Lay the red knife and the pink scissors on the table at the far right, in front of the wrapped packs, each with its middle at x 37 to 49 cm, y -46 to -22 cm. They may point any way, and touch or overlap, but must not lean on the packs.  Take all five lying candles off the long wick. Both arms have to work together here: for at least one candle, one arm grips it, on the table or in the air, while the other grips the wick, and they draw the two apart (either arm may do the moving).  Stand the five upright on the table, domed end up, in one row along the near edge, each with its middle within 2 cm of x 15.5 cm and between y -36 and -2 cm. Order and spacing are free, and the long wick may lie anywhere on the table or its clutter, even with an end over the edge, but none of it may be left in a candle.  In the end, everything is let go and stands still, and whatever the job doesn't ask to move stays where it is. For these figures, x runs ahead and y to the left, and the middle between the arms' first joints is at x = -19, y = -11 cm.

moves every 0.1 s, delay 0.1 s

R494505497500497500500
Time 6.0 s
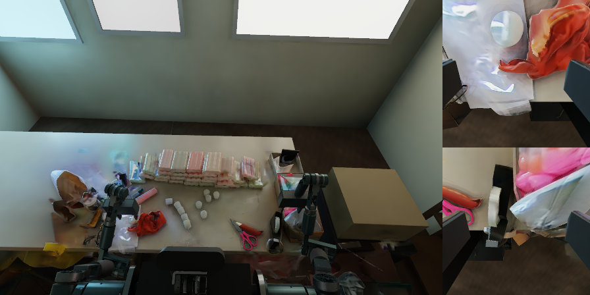C548 R592768384501600502600499498081e602766335 L380795387501600501600499498080e374779324

R484510494500494501500 L503500502
R471520489500489501487 L503500502
R461529484500485500487 L502500501
R456534481499483500485
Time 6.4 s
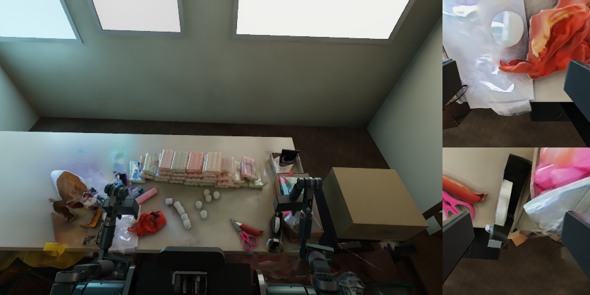C548 R583776380501600501599498512070e599770330 L380795387501600501600499498080e374779324

R453535480498481501487e491518476
R452535479499481501484e493515477
R453535478499481500487
R454535478499482501485
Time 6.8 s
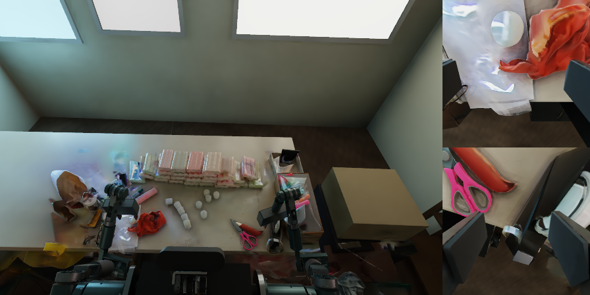C548 R563792372501600500591499540048e595777321 L380795387501600501600499498080e374779324

R453535479499482501488
R462537483499485500489
R470538486499488500492e503506485
R483529491499494501500e508503489
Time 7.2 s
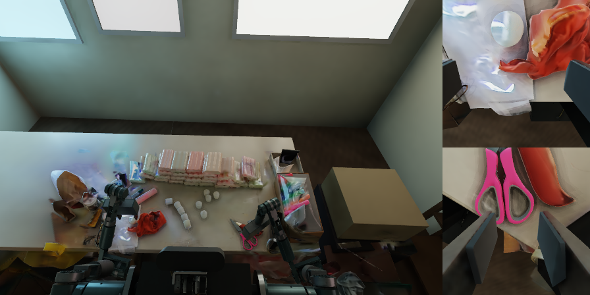C548 R546807366500600501580499561032e592782313 L380795387501600501600499498080e374779324

R495521497
R497510499
R497501498
R497499500
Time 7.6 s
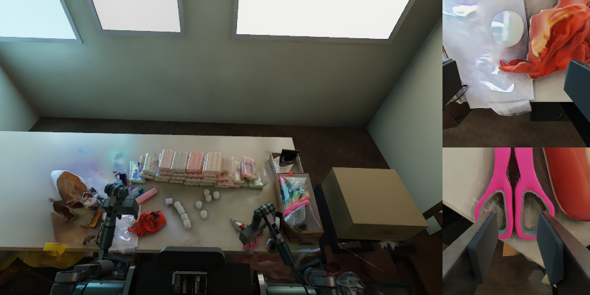C548 R546814365500600499579500561032e594783309 L380795387501600501600499498080e374779324

R497499500
R497498500
R496498500
R498499500
hold
R499506499
R499512498500499500500
R500515497
R500516497
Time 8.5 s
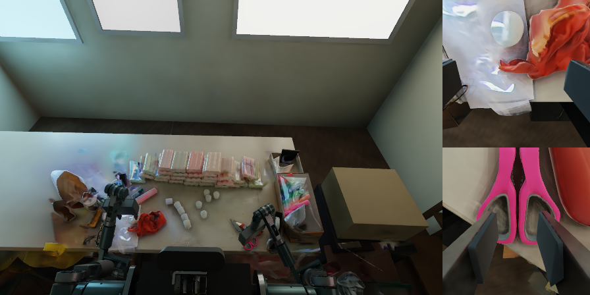C548 R545817365499600500579500562032e595783308 L380795387501600501600499498080e374779324

R500514498
R500511499e509498500
R500506500500499500469e508497503
R501501500500499499469
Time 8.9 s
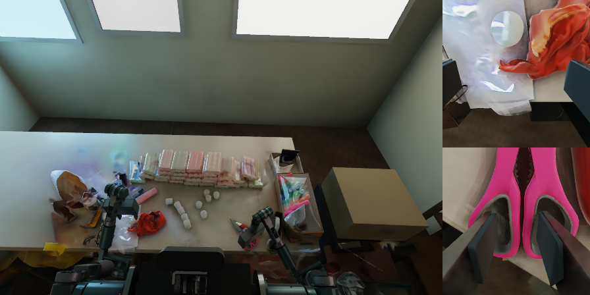C548 R545822364500600500578500562018e597784306 L380795387501600501600499498080e374779324

R500500500500500500483
R500500500500500500483
R500500500500500500483
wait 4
R500492500
R500484500
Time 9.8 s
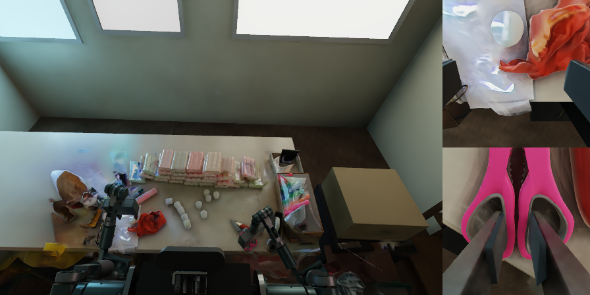C548 R545822364500600499578500563019e597783308 L380795387501600501600499498080e374779324

R499475509
R499469516
R497478534501498500490
R496489549e493481538
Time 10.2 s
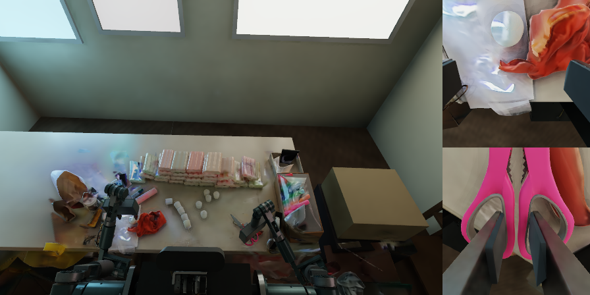C548 R545811371501600500577500564019e595779317 L380795387501600501600499498080e374779324

R498495555500498500490e491478538
R498497558
R497499556500498500490
R496498558500497500490
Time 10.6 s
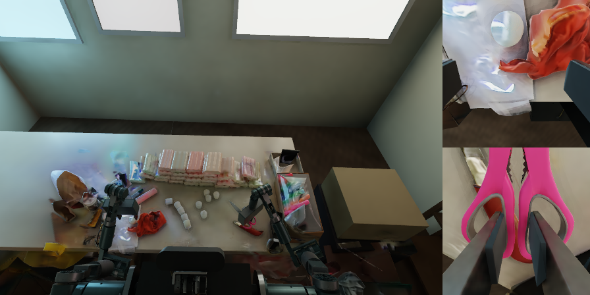C548 R545810396501600500575500566019e590770331 L380795387501600501600499498080e374779324

R497506550
R498513541499499500490
R498519524
R499525508
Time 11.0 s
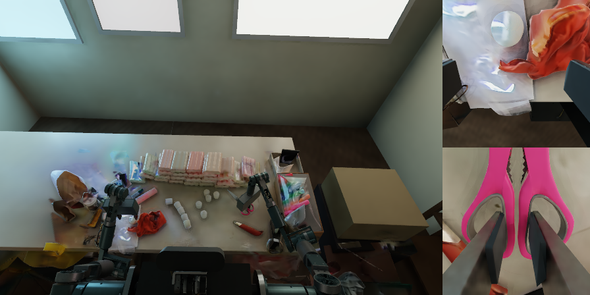C548 R545815414500600500574499567019e585763340 L380795387501600501600499498080e374779324

R499521501
R501515499
R500507500
hold
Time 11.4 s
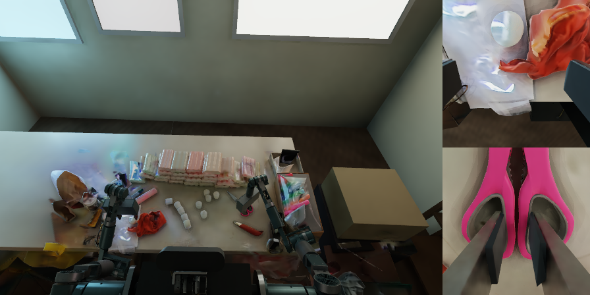C548 R545822414500600499574500567018e584763340 L380795387501600501600499498080e374779324

hold
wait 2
R500500500500500500514
R500500500500500500513
R500499500500500500505
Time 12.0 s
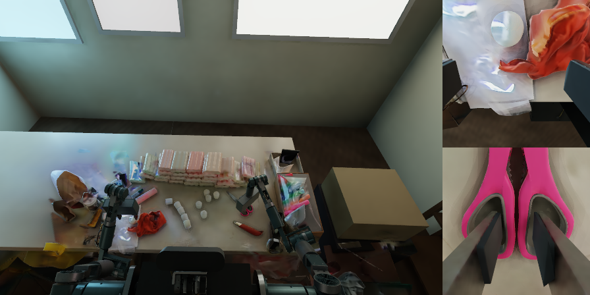C548 R544822414500600499574500567033e583763340 L380795387501600501600499498080e374779324

hold
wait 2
R501492500
R500484500
R500472497501498500500
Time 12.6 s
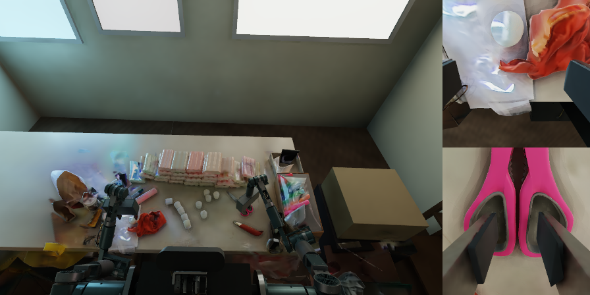C548 R544819414501600499574500568032e584763340 L380795387501600501600499498080e374779324

R501461493501496500500
R502468476500492500508
R503478460501487500508
R503486451501485500512
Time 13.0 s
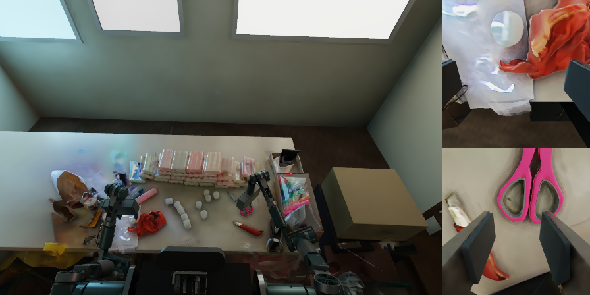C548 R543805404499600501564500576039e588764339 L380795387501600501600499498080e374779324

R504488447500484500510
R503502458500487500507
R503514472501492500505
R502518485500496500500
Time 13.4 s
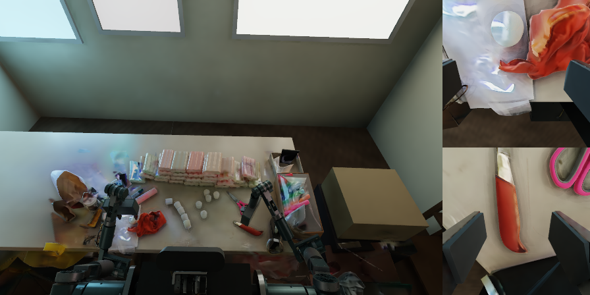C548 R544805385500600500549500587053e595770331 L380795387501600501600499498080e374779324

R501519495
R500510498
R501502499
hold
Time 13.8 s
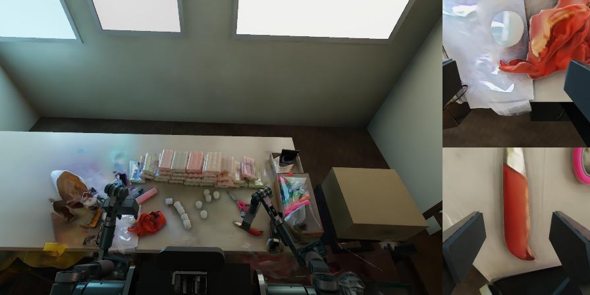C548 R544810384499600500548500588053e597772327 L380795387501600501600499498080e374779324

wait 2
R500509500
R501517500500499500500
R502522498499498499500
R502525499499498499500
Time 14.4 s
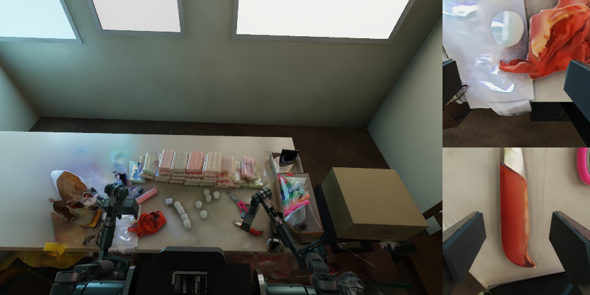C548 R545815384500600500547500588053e598773326 L380795387501600501600499498080e374779324

R501520499
R501514499
R500507499500500500463
R500502499500500500463
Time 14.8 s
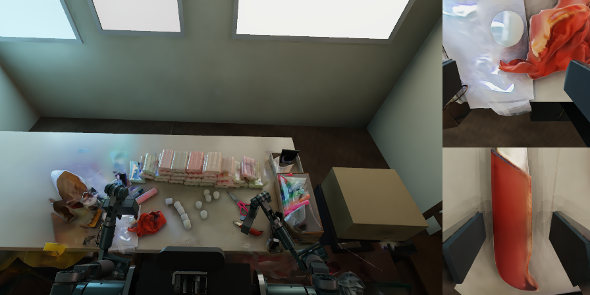C548 R545822384500600500546500589037e598774324 L380795387501600501600499498080e374779324

R500500500500500500481
R500500500500500500481
R500500500500500500481
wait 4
R500491500
R500481501
R504473512500501500490
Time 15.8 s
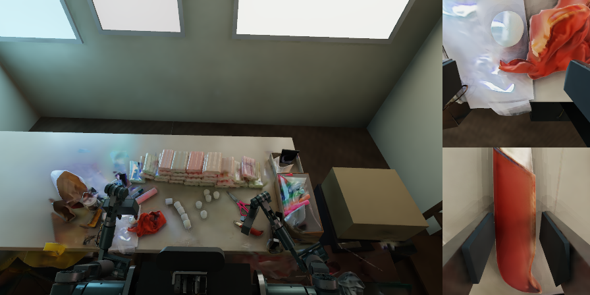C548 R545819384501600499545500589037e598773325 L380795387501600501600499498080e374779324

R508468523501503501490
R514479541501505501490
R519493556500506500490
R522497559500507500490
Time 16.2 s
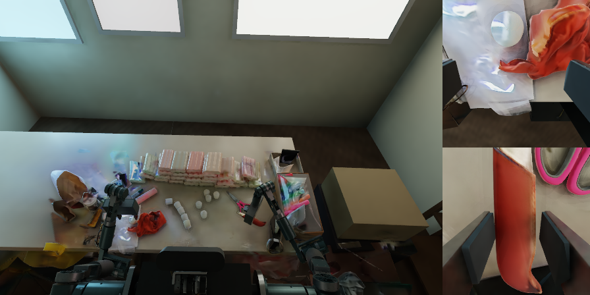C548 R553811400501600499551500586037e597766334 L380795387501600501600499498080e374779324

R523498560500507500490
R520502556500506500490
R518507551500506500490
R511518532500504500490
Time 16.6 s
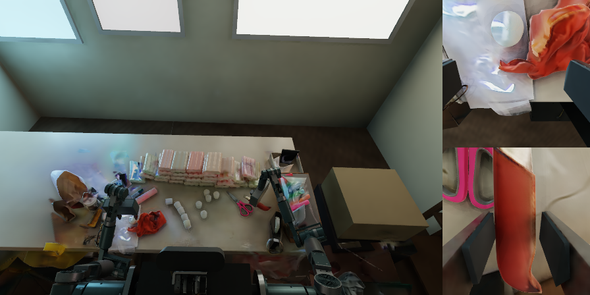C548 R562812424501600500559500580037e593757345 L380795387501600501600499498080e374779324

R505529514
R500523505
R500516500
R500508499
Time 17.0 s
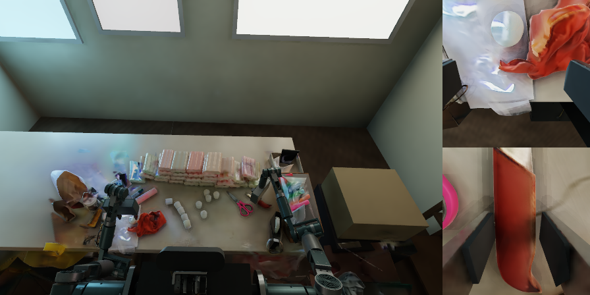C548 R564821428500600500561500579037e591754348 L380795387501600501600499498080e374779324

hold
hold
hold
R500500500500500500514
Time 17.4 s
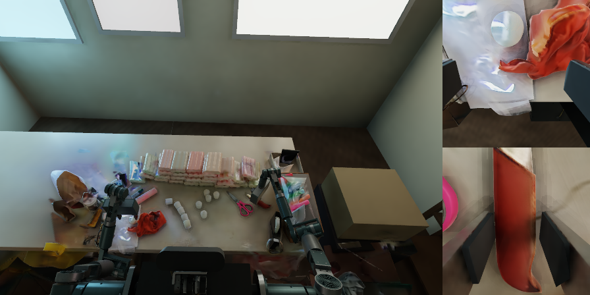C548 R563821428500600500560499580037e590754347 L380795387501600501600499498080e374779324

R500500500500500500513
hold
hold
hold
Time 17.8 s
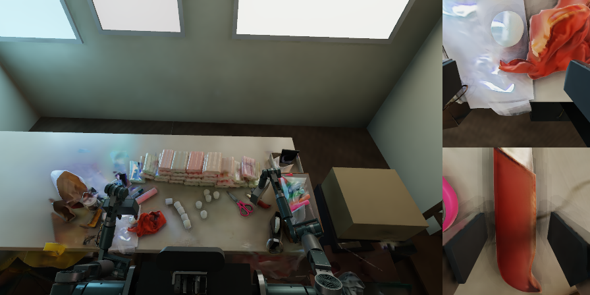C548 R563821428500600500560500580050e590754347 L380795387501600501600499498080e374779324

hold
R500491500
R500482500500501500500
R495471497500503501500
R491460494500503502500
R476471482501504502500
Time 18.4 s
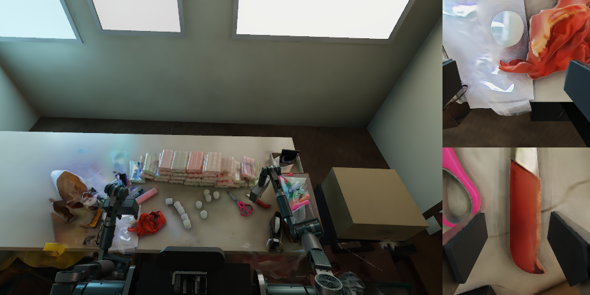C548 R560810426498600499562502578050e590754347 L380795387501600501600499498080e375779324

R462486470501505502500
R455493464500505503500 L508501501499499500500e514500504
R452495463500506504500 L516501502497497500500e521499507
R452495462500506504500 L534502505494495499495
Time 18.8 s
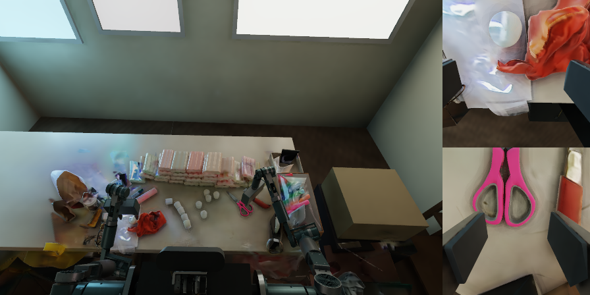C548 R543805413495600501570503571050e586760342 L383795387501600499600499500080e380778326

R453495462501505503500 L546503508492493500495
R452495464501505503500 L553503509492492500494
R450495465501506504500 L557503509491492499495
R449497467501506504500 L558504509490492498494
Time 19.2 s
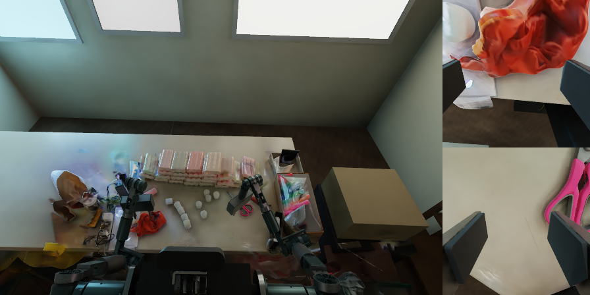C548 R522803398490599503577506564050e576767335 L405797390502599486599500513073e393774332

R448498469500506504500 L557504509490491498495e523482519
R446499473500507504490 L557504509491491498493e517481519
R444500476501507504490 L556503510491492499494
R442501479501507504489 L557503509490492498494
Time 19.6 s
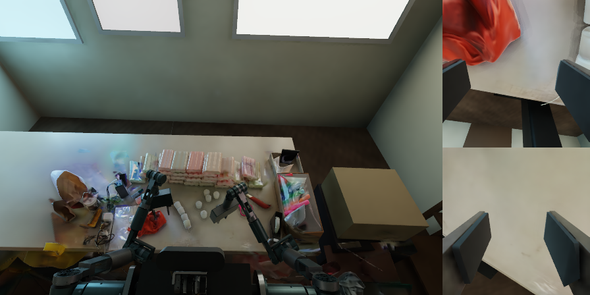C548 R499802386485599505583509555042e563770329 L430800394507596472596501527065e405766340

R441502482501508504491 L558502509491492496495e519473519
R441503483502508504489e474493494 L545511503493493497495e505484513
R439502483502508505491e477490498 L533517499495495499500
R451511488501506503492 L518519494497498500500
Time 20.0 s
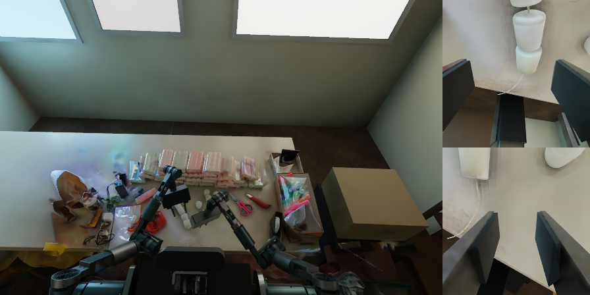C548 R473804380480597511589514544028e550768325 L450804396515592463593500538059e411759345

R461518493501504502494 L506516493
R477519496 L502510496e483506501
R490519499e506496510 L500503498e479502507
R497511501e509496512 L497501500
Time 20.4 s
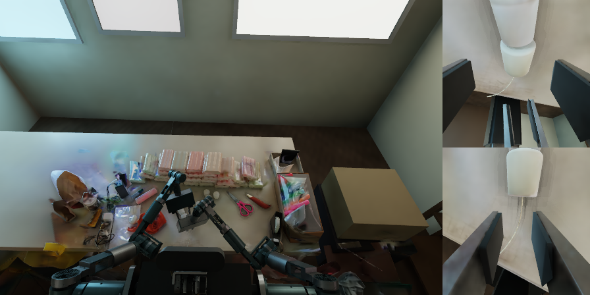C548 R460811377477597512590517541023e544766324 L453809393515591462593500537059e410760344

R502503501
hold
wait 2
R499510500500504500500 L504508497
R499520500501507499500 L507517495500501500500
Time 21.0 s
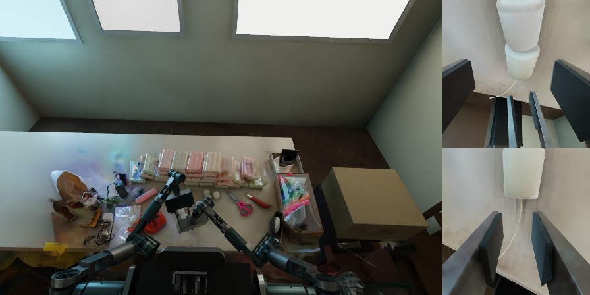C548 R461814379478597514591515538023e546766326 L453809394516592463593499537059e408761345

R499520499500506499500 L509525491500502500500e490506498
R498517499500504499500e505497507 L510531488e487508497
R498513500e507495512 L505525490
R501511503 L502515493
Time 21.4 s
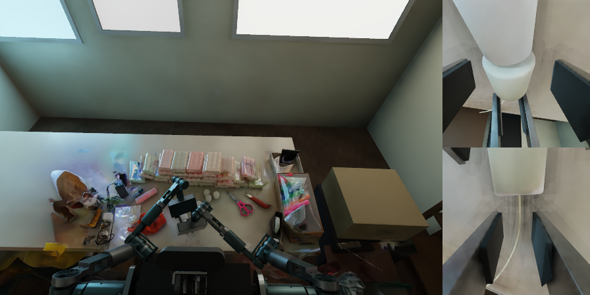C548 R459821378480597515593514533023e547766325 L457820389515591462593500536059e405763344

R500505502500500500478 L501507496500501500466e492500502
R500501500500500500478 L500502499500501500466e492498504
L498500501500500500488
L500500500500500500489
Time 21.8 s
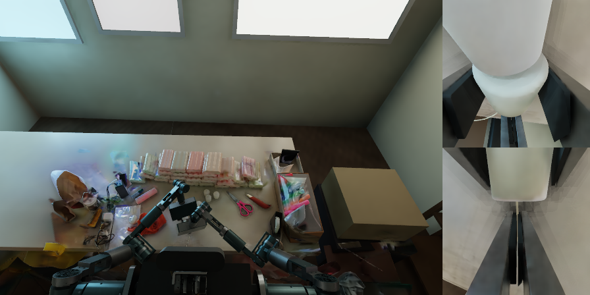C548 R460823379481597515594514533000e547765326 L457822388515591462594500535037e403764343

L500500500500500500489
L500500500500500500489
hold
hold
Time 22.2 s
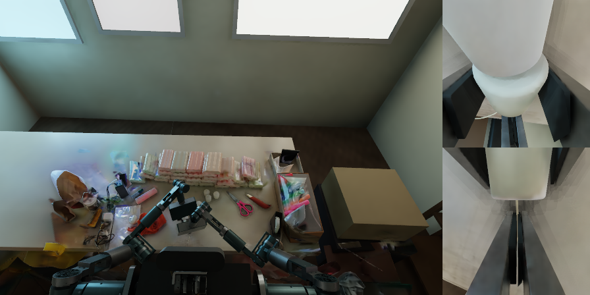C548 R460823379481597515594514533000e548766326 L457822388515591462594500535037e403764343

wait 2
R506498494
R512495487
R516494485500499500500
R518493485e524507504
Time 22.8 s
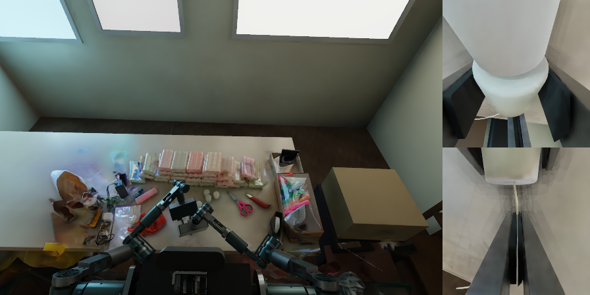C548 R463821375480597516593514534000e552768326 L458822388515591462593500536037e403764343

R522494489499497499500e527504508
R527496495500494498500
R534497506500490498500
R539498513499487498500
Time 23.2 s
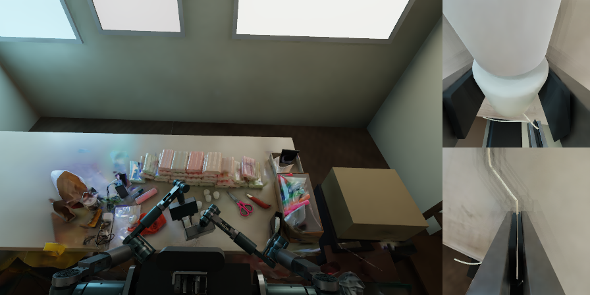C548 R474819371480597512589513543000e564770328 L458822388515591462593500536037e403764343

R542497519500486497500
R542498520500484497500
R542498521500485497500
R542499521500485497500
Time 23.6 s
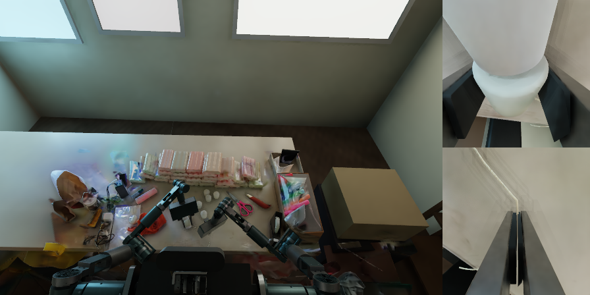C548 R492818378481598507577510563000e577768333 L458822388515591462593499536037e403764343

R543499520500485496500
R543499519500486496500
R544501518501486497500
R545501516501486497500
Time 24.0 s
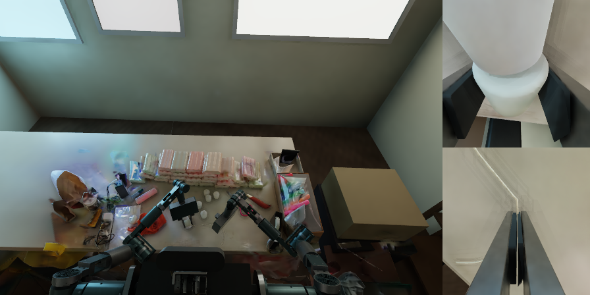C548 R510817386485599503559507580000e590764337 L458822389515591462593499536037e403764343

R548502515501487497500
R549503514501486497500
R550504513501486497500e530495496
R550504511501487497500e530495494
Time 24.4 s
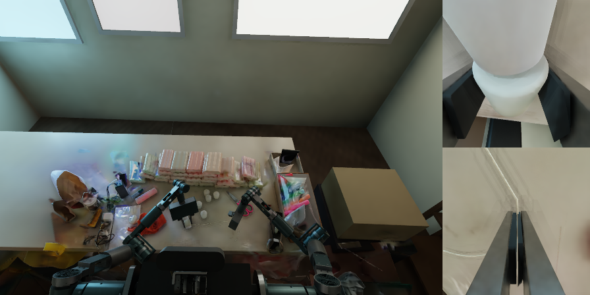C548 R531818392489599502541503591000e605761337 L458822388515591462593499536037e403764343

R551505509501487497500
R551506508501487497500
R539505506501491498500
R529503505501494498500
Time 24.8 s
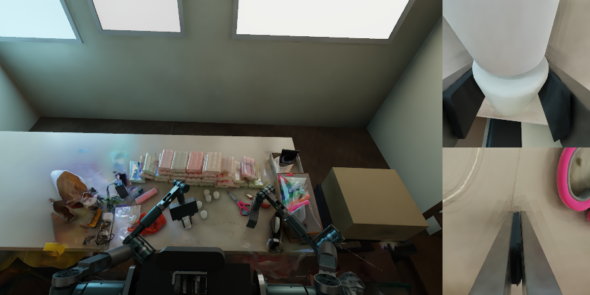C548 R552821394493600501525501597000e616758335 L458822388515591462593500536037e403764343

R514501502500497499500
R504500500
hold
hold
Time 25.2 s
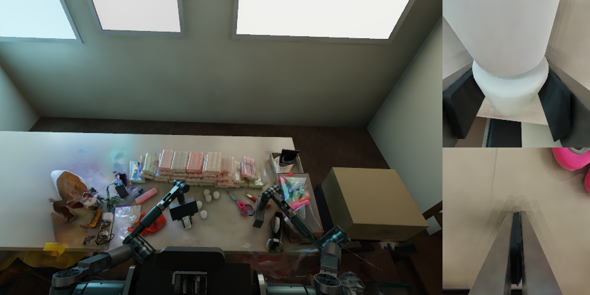C548 R556822395494600501522501598000e620756333 L458822388515591462593500536037e403764343

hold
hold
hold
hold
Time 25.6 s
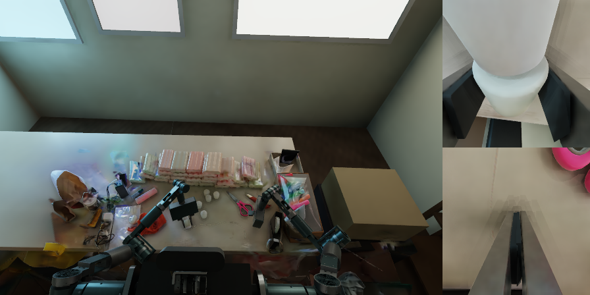C548 R556822395494600501522501598000e620756333 L458822388515591462593500536037e403764343

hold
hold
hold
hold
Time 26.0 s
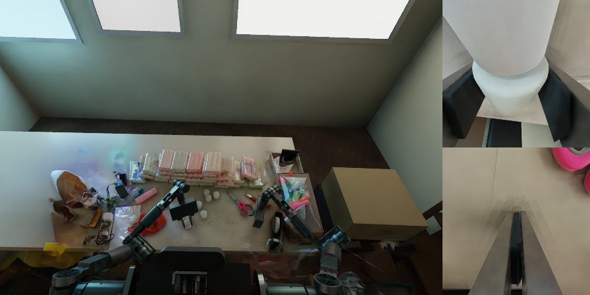C548 R556822395494600501522501598000e620756333 L458822388515591462593500536037e403764343

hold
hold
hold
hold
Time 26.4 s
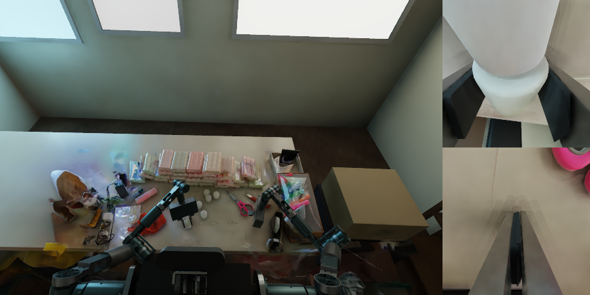C548 R556822395494600501522501598000e620756333 L458822388515591462593500536037e403764343

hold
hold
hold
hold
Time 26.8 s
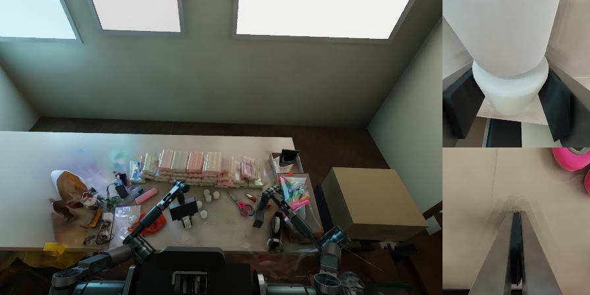C548 R556822395494600501522501598000e620756333 L458822388515591462593500536037e403764343

hold
hold
hold
hold
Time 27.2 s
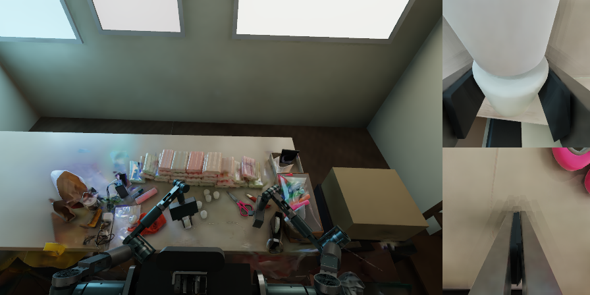C548 R556822395494600501522501598000e620756333 L458822388515591462593500536037e403764343

hold
hold
hold
hold
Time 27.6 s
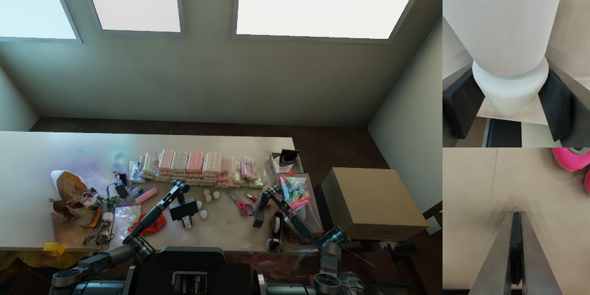C548 R556822395494600501522501598000e620756333 L458822388515591462593500536037e403764343

hold
hold
hold
hold
hold
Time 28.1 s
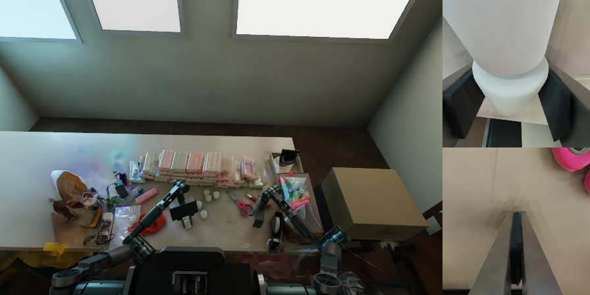C548 R556822395494600501522501598000e620756334 L458822388515591462593500536037e403764343

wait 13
R500493500 L501492496501501500490
R500486500 L503484493502503501490
R506472498500505499514 L509473487506507502490
R512461496500510499510 L515464482510510503490e493502501
R521456494500515498519 L527474483517515504490e494499504
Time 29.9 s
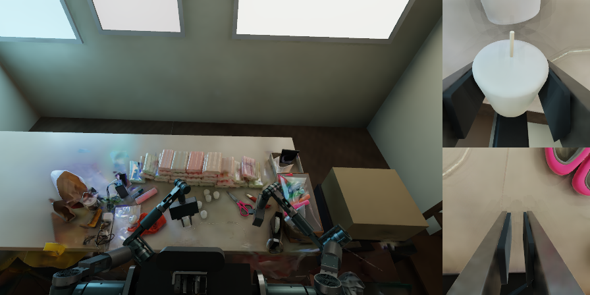C548 R557810393494600501529501596013e622753335 L462811383509595469597499526037e404765342

R527455491500519497516 L535486485522520505490
R526458492500519497519 L543494486524523503490
R524461492499518497515e508492501 L548499487526525501490
R517472495499512498509e504496501 L548501487527526498490
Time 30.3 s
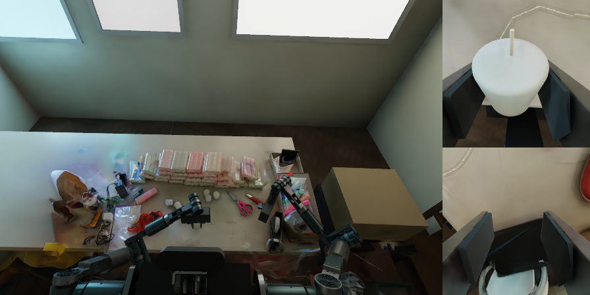C548 R568792389499600500555500583043e627749335 L478807379500600506600500494037e406768338

R509483498500507500505 L548501486526526496490
R505491499500504500500 L548500486526525494490e529545426
R502498500 L549503482523524491490e526547407
L550505480521524488490
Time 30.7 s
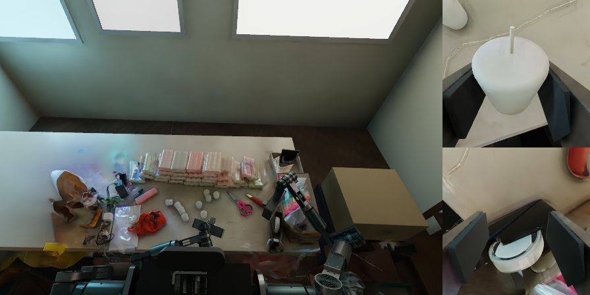C548 R571787388499600500561500579048e628747335 L499806374520588543589501455037e411779319

L550506479520525486490
L548504481520524484490
L547503483518524482490
L539511486515521484490
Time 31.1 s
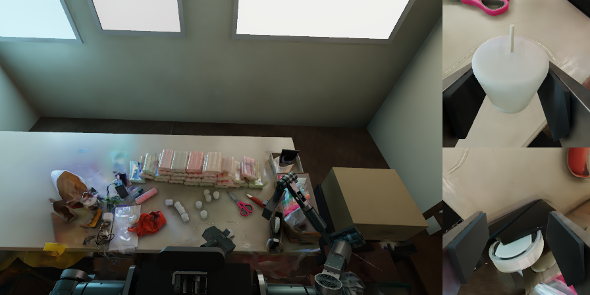C548 R571787388499600500561500579048e628747335 L523805367560561551565499424037e408788295

L532518489512518486490e480505491
L518527494506511492490e494503485
L505532499501503498490
L502524499
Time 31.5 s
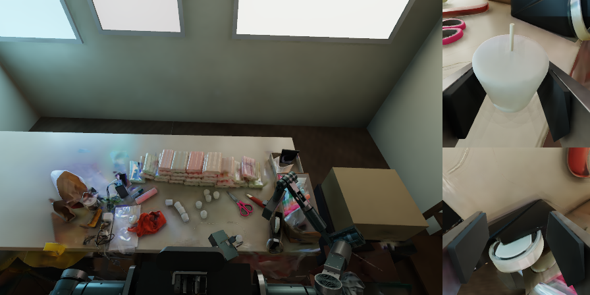C548 R571787388499600500561500579048e628747335 L532815364576547545551500414037e401790291

L500516500
L500507500e505500489
Le505500490
hold
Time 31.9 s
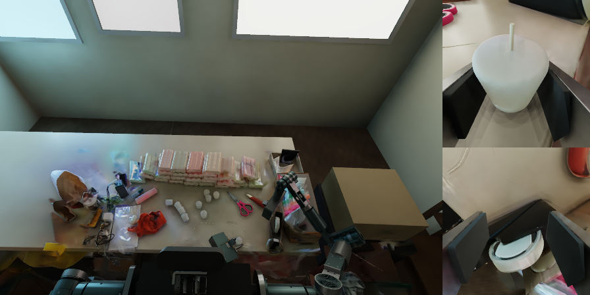C548 R571787388499600500561500579048e628747335 L532820363576547545551501414037e402790288

hold
hold
hold
L500500500500500500514
L500500500500500500514
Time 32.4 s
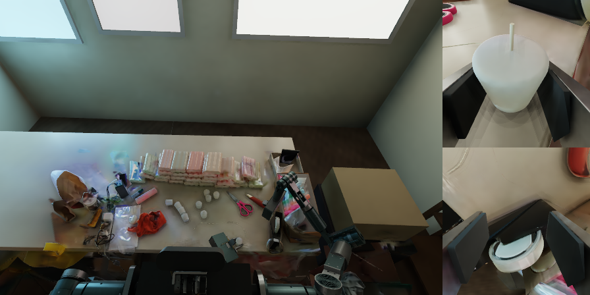C548 R571787388499600500561500579048e628747335 L532820363576547545551501414045e402790288

L500500500500500500505
hold
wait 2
L496492498500499501500
L493483496499497501500
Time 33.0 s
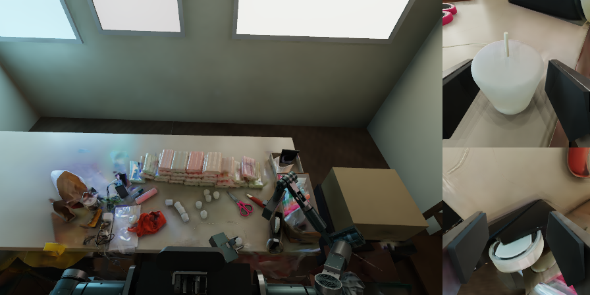C548 R571787388499600500561500579048e628747335 L531818364575548546552501415050e403790287

L484472496497494504500
L476464497494490508500
L464473510489482512500e535492480
L454489522484476516500e545487492
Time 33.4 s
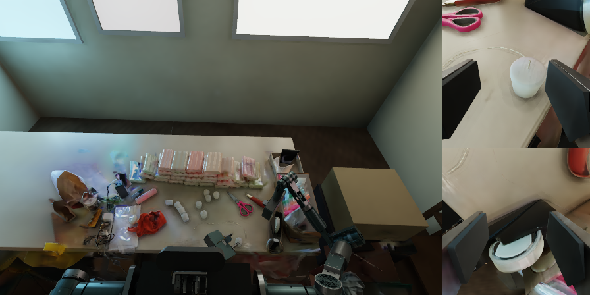C548 R571787388499600500561500579048e628747335 L520807365559562552566501425050e408789286

L452493527481474515500
L451493530480473513500
L449493534480473512500
L449492536479474511500e495473591
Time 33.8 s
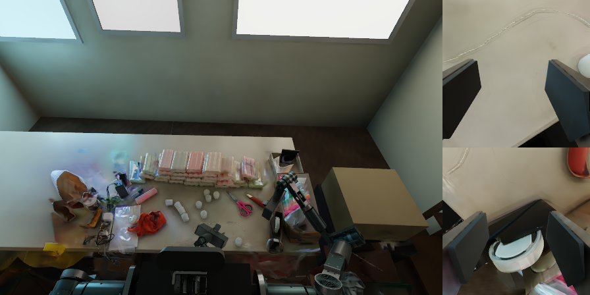C548 R571787388499600500561500579048e628747335 L497807376521587544591499458050e418782302

L449491536477474508505e492468581
L449490538478473506505
L447493534476472503500
L449493533475472499500e490469543
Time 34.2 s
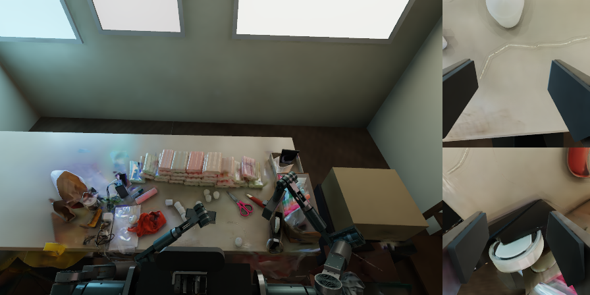C548 R571787388499600500561500579048e628747335 L475805389500599511600500498055e416770331

L449493534476473497500
L450493533476473494500
L458501525479476493500e474475531
L466506520484479493500e468480526
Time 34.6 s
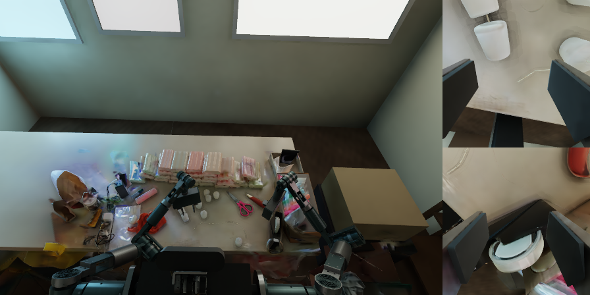C548 R571787388499600500561500579048e628747335 L456803402510597476593499537055e412759345

L481512509492489496500
L494517500498497500500
L501511496
L500502498e492500502
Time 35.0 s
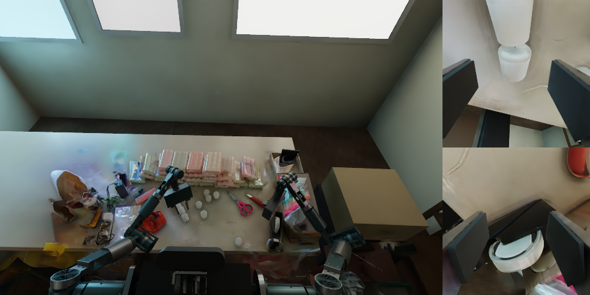C548 R571787388499600500561500579048e628747335 L450809404516594470588500547055e405756349

Le492499503
hold
hold
hold
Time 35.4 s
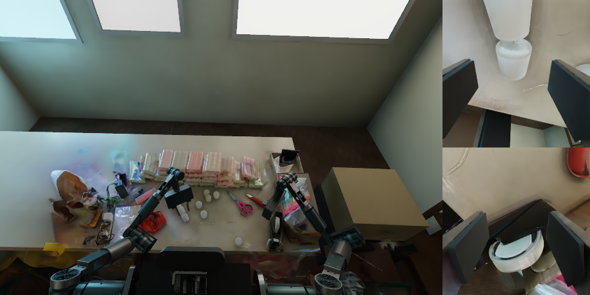C548 R571787388499600500561500579048e628747335 L451810403515594470589500546055e404756349

hold
hold
L501508498
L503516496500502500500
L504523493
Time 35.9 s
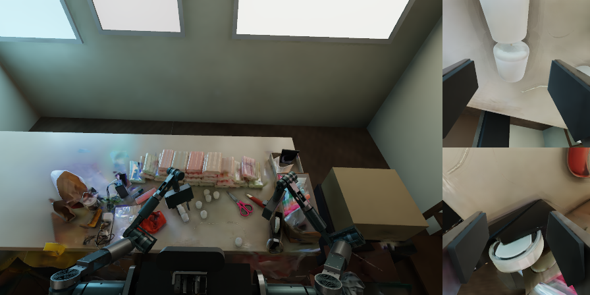C548 R571787388499600500561500579048e628747335 L452812403516594470589500546055e403757349

L504528491e488507497
L503522492e485504500
L500515495
L500507497500501500471
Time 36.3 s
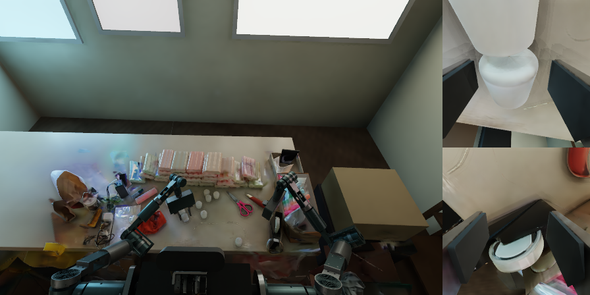C548 R571787388499600500561500579048e628747335 L453821400515594470589500545055e401759348

L500502499500501500471
L500500500500500500489
L500500500500500500489
L500500500500500500489
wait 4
L501492496501502501490
L503483493502503501490
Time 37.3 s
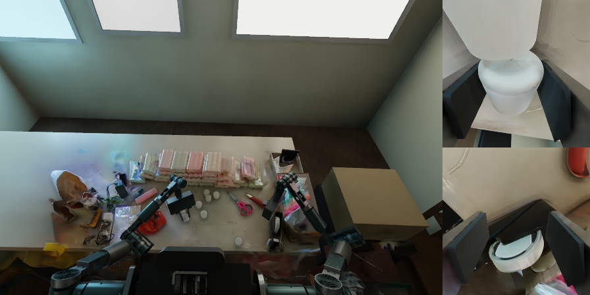C548 R571787388499600500561500579048e628747335 L453820399514594470590500543037e400760347

L510472487507506502490
L515464482510510504490e494504498
L525475481516517505490e495502500
L533485482522522506490
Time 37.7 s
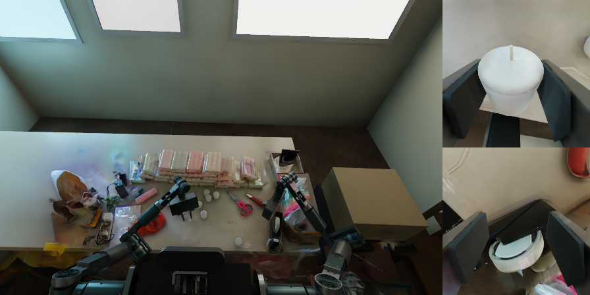C548 R571787388499600500561500579048e628747335 L459808393505599485596499528037e400763345

L538493480524524505490
L541500480526526503490
L541502479526526501490
L542500480526526498490
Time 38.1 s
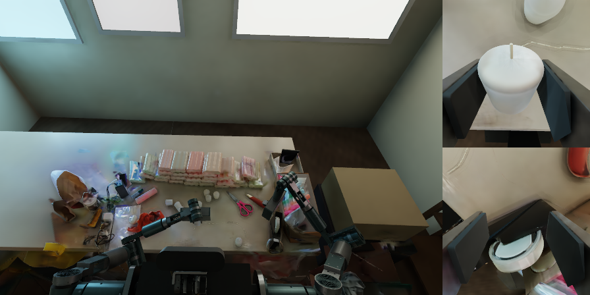C548 R571787388499600500561500579048e628747335 L477806385503597523600499491037e402770337

L542501479525526495490e521552424
L544503475523526492490e519554402
L542506473522525490490
L542505473522525488490
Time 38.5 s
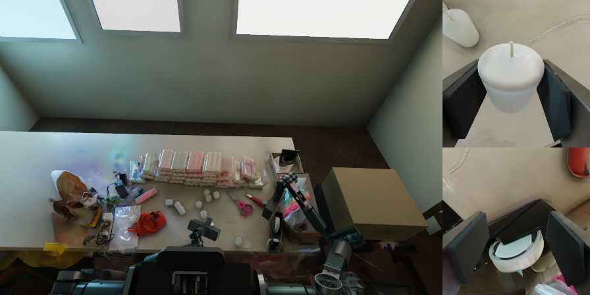C548 R571787388499600500561500579048e628747335 L496805377530579554588500452037e402785311

L541504474520525485490e474518439
L541505473518526484490
L534511480516522485490
L529517483513519486490e476503484
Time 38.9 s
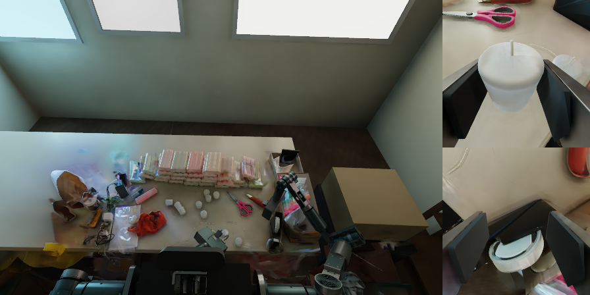C548 R571787388499600500561500579048e628747335 L515806367568549555563500422037e392791291

L515526490507512492490e494502476
L504532497501504497490
L501525499
L499517500e508500486
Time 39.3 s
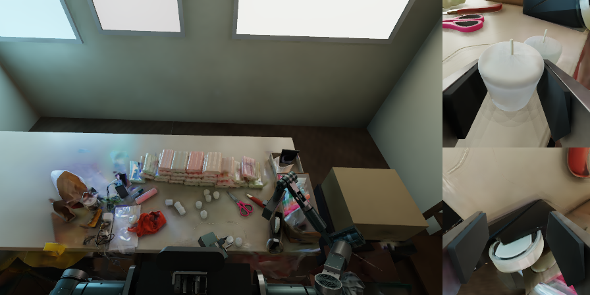C548 R571787388499600500561500579048e628747335 L518818364577541549553501415037e388792286

L500508500e507500488
L500502500
hold
hold
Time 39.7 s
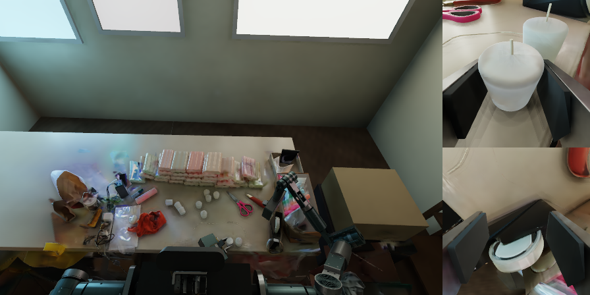C548 R571787388499600500561500579048e628747335 L518819364577541549553501416037e389792283

hold
L500500501500500500514
L500500500500500500514
L500500500500500500505
hold
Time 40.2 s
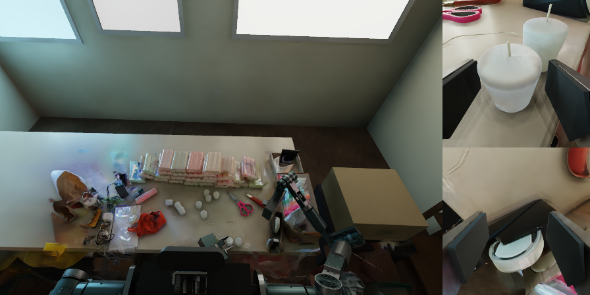C548 R571787388499600500561500579048e628747335 L518819364577541549554501416050e389792283

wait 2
L496491498500498501500
L493481495499497502500
L484470497496493505500
L475463499494489508500e523498473
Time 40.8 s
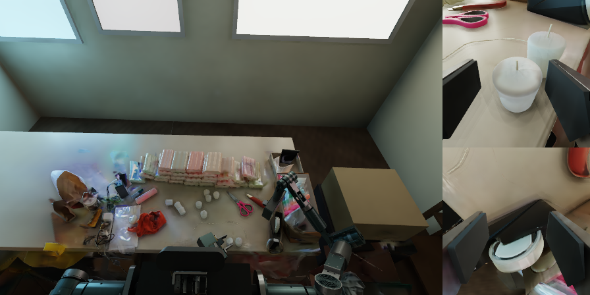C548 R571787388499600500561500579048e628747335 L514813364571546553559501420050e393791280

L465474515488481512500e545494475
L457490529482474515500
L455494535479472514500
L455495536478472512500
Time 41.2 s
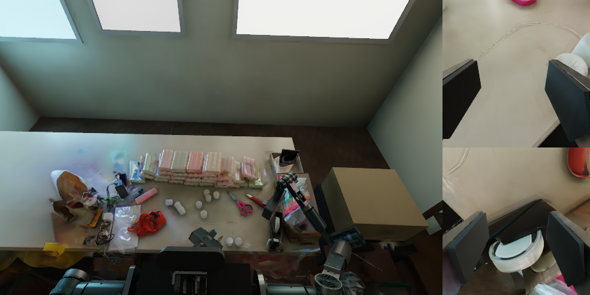C548 R571787388499600500561500579048e628747335 L496807373538573557583501444050e408788282

L455494538476472510500e511487595
L453493541476472509500e495479609
L452489545477472507505
L452490543476472504505
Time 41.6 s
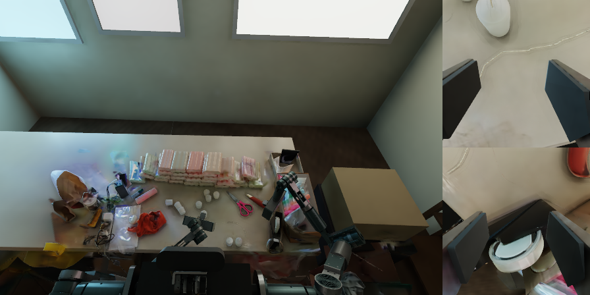C548 R571787388499600500561500579048e628747335 L475806389505594533599500485054e416779314

L451493540475472501500e490461568
L452492542475472498500
L453492541476472494500
L455493538476471491500e479454550
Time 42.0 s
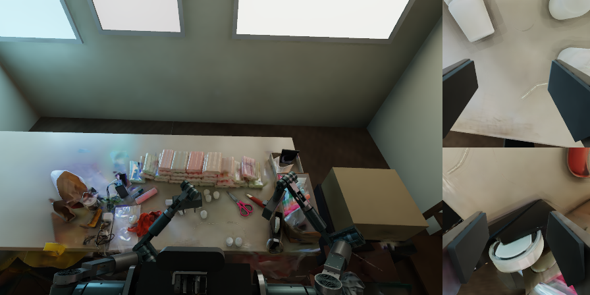C548 R571787388499600500561500579048e628747335 L455804405502600494596500528055e413762340

L460498533479474491500e470457545
L464504528483478491500
L481510514491488495500
L497516500497497499500
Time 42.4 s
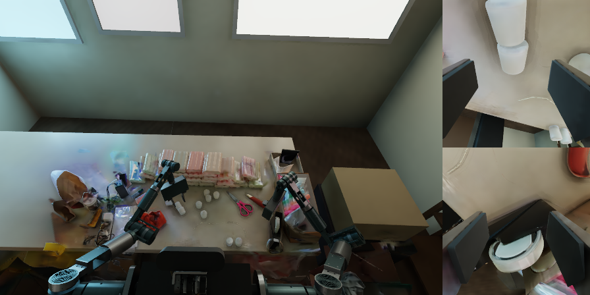C548 R571787388499600500561500579048e628747335 L442806416518594472583500556055e406749354

L502510497e491505499
L500503498e491503500
hold
hold
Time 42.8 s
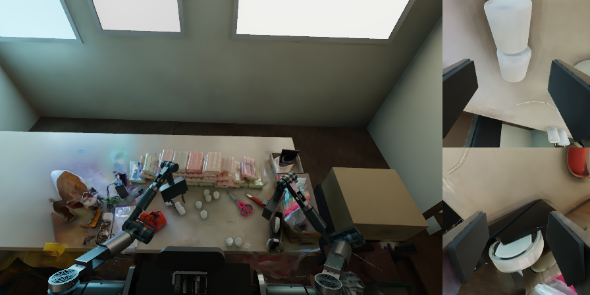C548 R571787388499600500561500579048e628747335 L444809414519594471583500555055e404749355

hold
L502508498
L504516495500502500500
L505523491500503500500
L506528490500503500500e492511495
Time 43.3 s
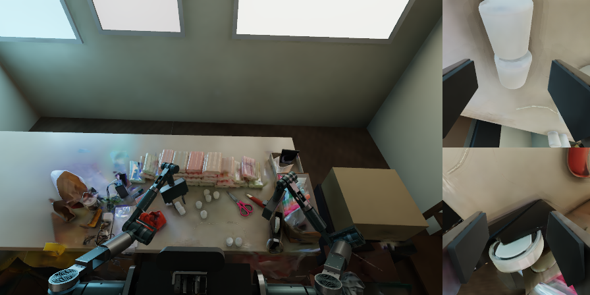C548 R571787388499600500561500579048e628747335 L444815413519594472584500555055e403750354

L505523491e489507498
L502515494
L500507498500500500470
L500501499500500500470
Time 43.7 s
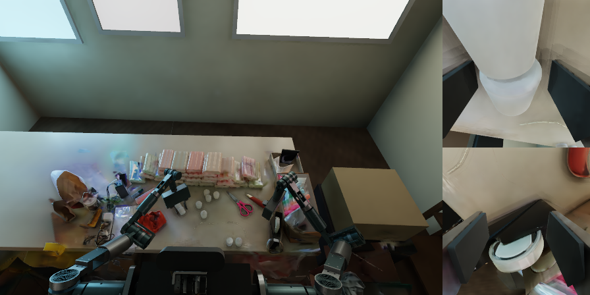C548 R571787388499600500561500579048e628747335 L446822411518594471585500552038e401753352

L500500500500500500488
L500501500500500500489
L500500500500500500489
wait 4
L502491497501501501490
L504482494503503502490
L511472487507507503490
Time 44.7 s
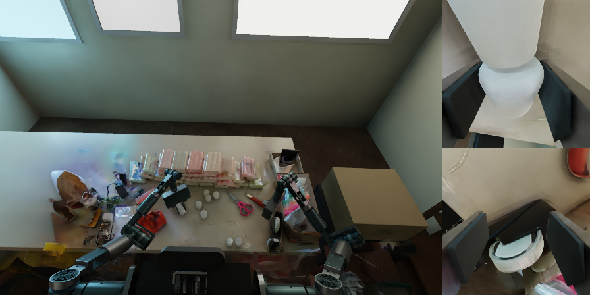C548 R571787388499600500561500579048e628747335 L447818409516595473586500551037e401755351

L517465480510511505490e494513492
L526474478516517506490e492514491
L530487477521523508490
L533497473523526507490
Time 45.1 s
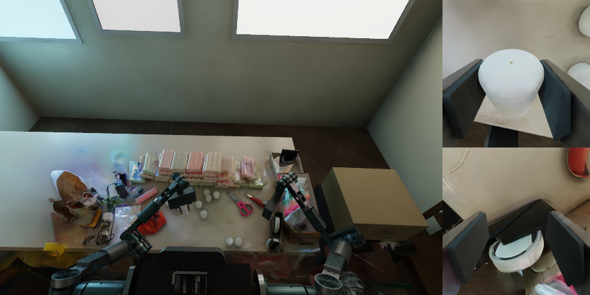C548 R571787388499600500561500579048e628747335 L457807400503600494596499528037e399762346

L536500473525527505490
L536502472526527503490e488520482
L537501472526527500490
L537501472526527497490
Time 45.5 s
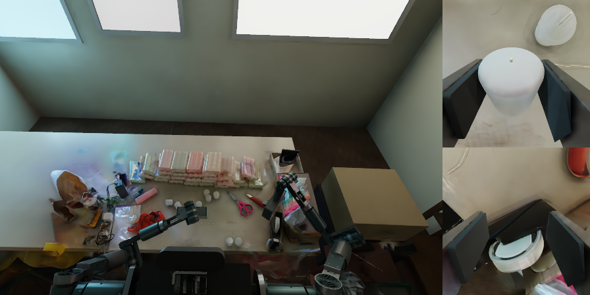C548 R571787388499600500561500579048e628747335 L473806390505594534599499488037e397773333

L537502472525527494490e504550421
L538505467523527492490e502551401
L536507465521526490490
L537506465519526486490
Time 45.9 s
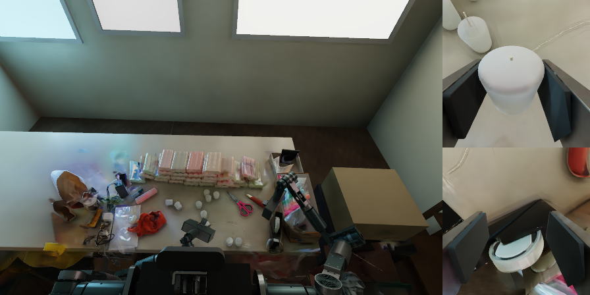C548 R571787388499600500561500579048e628747335 L490805378537572559585500447037e391787307

L535505468519526485490e458510451
L530511473517523485490
L526518476513521486490
L514527486507512493490e490501476
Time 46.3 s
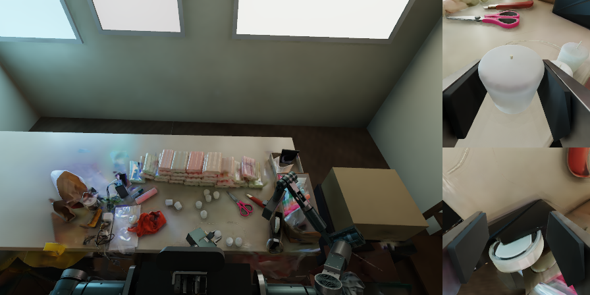C548 R571787388499600500561500579048e628747335 L505808366573543554559500420037e378791290

L503533495502504498490e507503468
L500525498
L500517499
L499508501
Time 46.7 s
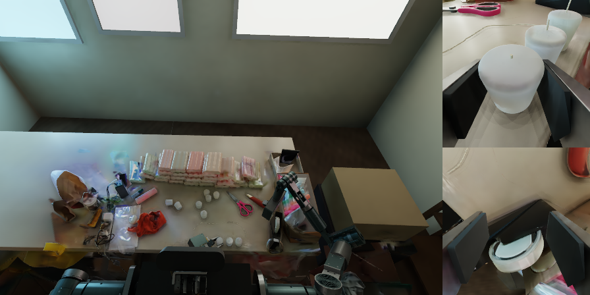C548 R571787388499600500561500579048e628747335 L505819365575541552557500418037e376791283

L500502500e504501492
Le504501493
hold
hold
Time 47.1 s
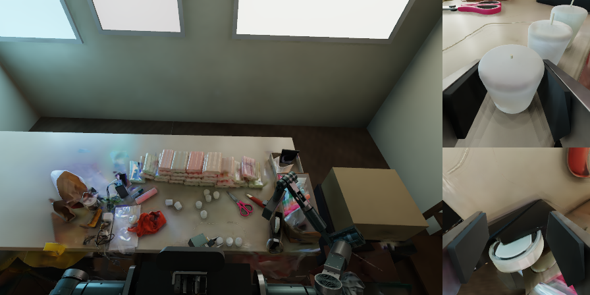C548 R571787388499600500561500579048e628747335 L505819365575541552557501418037e377792282

hold
L500500500500500500514
L500501500500500500514
hold
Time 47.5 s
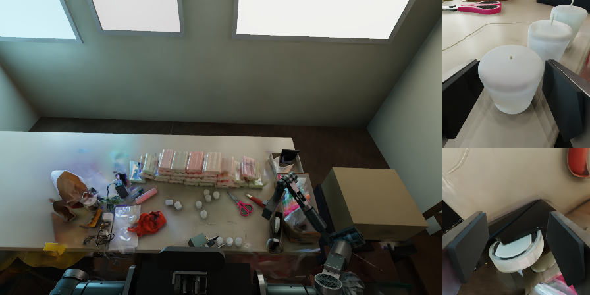C548 R571787388499600500561500579048e628747335 L505819365575541552557501418050e377792282

hold
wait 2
L496491497500499501500
L493482495499497502500
L485470497496493504500
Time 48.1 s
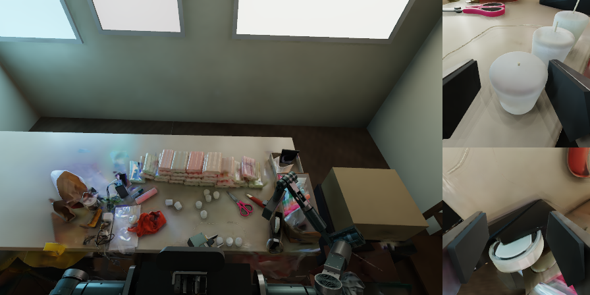C548 R571787388499600500561500579048e628747335 L503815365573542554559501419050e380792279

L477463499493489507500e524501473
L469474516488481511500e553500474
L461489533482473514500
L459494539480472513500
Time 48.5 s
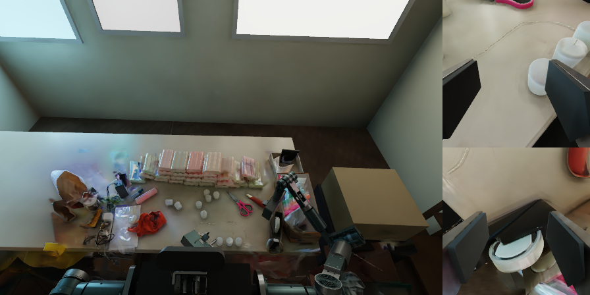C548 R571787388499600500561500579048e628747335 L488807370546565560579502439050e395791277

L461492542479471511500
L459494542477471509500e546484568
L460492544476471506500e514481598
L458491547477472505504
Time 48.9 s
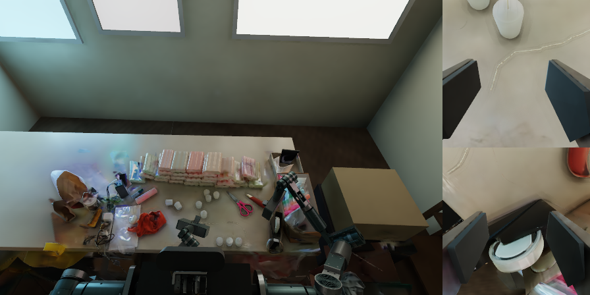C548 R571787388499600500561500579048e628747335 L470807387509590543598500479050e415783299

L457490547477472502500
L457491546476471498500e491459580
L457491546476471497500e490453571
L457492546477471494500
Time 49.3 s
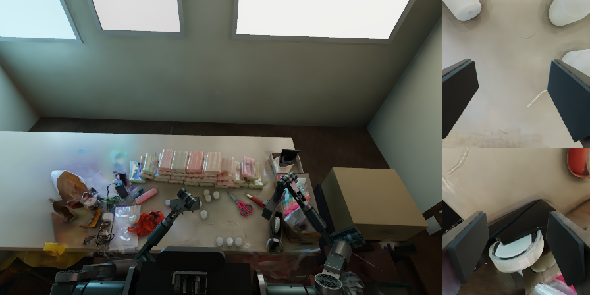C548 R571787388499600500561500579048e628747335 L453805406498600507597500523054e414768333

L457494543477471491500
L464498537480474490500e473449549
L471503530484478490500e466452541
L483510516492488494500
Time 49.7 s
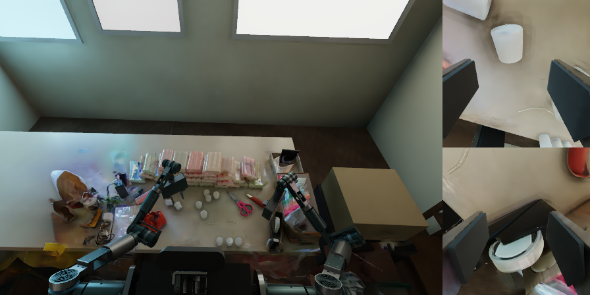C548 R571787388499600500561500579048e628747335 L438805421516596478581500558054e408750353

L494516502498496499500
L502510498
L500503499e495501500
Le495501500
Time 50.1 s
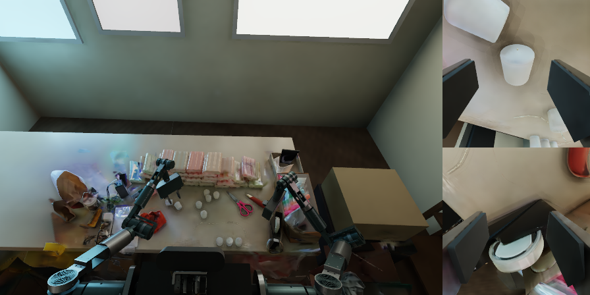C548 R571787388499600500561500579048e628747335 L438809421518595476579500561054e404746356

hold
hold
hold
hold
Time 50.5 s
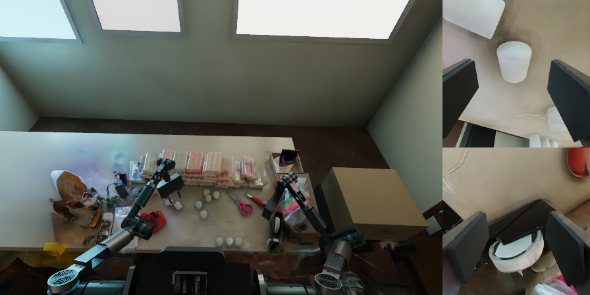C548 R571787388499600500561500579048e628747335 L437809422518596477579500561054e403746356

L502508498
L504516496
L505524493
L505529492500501500500e493511495
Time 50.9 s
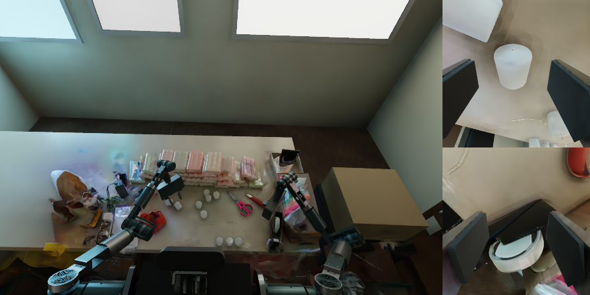C548 R571787388499600500561500579048e628747335 L438815421518596478579500562054e403748355

L503523493e490508498
L502515495
L500507498500500500471
L500502499500500500471
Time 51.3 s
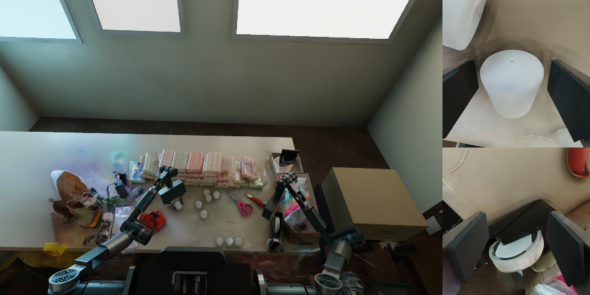C548 R571787388499600500561500579048e628747335 L440822419518596477579500561037e401751354

L500500500500500500489
L500500500500500500489
L500500500500500500489
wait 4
L503491497501502501490
L505483494502503502490
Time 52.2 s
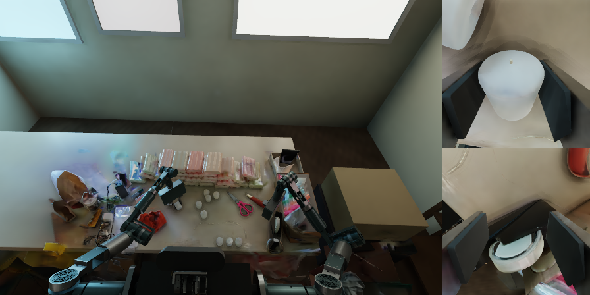C548 R571787388499600500561500579048e628747335 L440821418517596478580500560037e401752353

L512473487506507504490
L517464480510512506490e496519487
L525474475515518508490e491524484
L527487473520523510490
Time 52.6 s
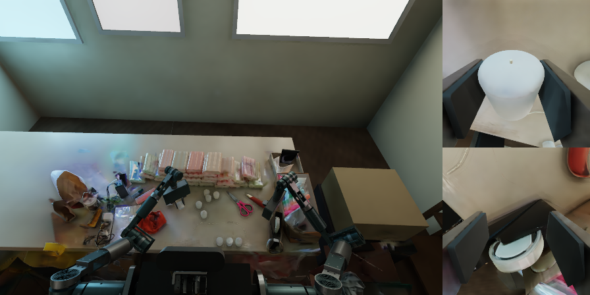C548 R571787388499600500561500579048e628747335 L446808411505599491589499545037e401760347

L529497469522525509490
L533500468525528507490
L531503466525528504490e475526475
L531502466526528502490e473525473
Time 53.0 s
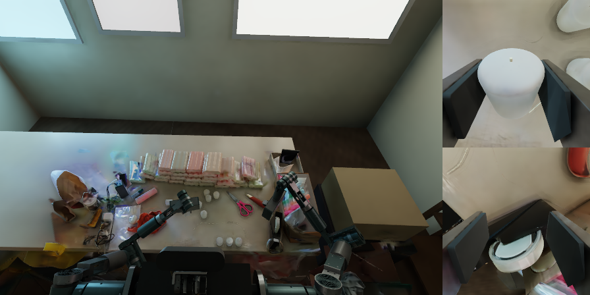C548 R571787388499600500561500579048e628747335 L460806398499596529600499506037e395772336

L530502467526527499490
L531503465525527498490
L530503465524527495490e488544410
L530505464523526491490e479535404
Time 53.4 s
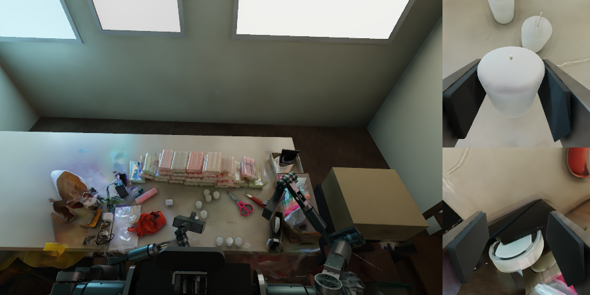C548 R571787388499600500561500579048e628747335 L475805385524575561593500463037e381783317

L531506460521526488490
L529508461520527487490
L527511467517525487490e457497459
L521518472514521488490e474497459
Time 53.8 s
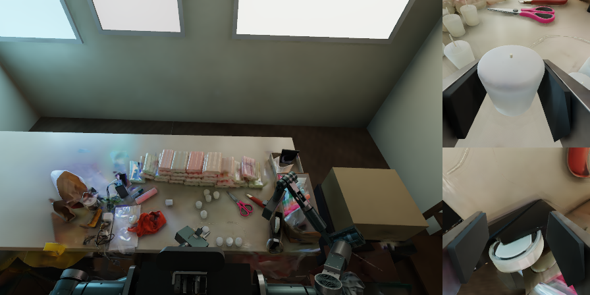C548 R571787388499600500561500579048e628747335 L488806370563545563571500429037e368789291

L511527483508511492490
L503534492502504497490
L499528498
L500517499
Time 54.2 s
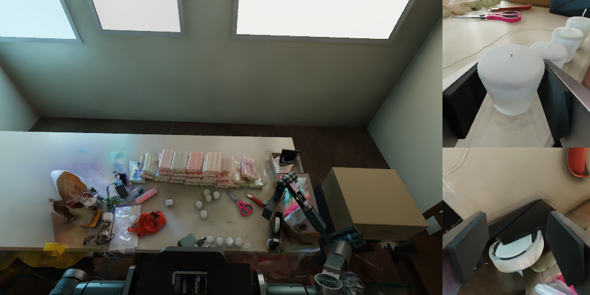C548 R571787388499600500561500579048e628747335 L491818365573535559562501422037e364789279

L500508500e508501488
Le505501492
hold
hold
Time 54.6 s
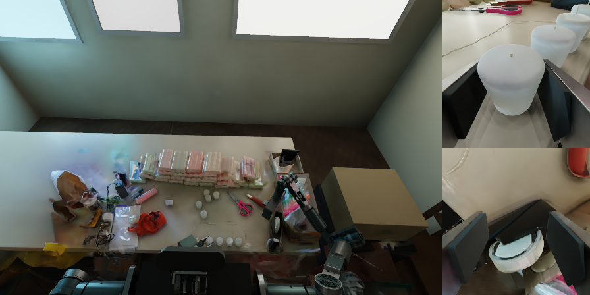C548 R571787388499600500561500579048e628747335 L491819365573535559562501422037e366789276

hold
L499500500500500500514
L499500500500500500514
L500500500500500500505
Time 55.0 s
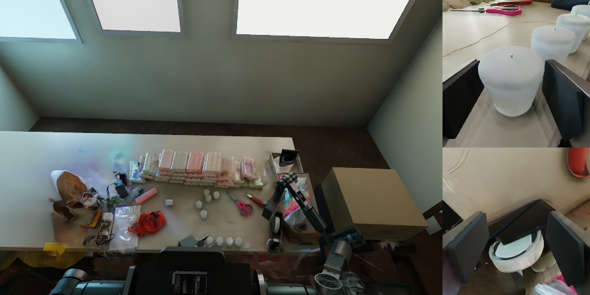C548 R571787388499600500561500579048e628747335 L491819365573535559562501422050e366789276

hold
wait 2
L497491498499498501500
L494482495499496502500
L487470494497491504500
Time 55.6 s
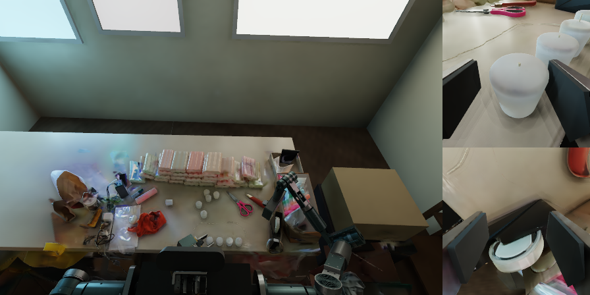C548 R571787388499600500561500579048e628747335 L490815365570537561565501424050e368790274

L480464495494486506500
L475474509489478507500e553503463
L470491521485471509500e583502460
L471493526483468506500
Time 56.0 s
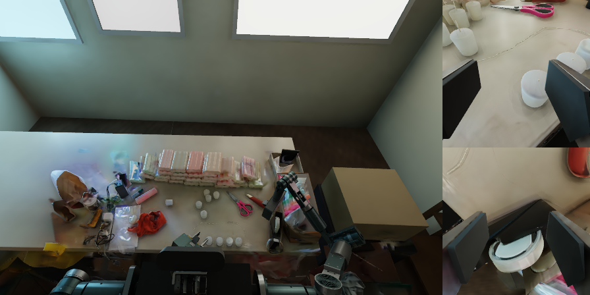C548 R571787388499600500561500579048e628747335 L478807368541556572586501449050e384789267

L470495528482467505500
L470495529481467503500
L470495530481467501500e550493561
L470495530481467498500e513499594
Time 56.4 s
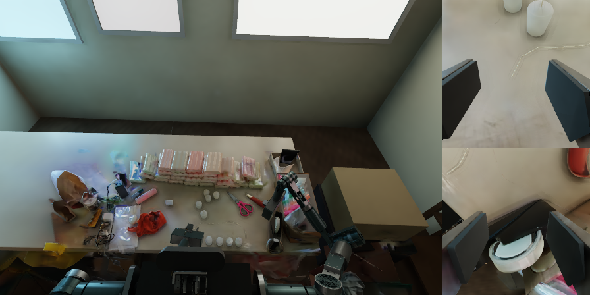C548 R571787388499600500561500579048e628747335 L464807379501579562600500498050e413786275

L469491534483468498500
L468491535484468496500
L468494532484468493500e492477579
L467493533485468491505e491475567
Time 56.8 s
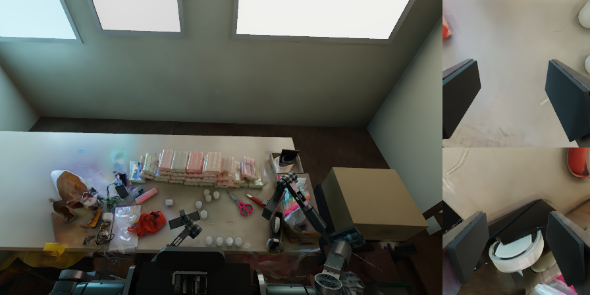C548 R571787388499600500561500579048e628747335 L451806392484593533589499546050e416781309

L467492534486468489505
L468494532487467486500
L468495531488467485500e490476538
L467496530490467484500
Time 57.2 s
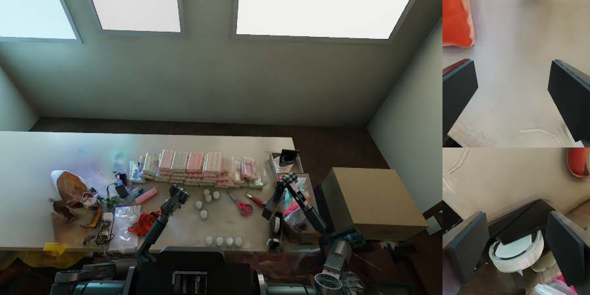C548 R571787388499600500561500579048e628747335 L437805405494600504555500583055e413771330

L467495530493467483500
L470496530495468481500e477488521
L468496531497467481500e470492518
L472502527499472484500
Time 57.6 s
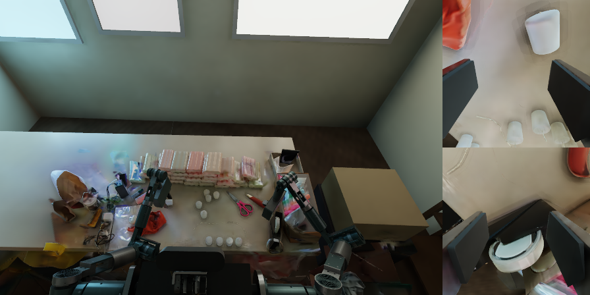C548 R571787388499600500561500579048e628747335 L424803418521598499508500600055e408766339

L479509522500476486500
L492515512500487492500
L503518504500497498500e480509495
L503511500e481508497
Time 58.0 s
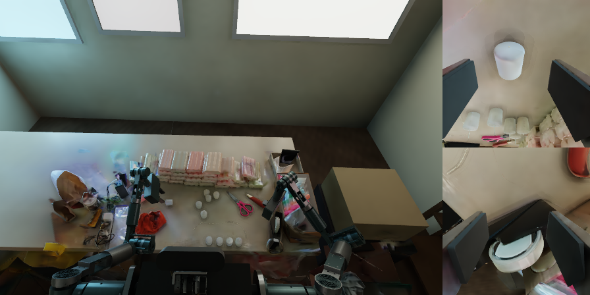C548 R571787388499600500561500579048e628747335 L422808425535594505486499599055e402766340

L498504499
hold
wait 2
L503507499
L507515499500501500500
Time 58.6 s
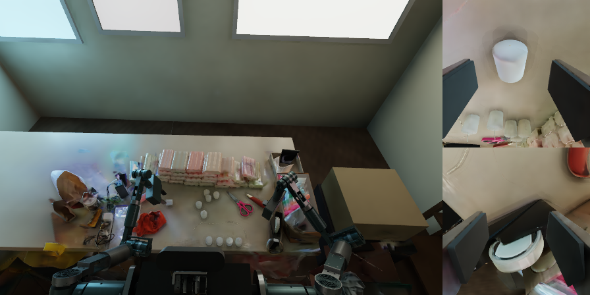C548 R571787388499600500561500579048e628747335 L421810425534594506486499599055e398768339

L509524499e488507495
L511529499e485508494
L507523498
L504514499
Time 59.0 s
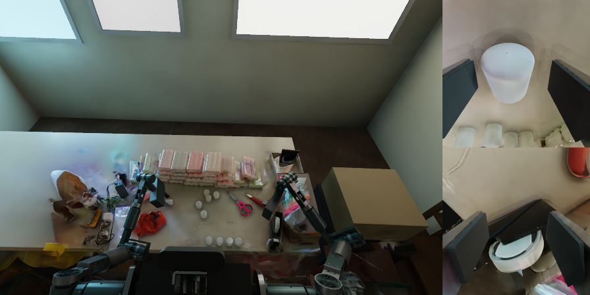C548 R571787388499600500561500579048e628747335 L424821424534594505487500599055e395770338

L502506500500501500470
L500501499500501500470e492501500
L500500500500500500488e493501500
L499501501500500501489
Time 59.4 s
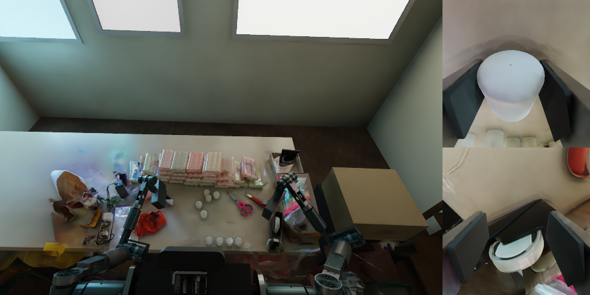C548 R571787388499600500561500579048e628747335 L425822424534594505488500599037e394770337

L500501500500500500489
hold
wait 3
L504492500500502502490
L508484501500504503490
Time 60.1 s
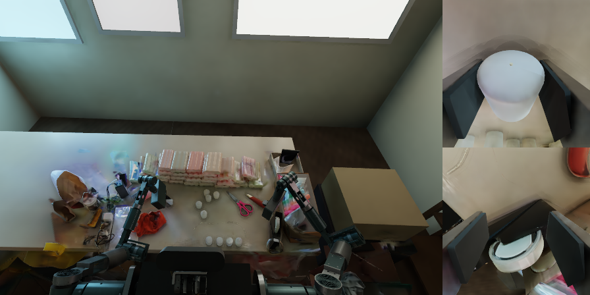C548 R571787388499600500561500579048e628747335 L425822423532595503489500599037e394769339

L515472500500510506490
L520463499500515509490e497479524
L522471492501521512490e495482520
L520482484502526516490
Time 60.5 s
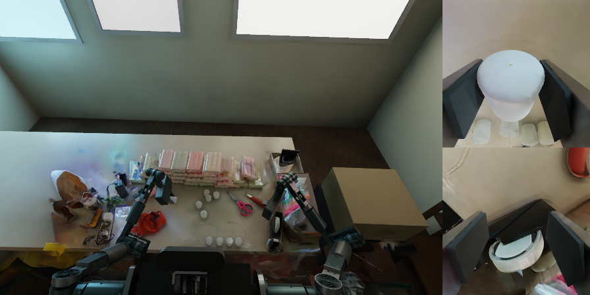C548 R571787388499600500561500579048e628747335 L433808422520598499511499599037e395764344

L520493477504529518490
L520498474506531517490
L520500473508532516490e493506497
L521502473510531516490e488507497
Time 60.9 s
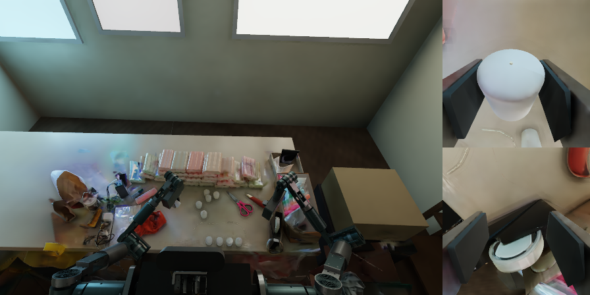C548 R571787388499600500561500579048e628747335 L443806411494600505555499584037e396763345

L520501473513531515490
L519502472513531513490
L521502471515532511490
L522501472516532510490e490521478
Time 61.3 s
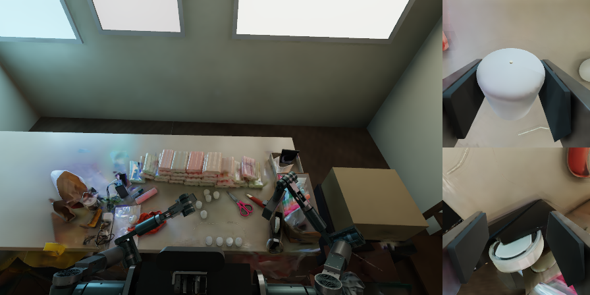C548 R571787388499600500561500579048e628747335 L451806400483593533587498549037e392769339

L522501471517532508490e495533460
L522503470517531505490
L522504468516531503490
L523507465516531500490e488540406
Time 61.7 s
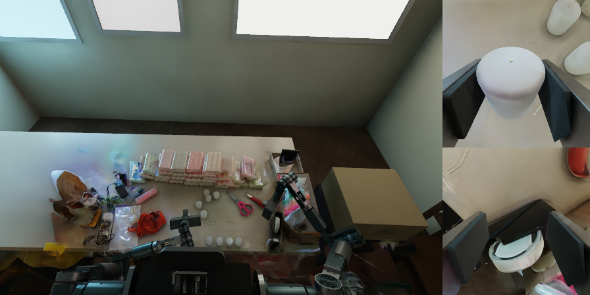C548 R571787388499600500561500579048e628747335 L460805389499578563600500501037e385782319

L521507466517530498490e472526412
L520507466516530497490
L520506467515530494490
L519504468516531493490e436489469
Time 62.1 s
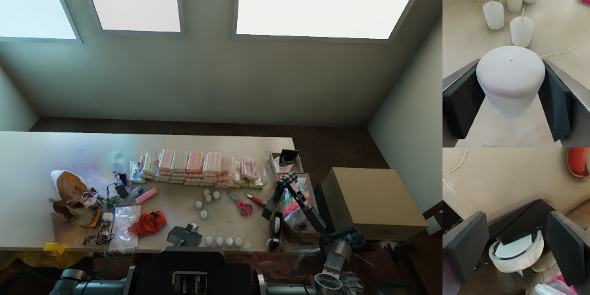C548 R571787388499600500561500579048e628747335 L471805376538557573589498455037e370789291

L514512472513526493490e448487474
L510521478510521493490
L506527487505513496490
L500532495501505500490e506502474
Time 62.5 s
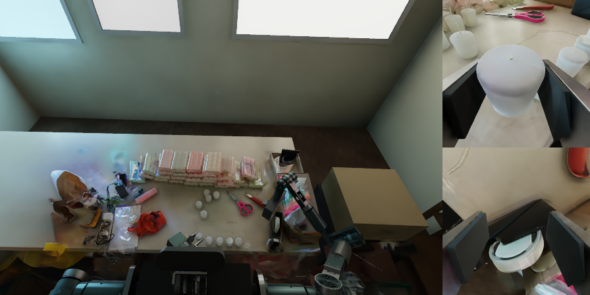C548 R571787388499600500561500579048e628747335 L476812367565541564570501428037e353786282

L500523498e514505471
L499517499
L500508500
hold
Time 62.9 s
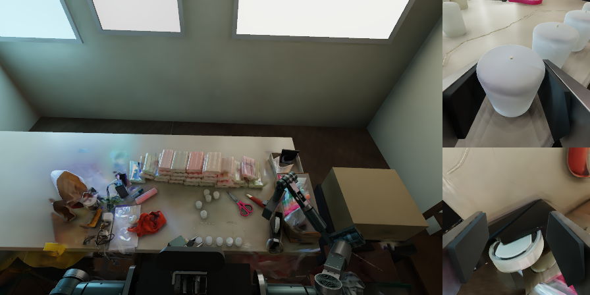C548 R571787388499600500561500579048e628747335 L477819366566540563569501427037e354786276

hold
hold
L500500500500500500514
L500500500500500500514
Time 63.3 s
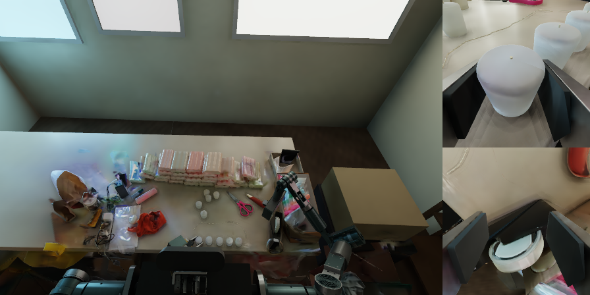C548 R571787388499600500561500579048e628747335 L477819366566540563569501427045e355786276

hold
hold
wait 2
L499493499
L499487498
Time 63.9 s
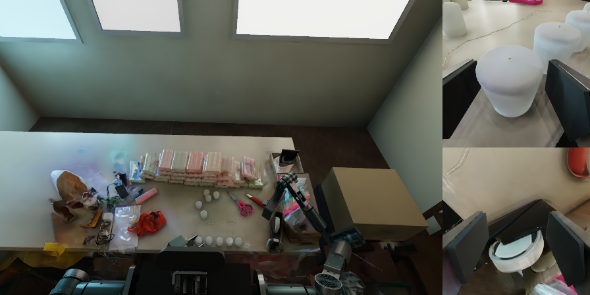C548 R571787388499600500561500579048e628747335 L476818366566540564569501428050e354786276

L498476497500500500505e497499498
L496468496500500500505e496498497
L497472497
L499481497
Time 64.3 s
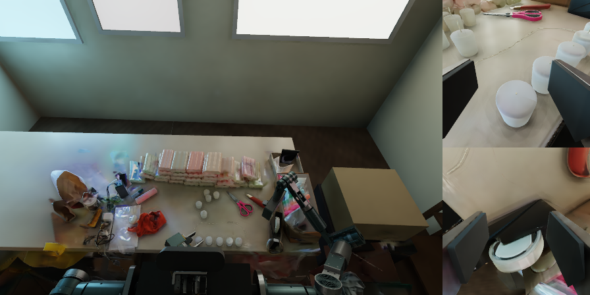C548 R571787388499600500561500579048e628747335 L475807365566540564569500428055e353785277

L500491499
L500497500e502501495
Le503501494
hold
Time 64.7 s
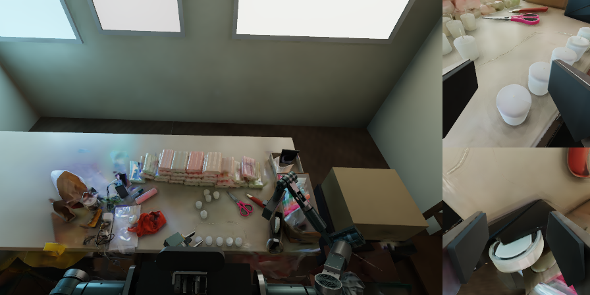C548 R571787388499600500561500579048e628747335 L475805365566541563569501428055e352785277

hold
hold
hold
hold
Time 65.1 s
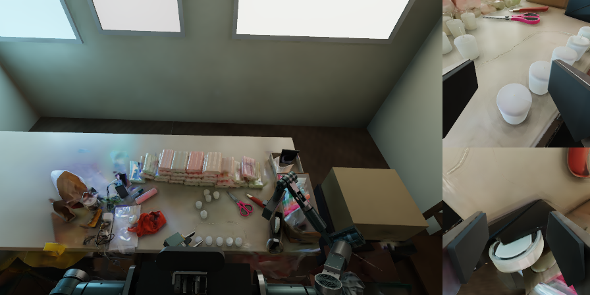C548 R571787388499600500561500579048e628747335 L475805365566541563569501428055e352785276

hold
hold
hold
hold
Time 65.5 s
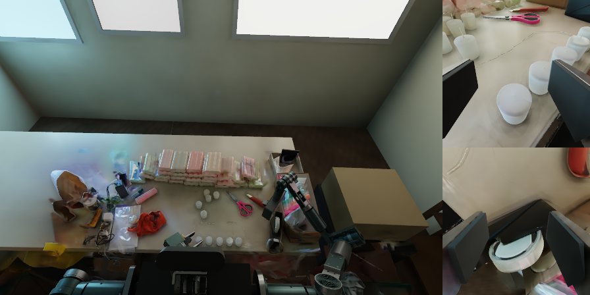C548 R571787388499600500561500579048e628747335 L475805365566541563569501428055e352785276

hold
hold
hold
hold
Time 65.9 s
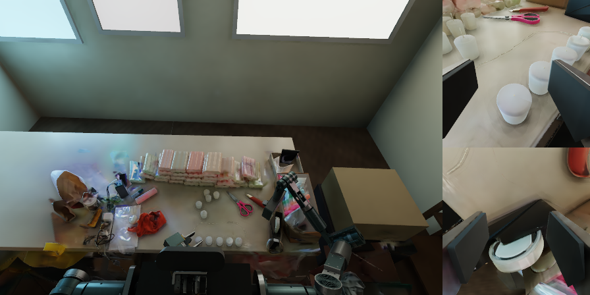C548 R571787388499600500561500579048e628747335 L475805365566541563569501428055e352785276

done
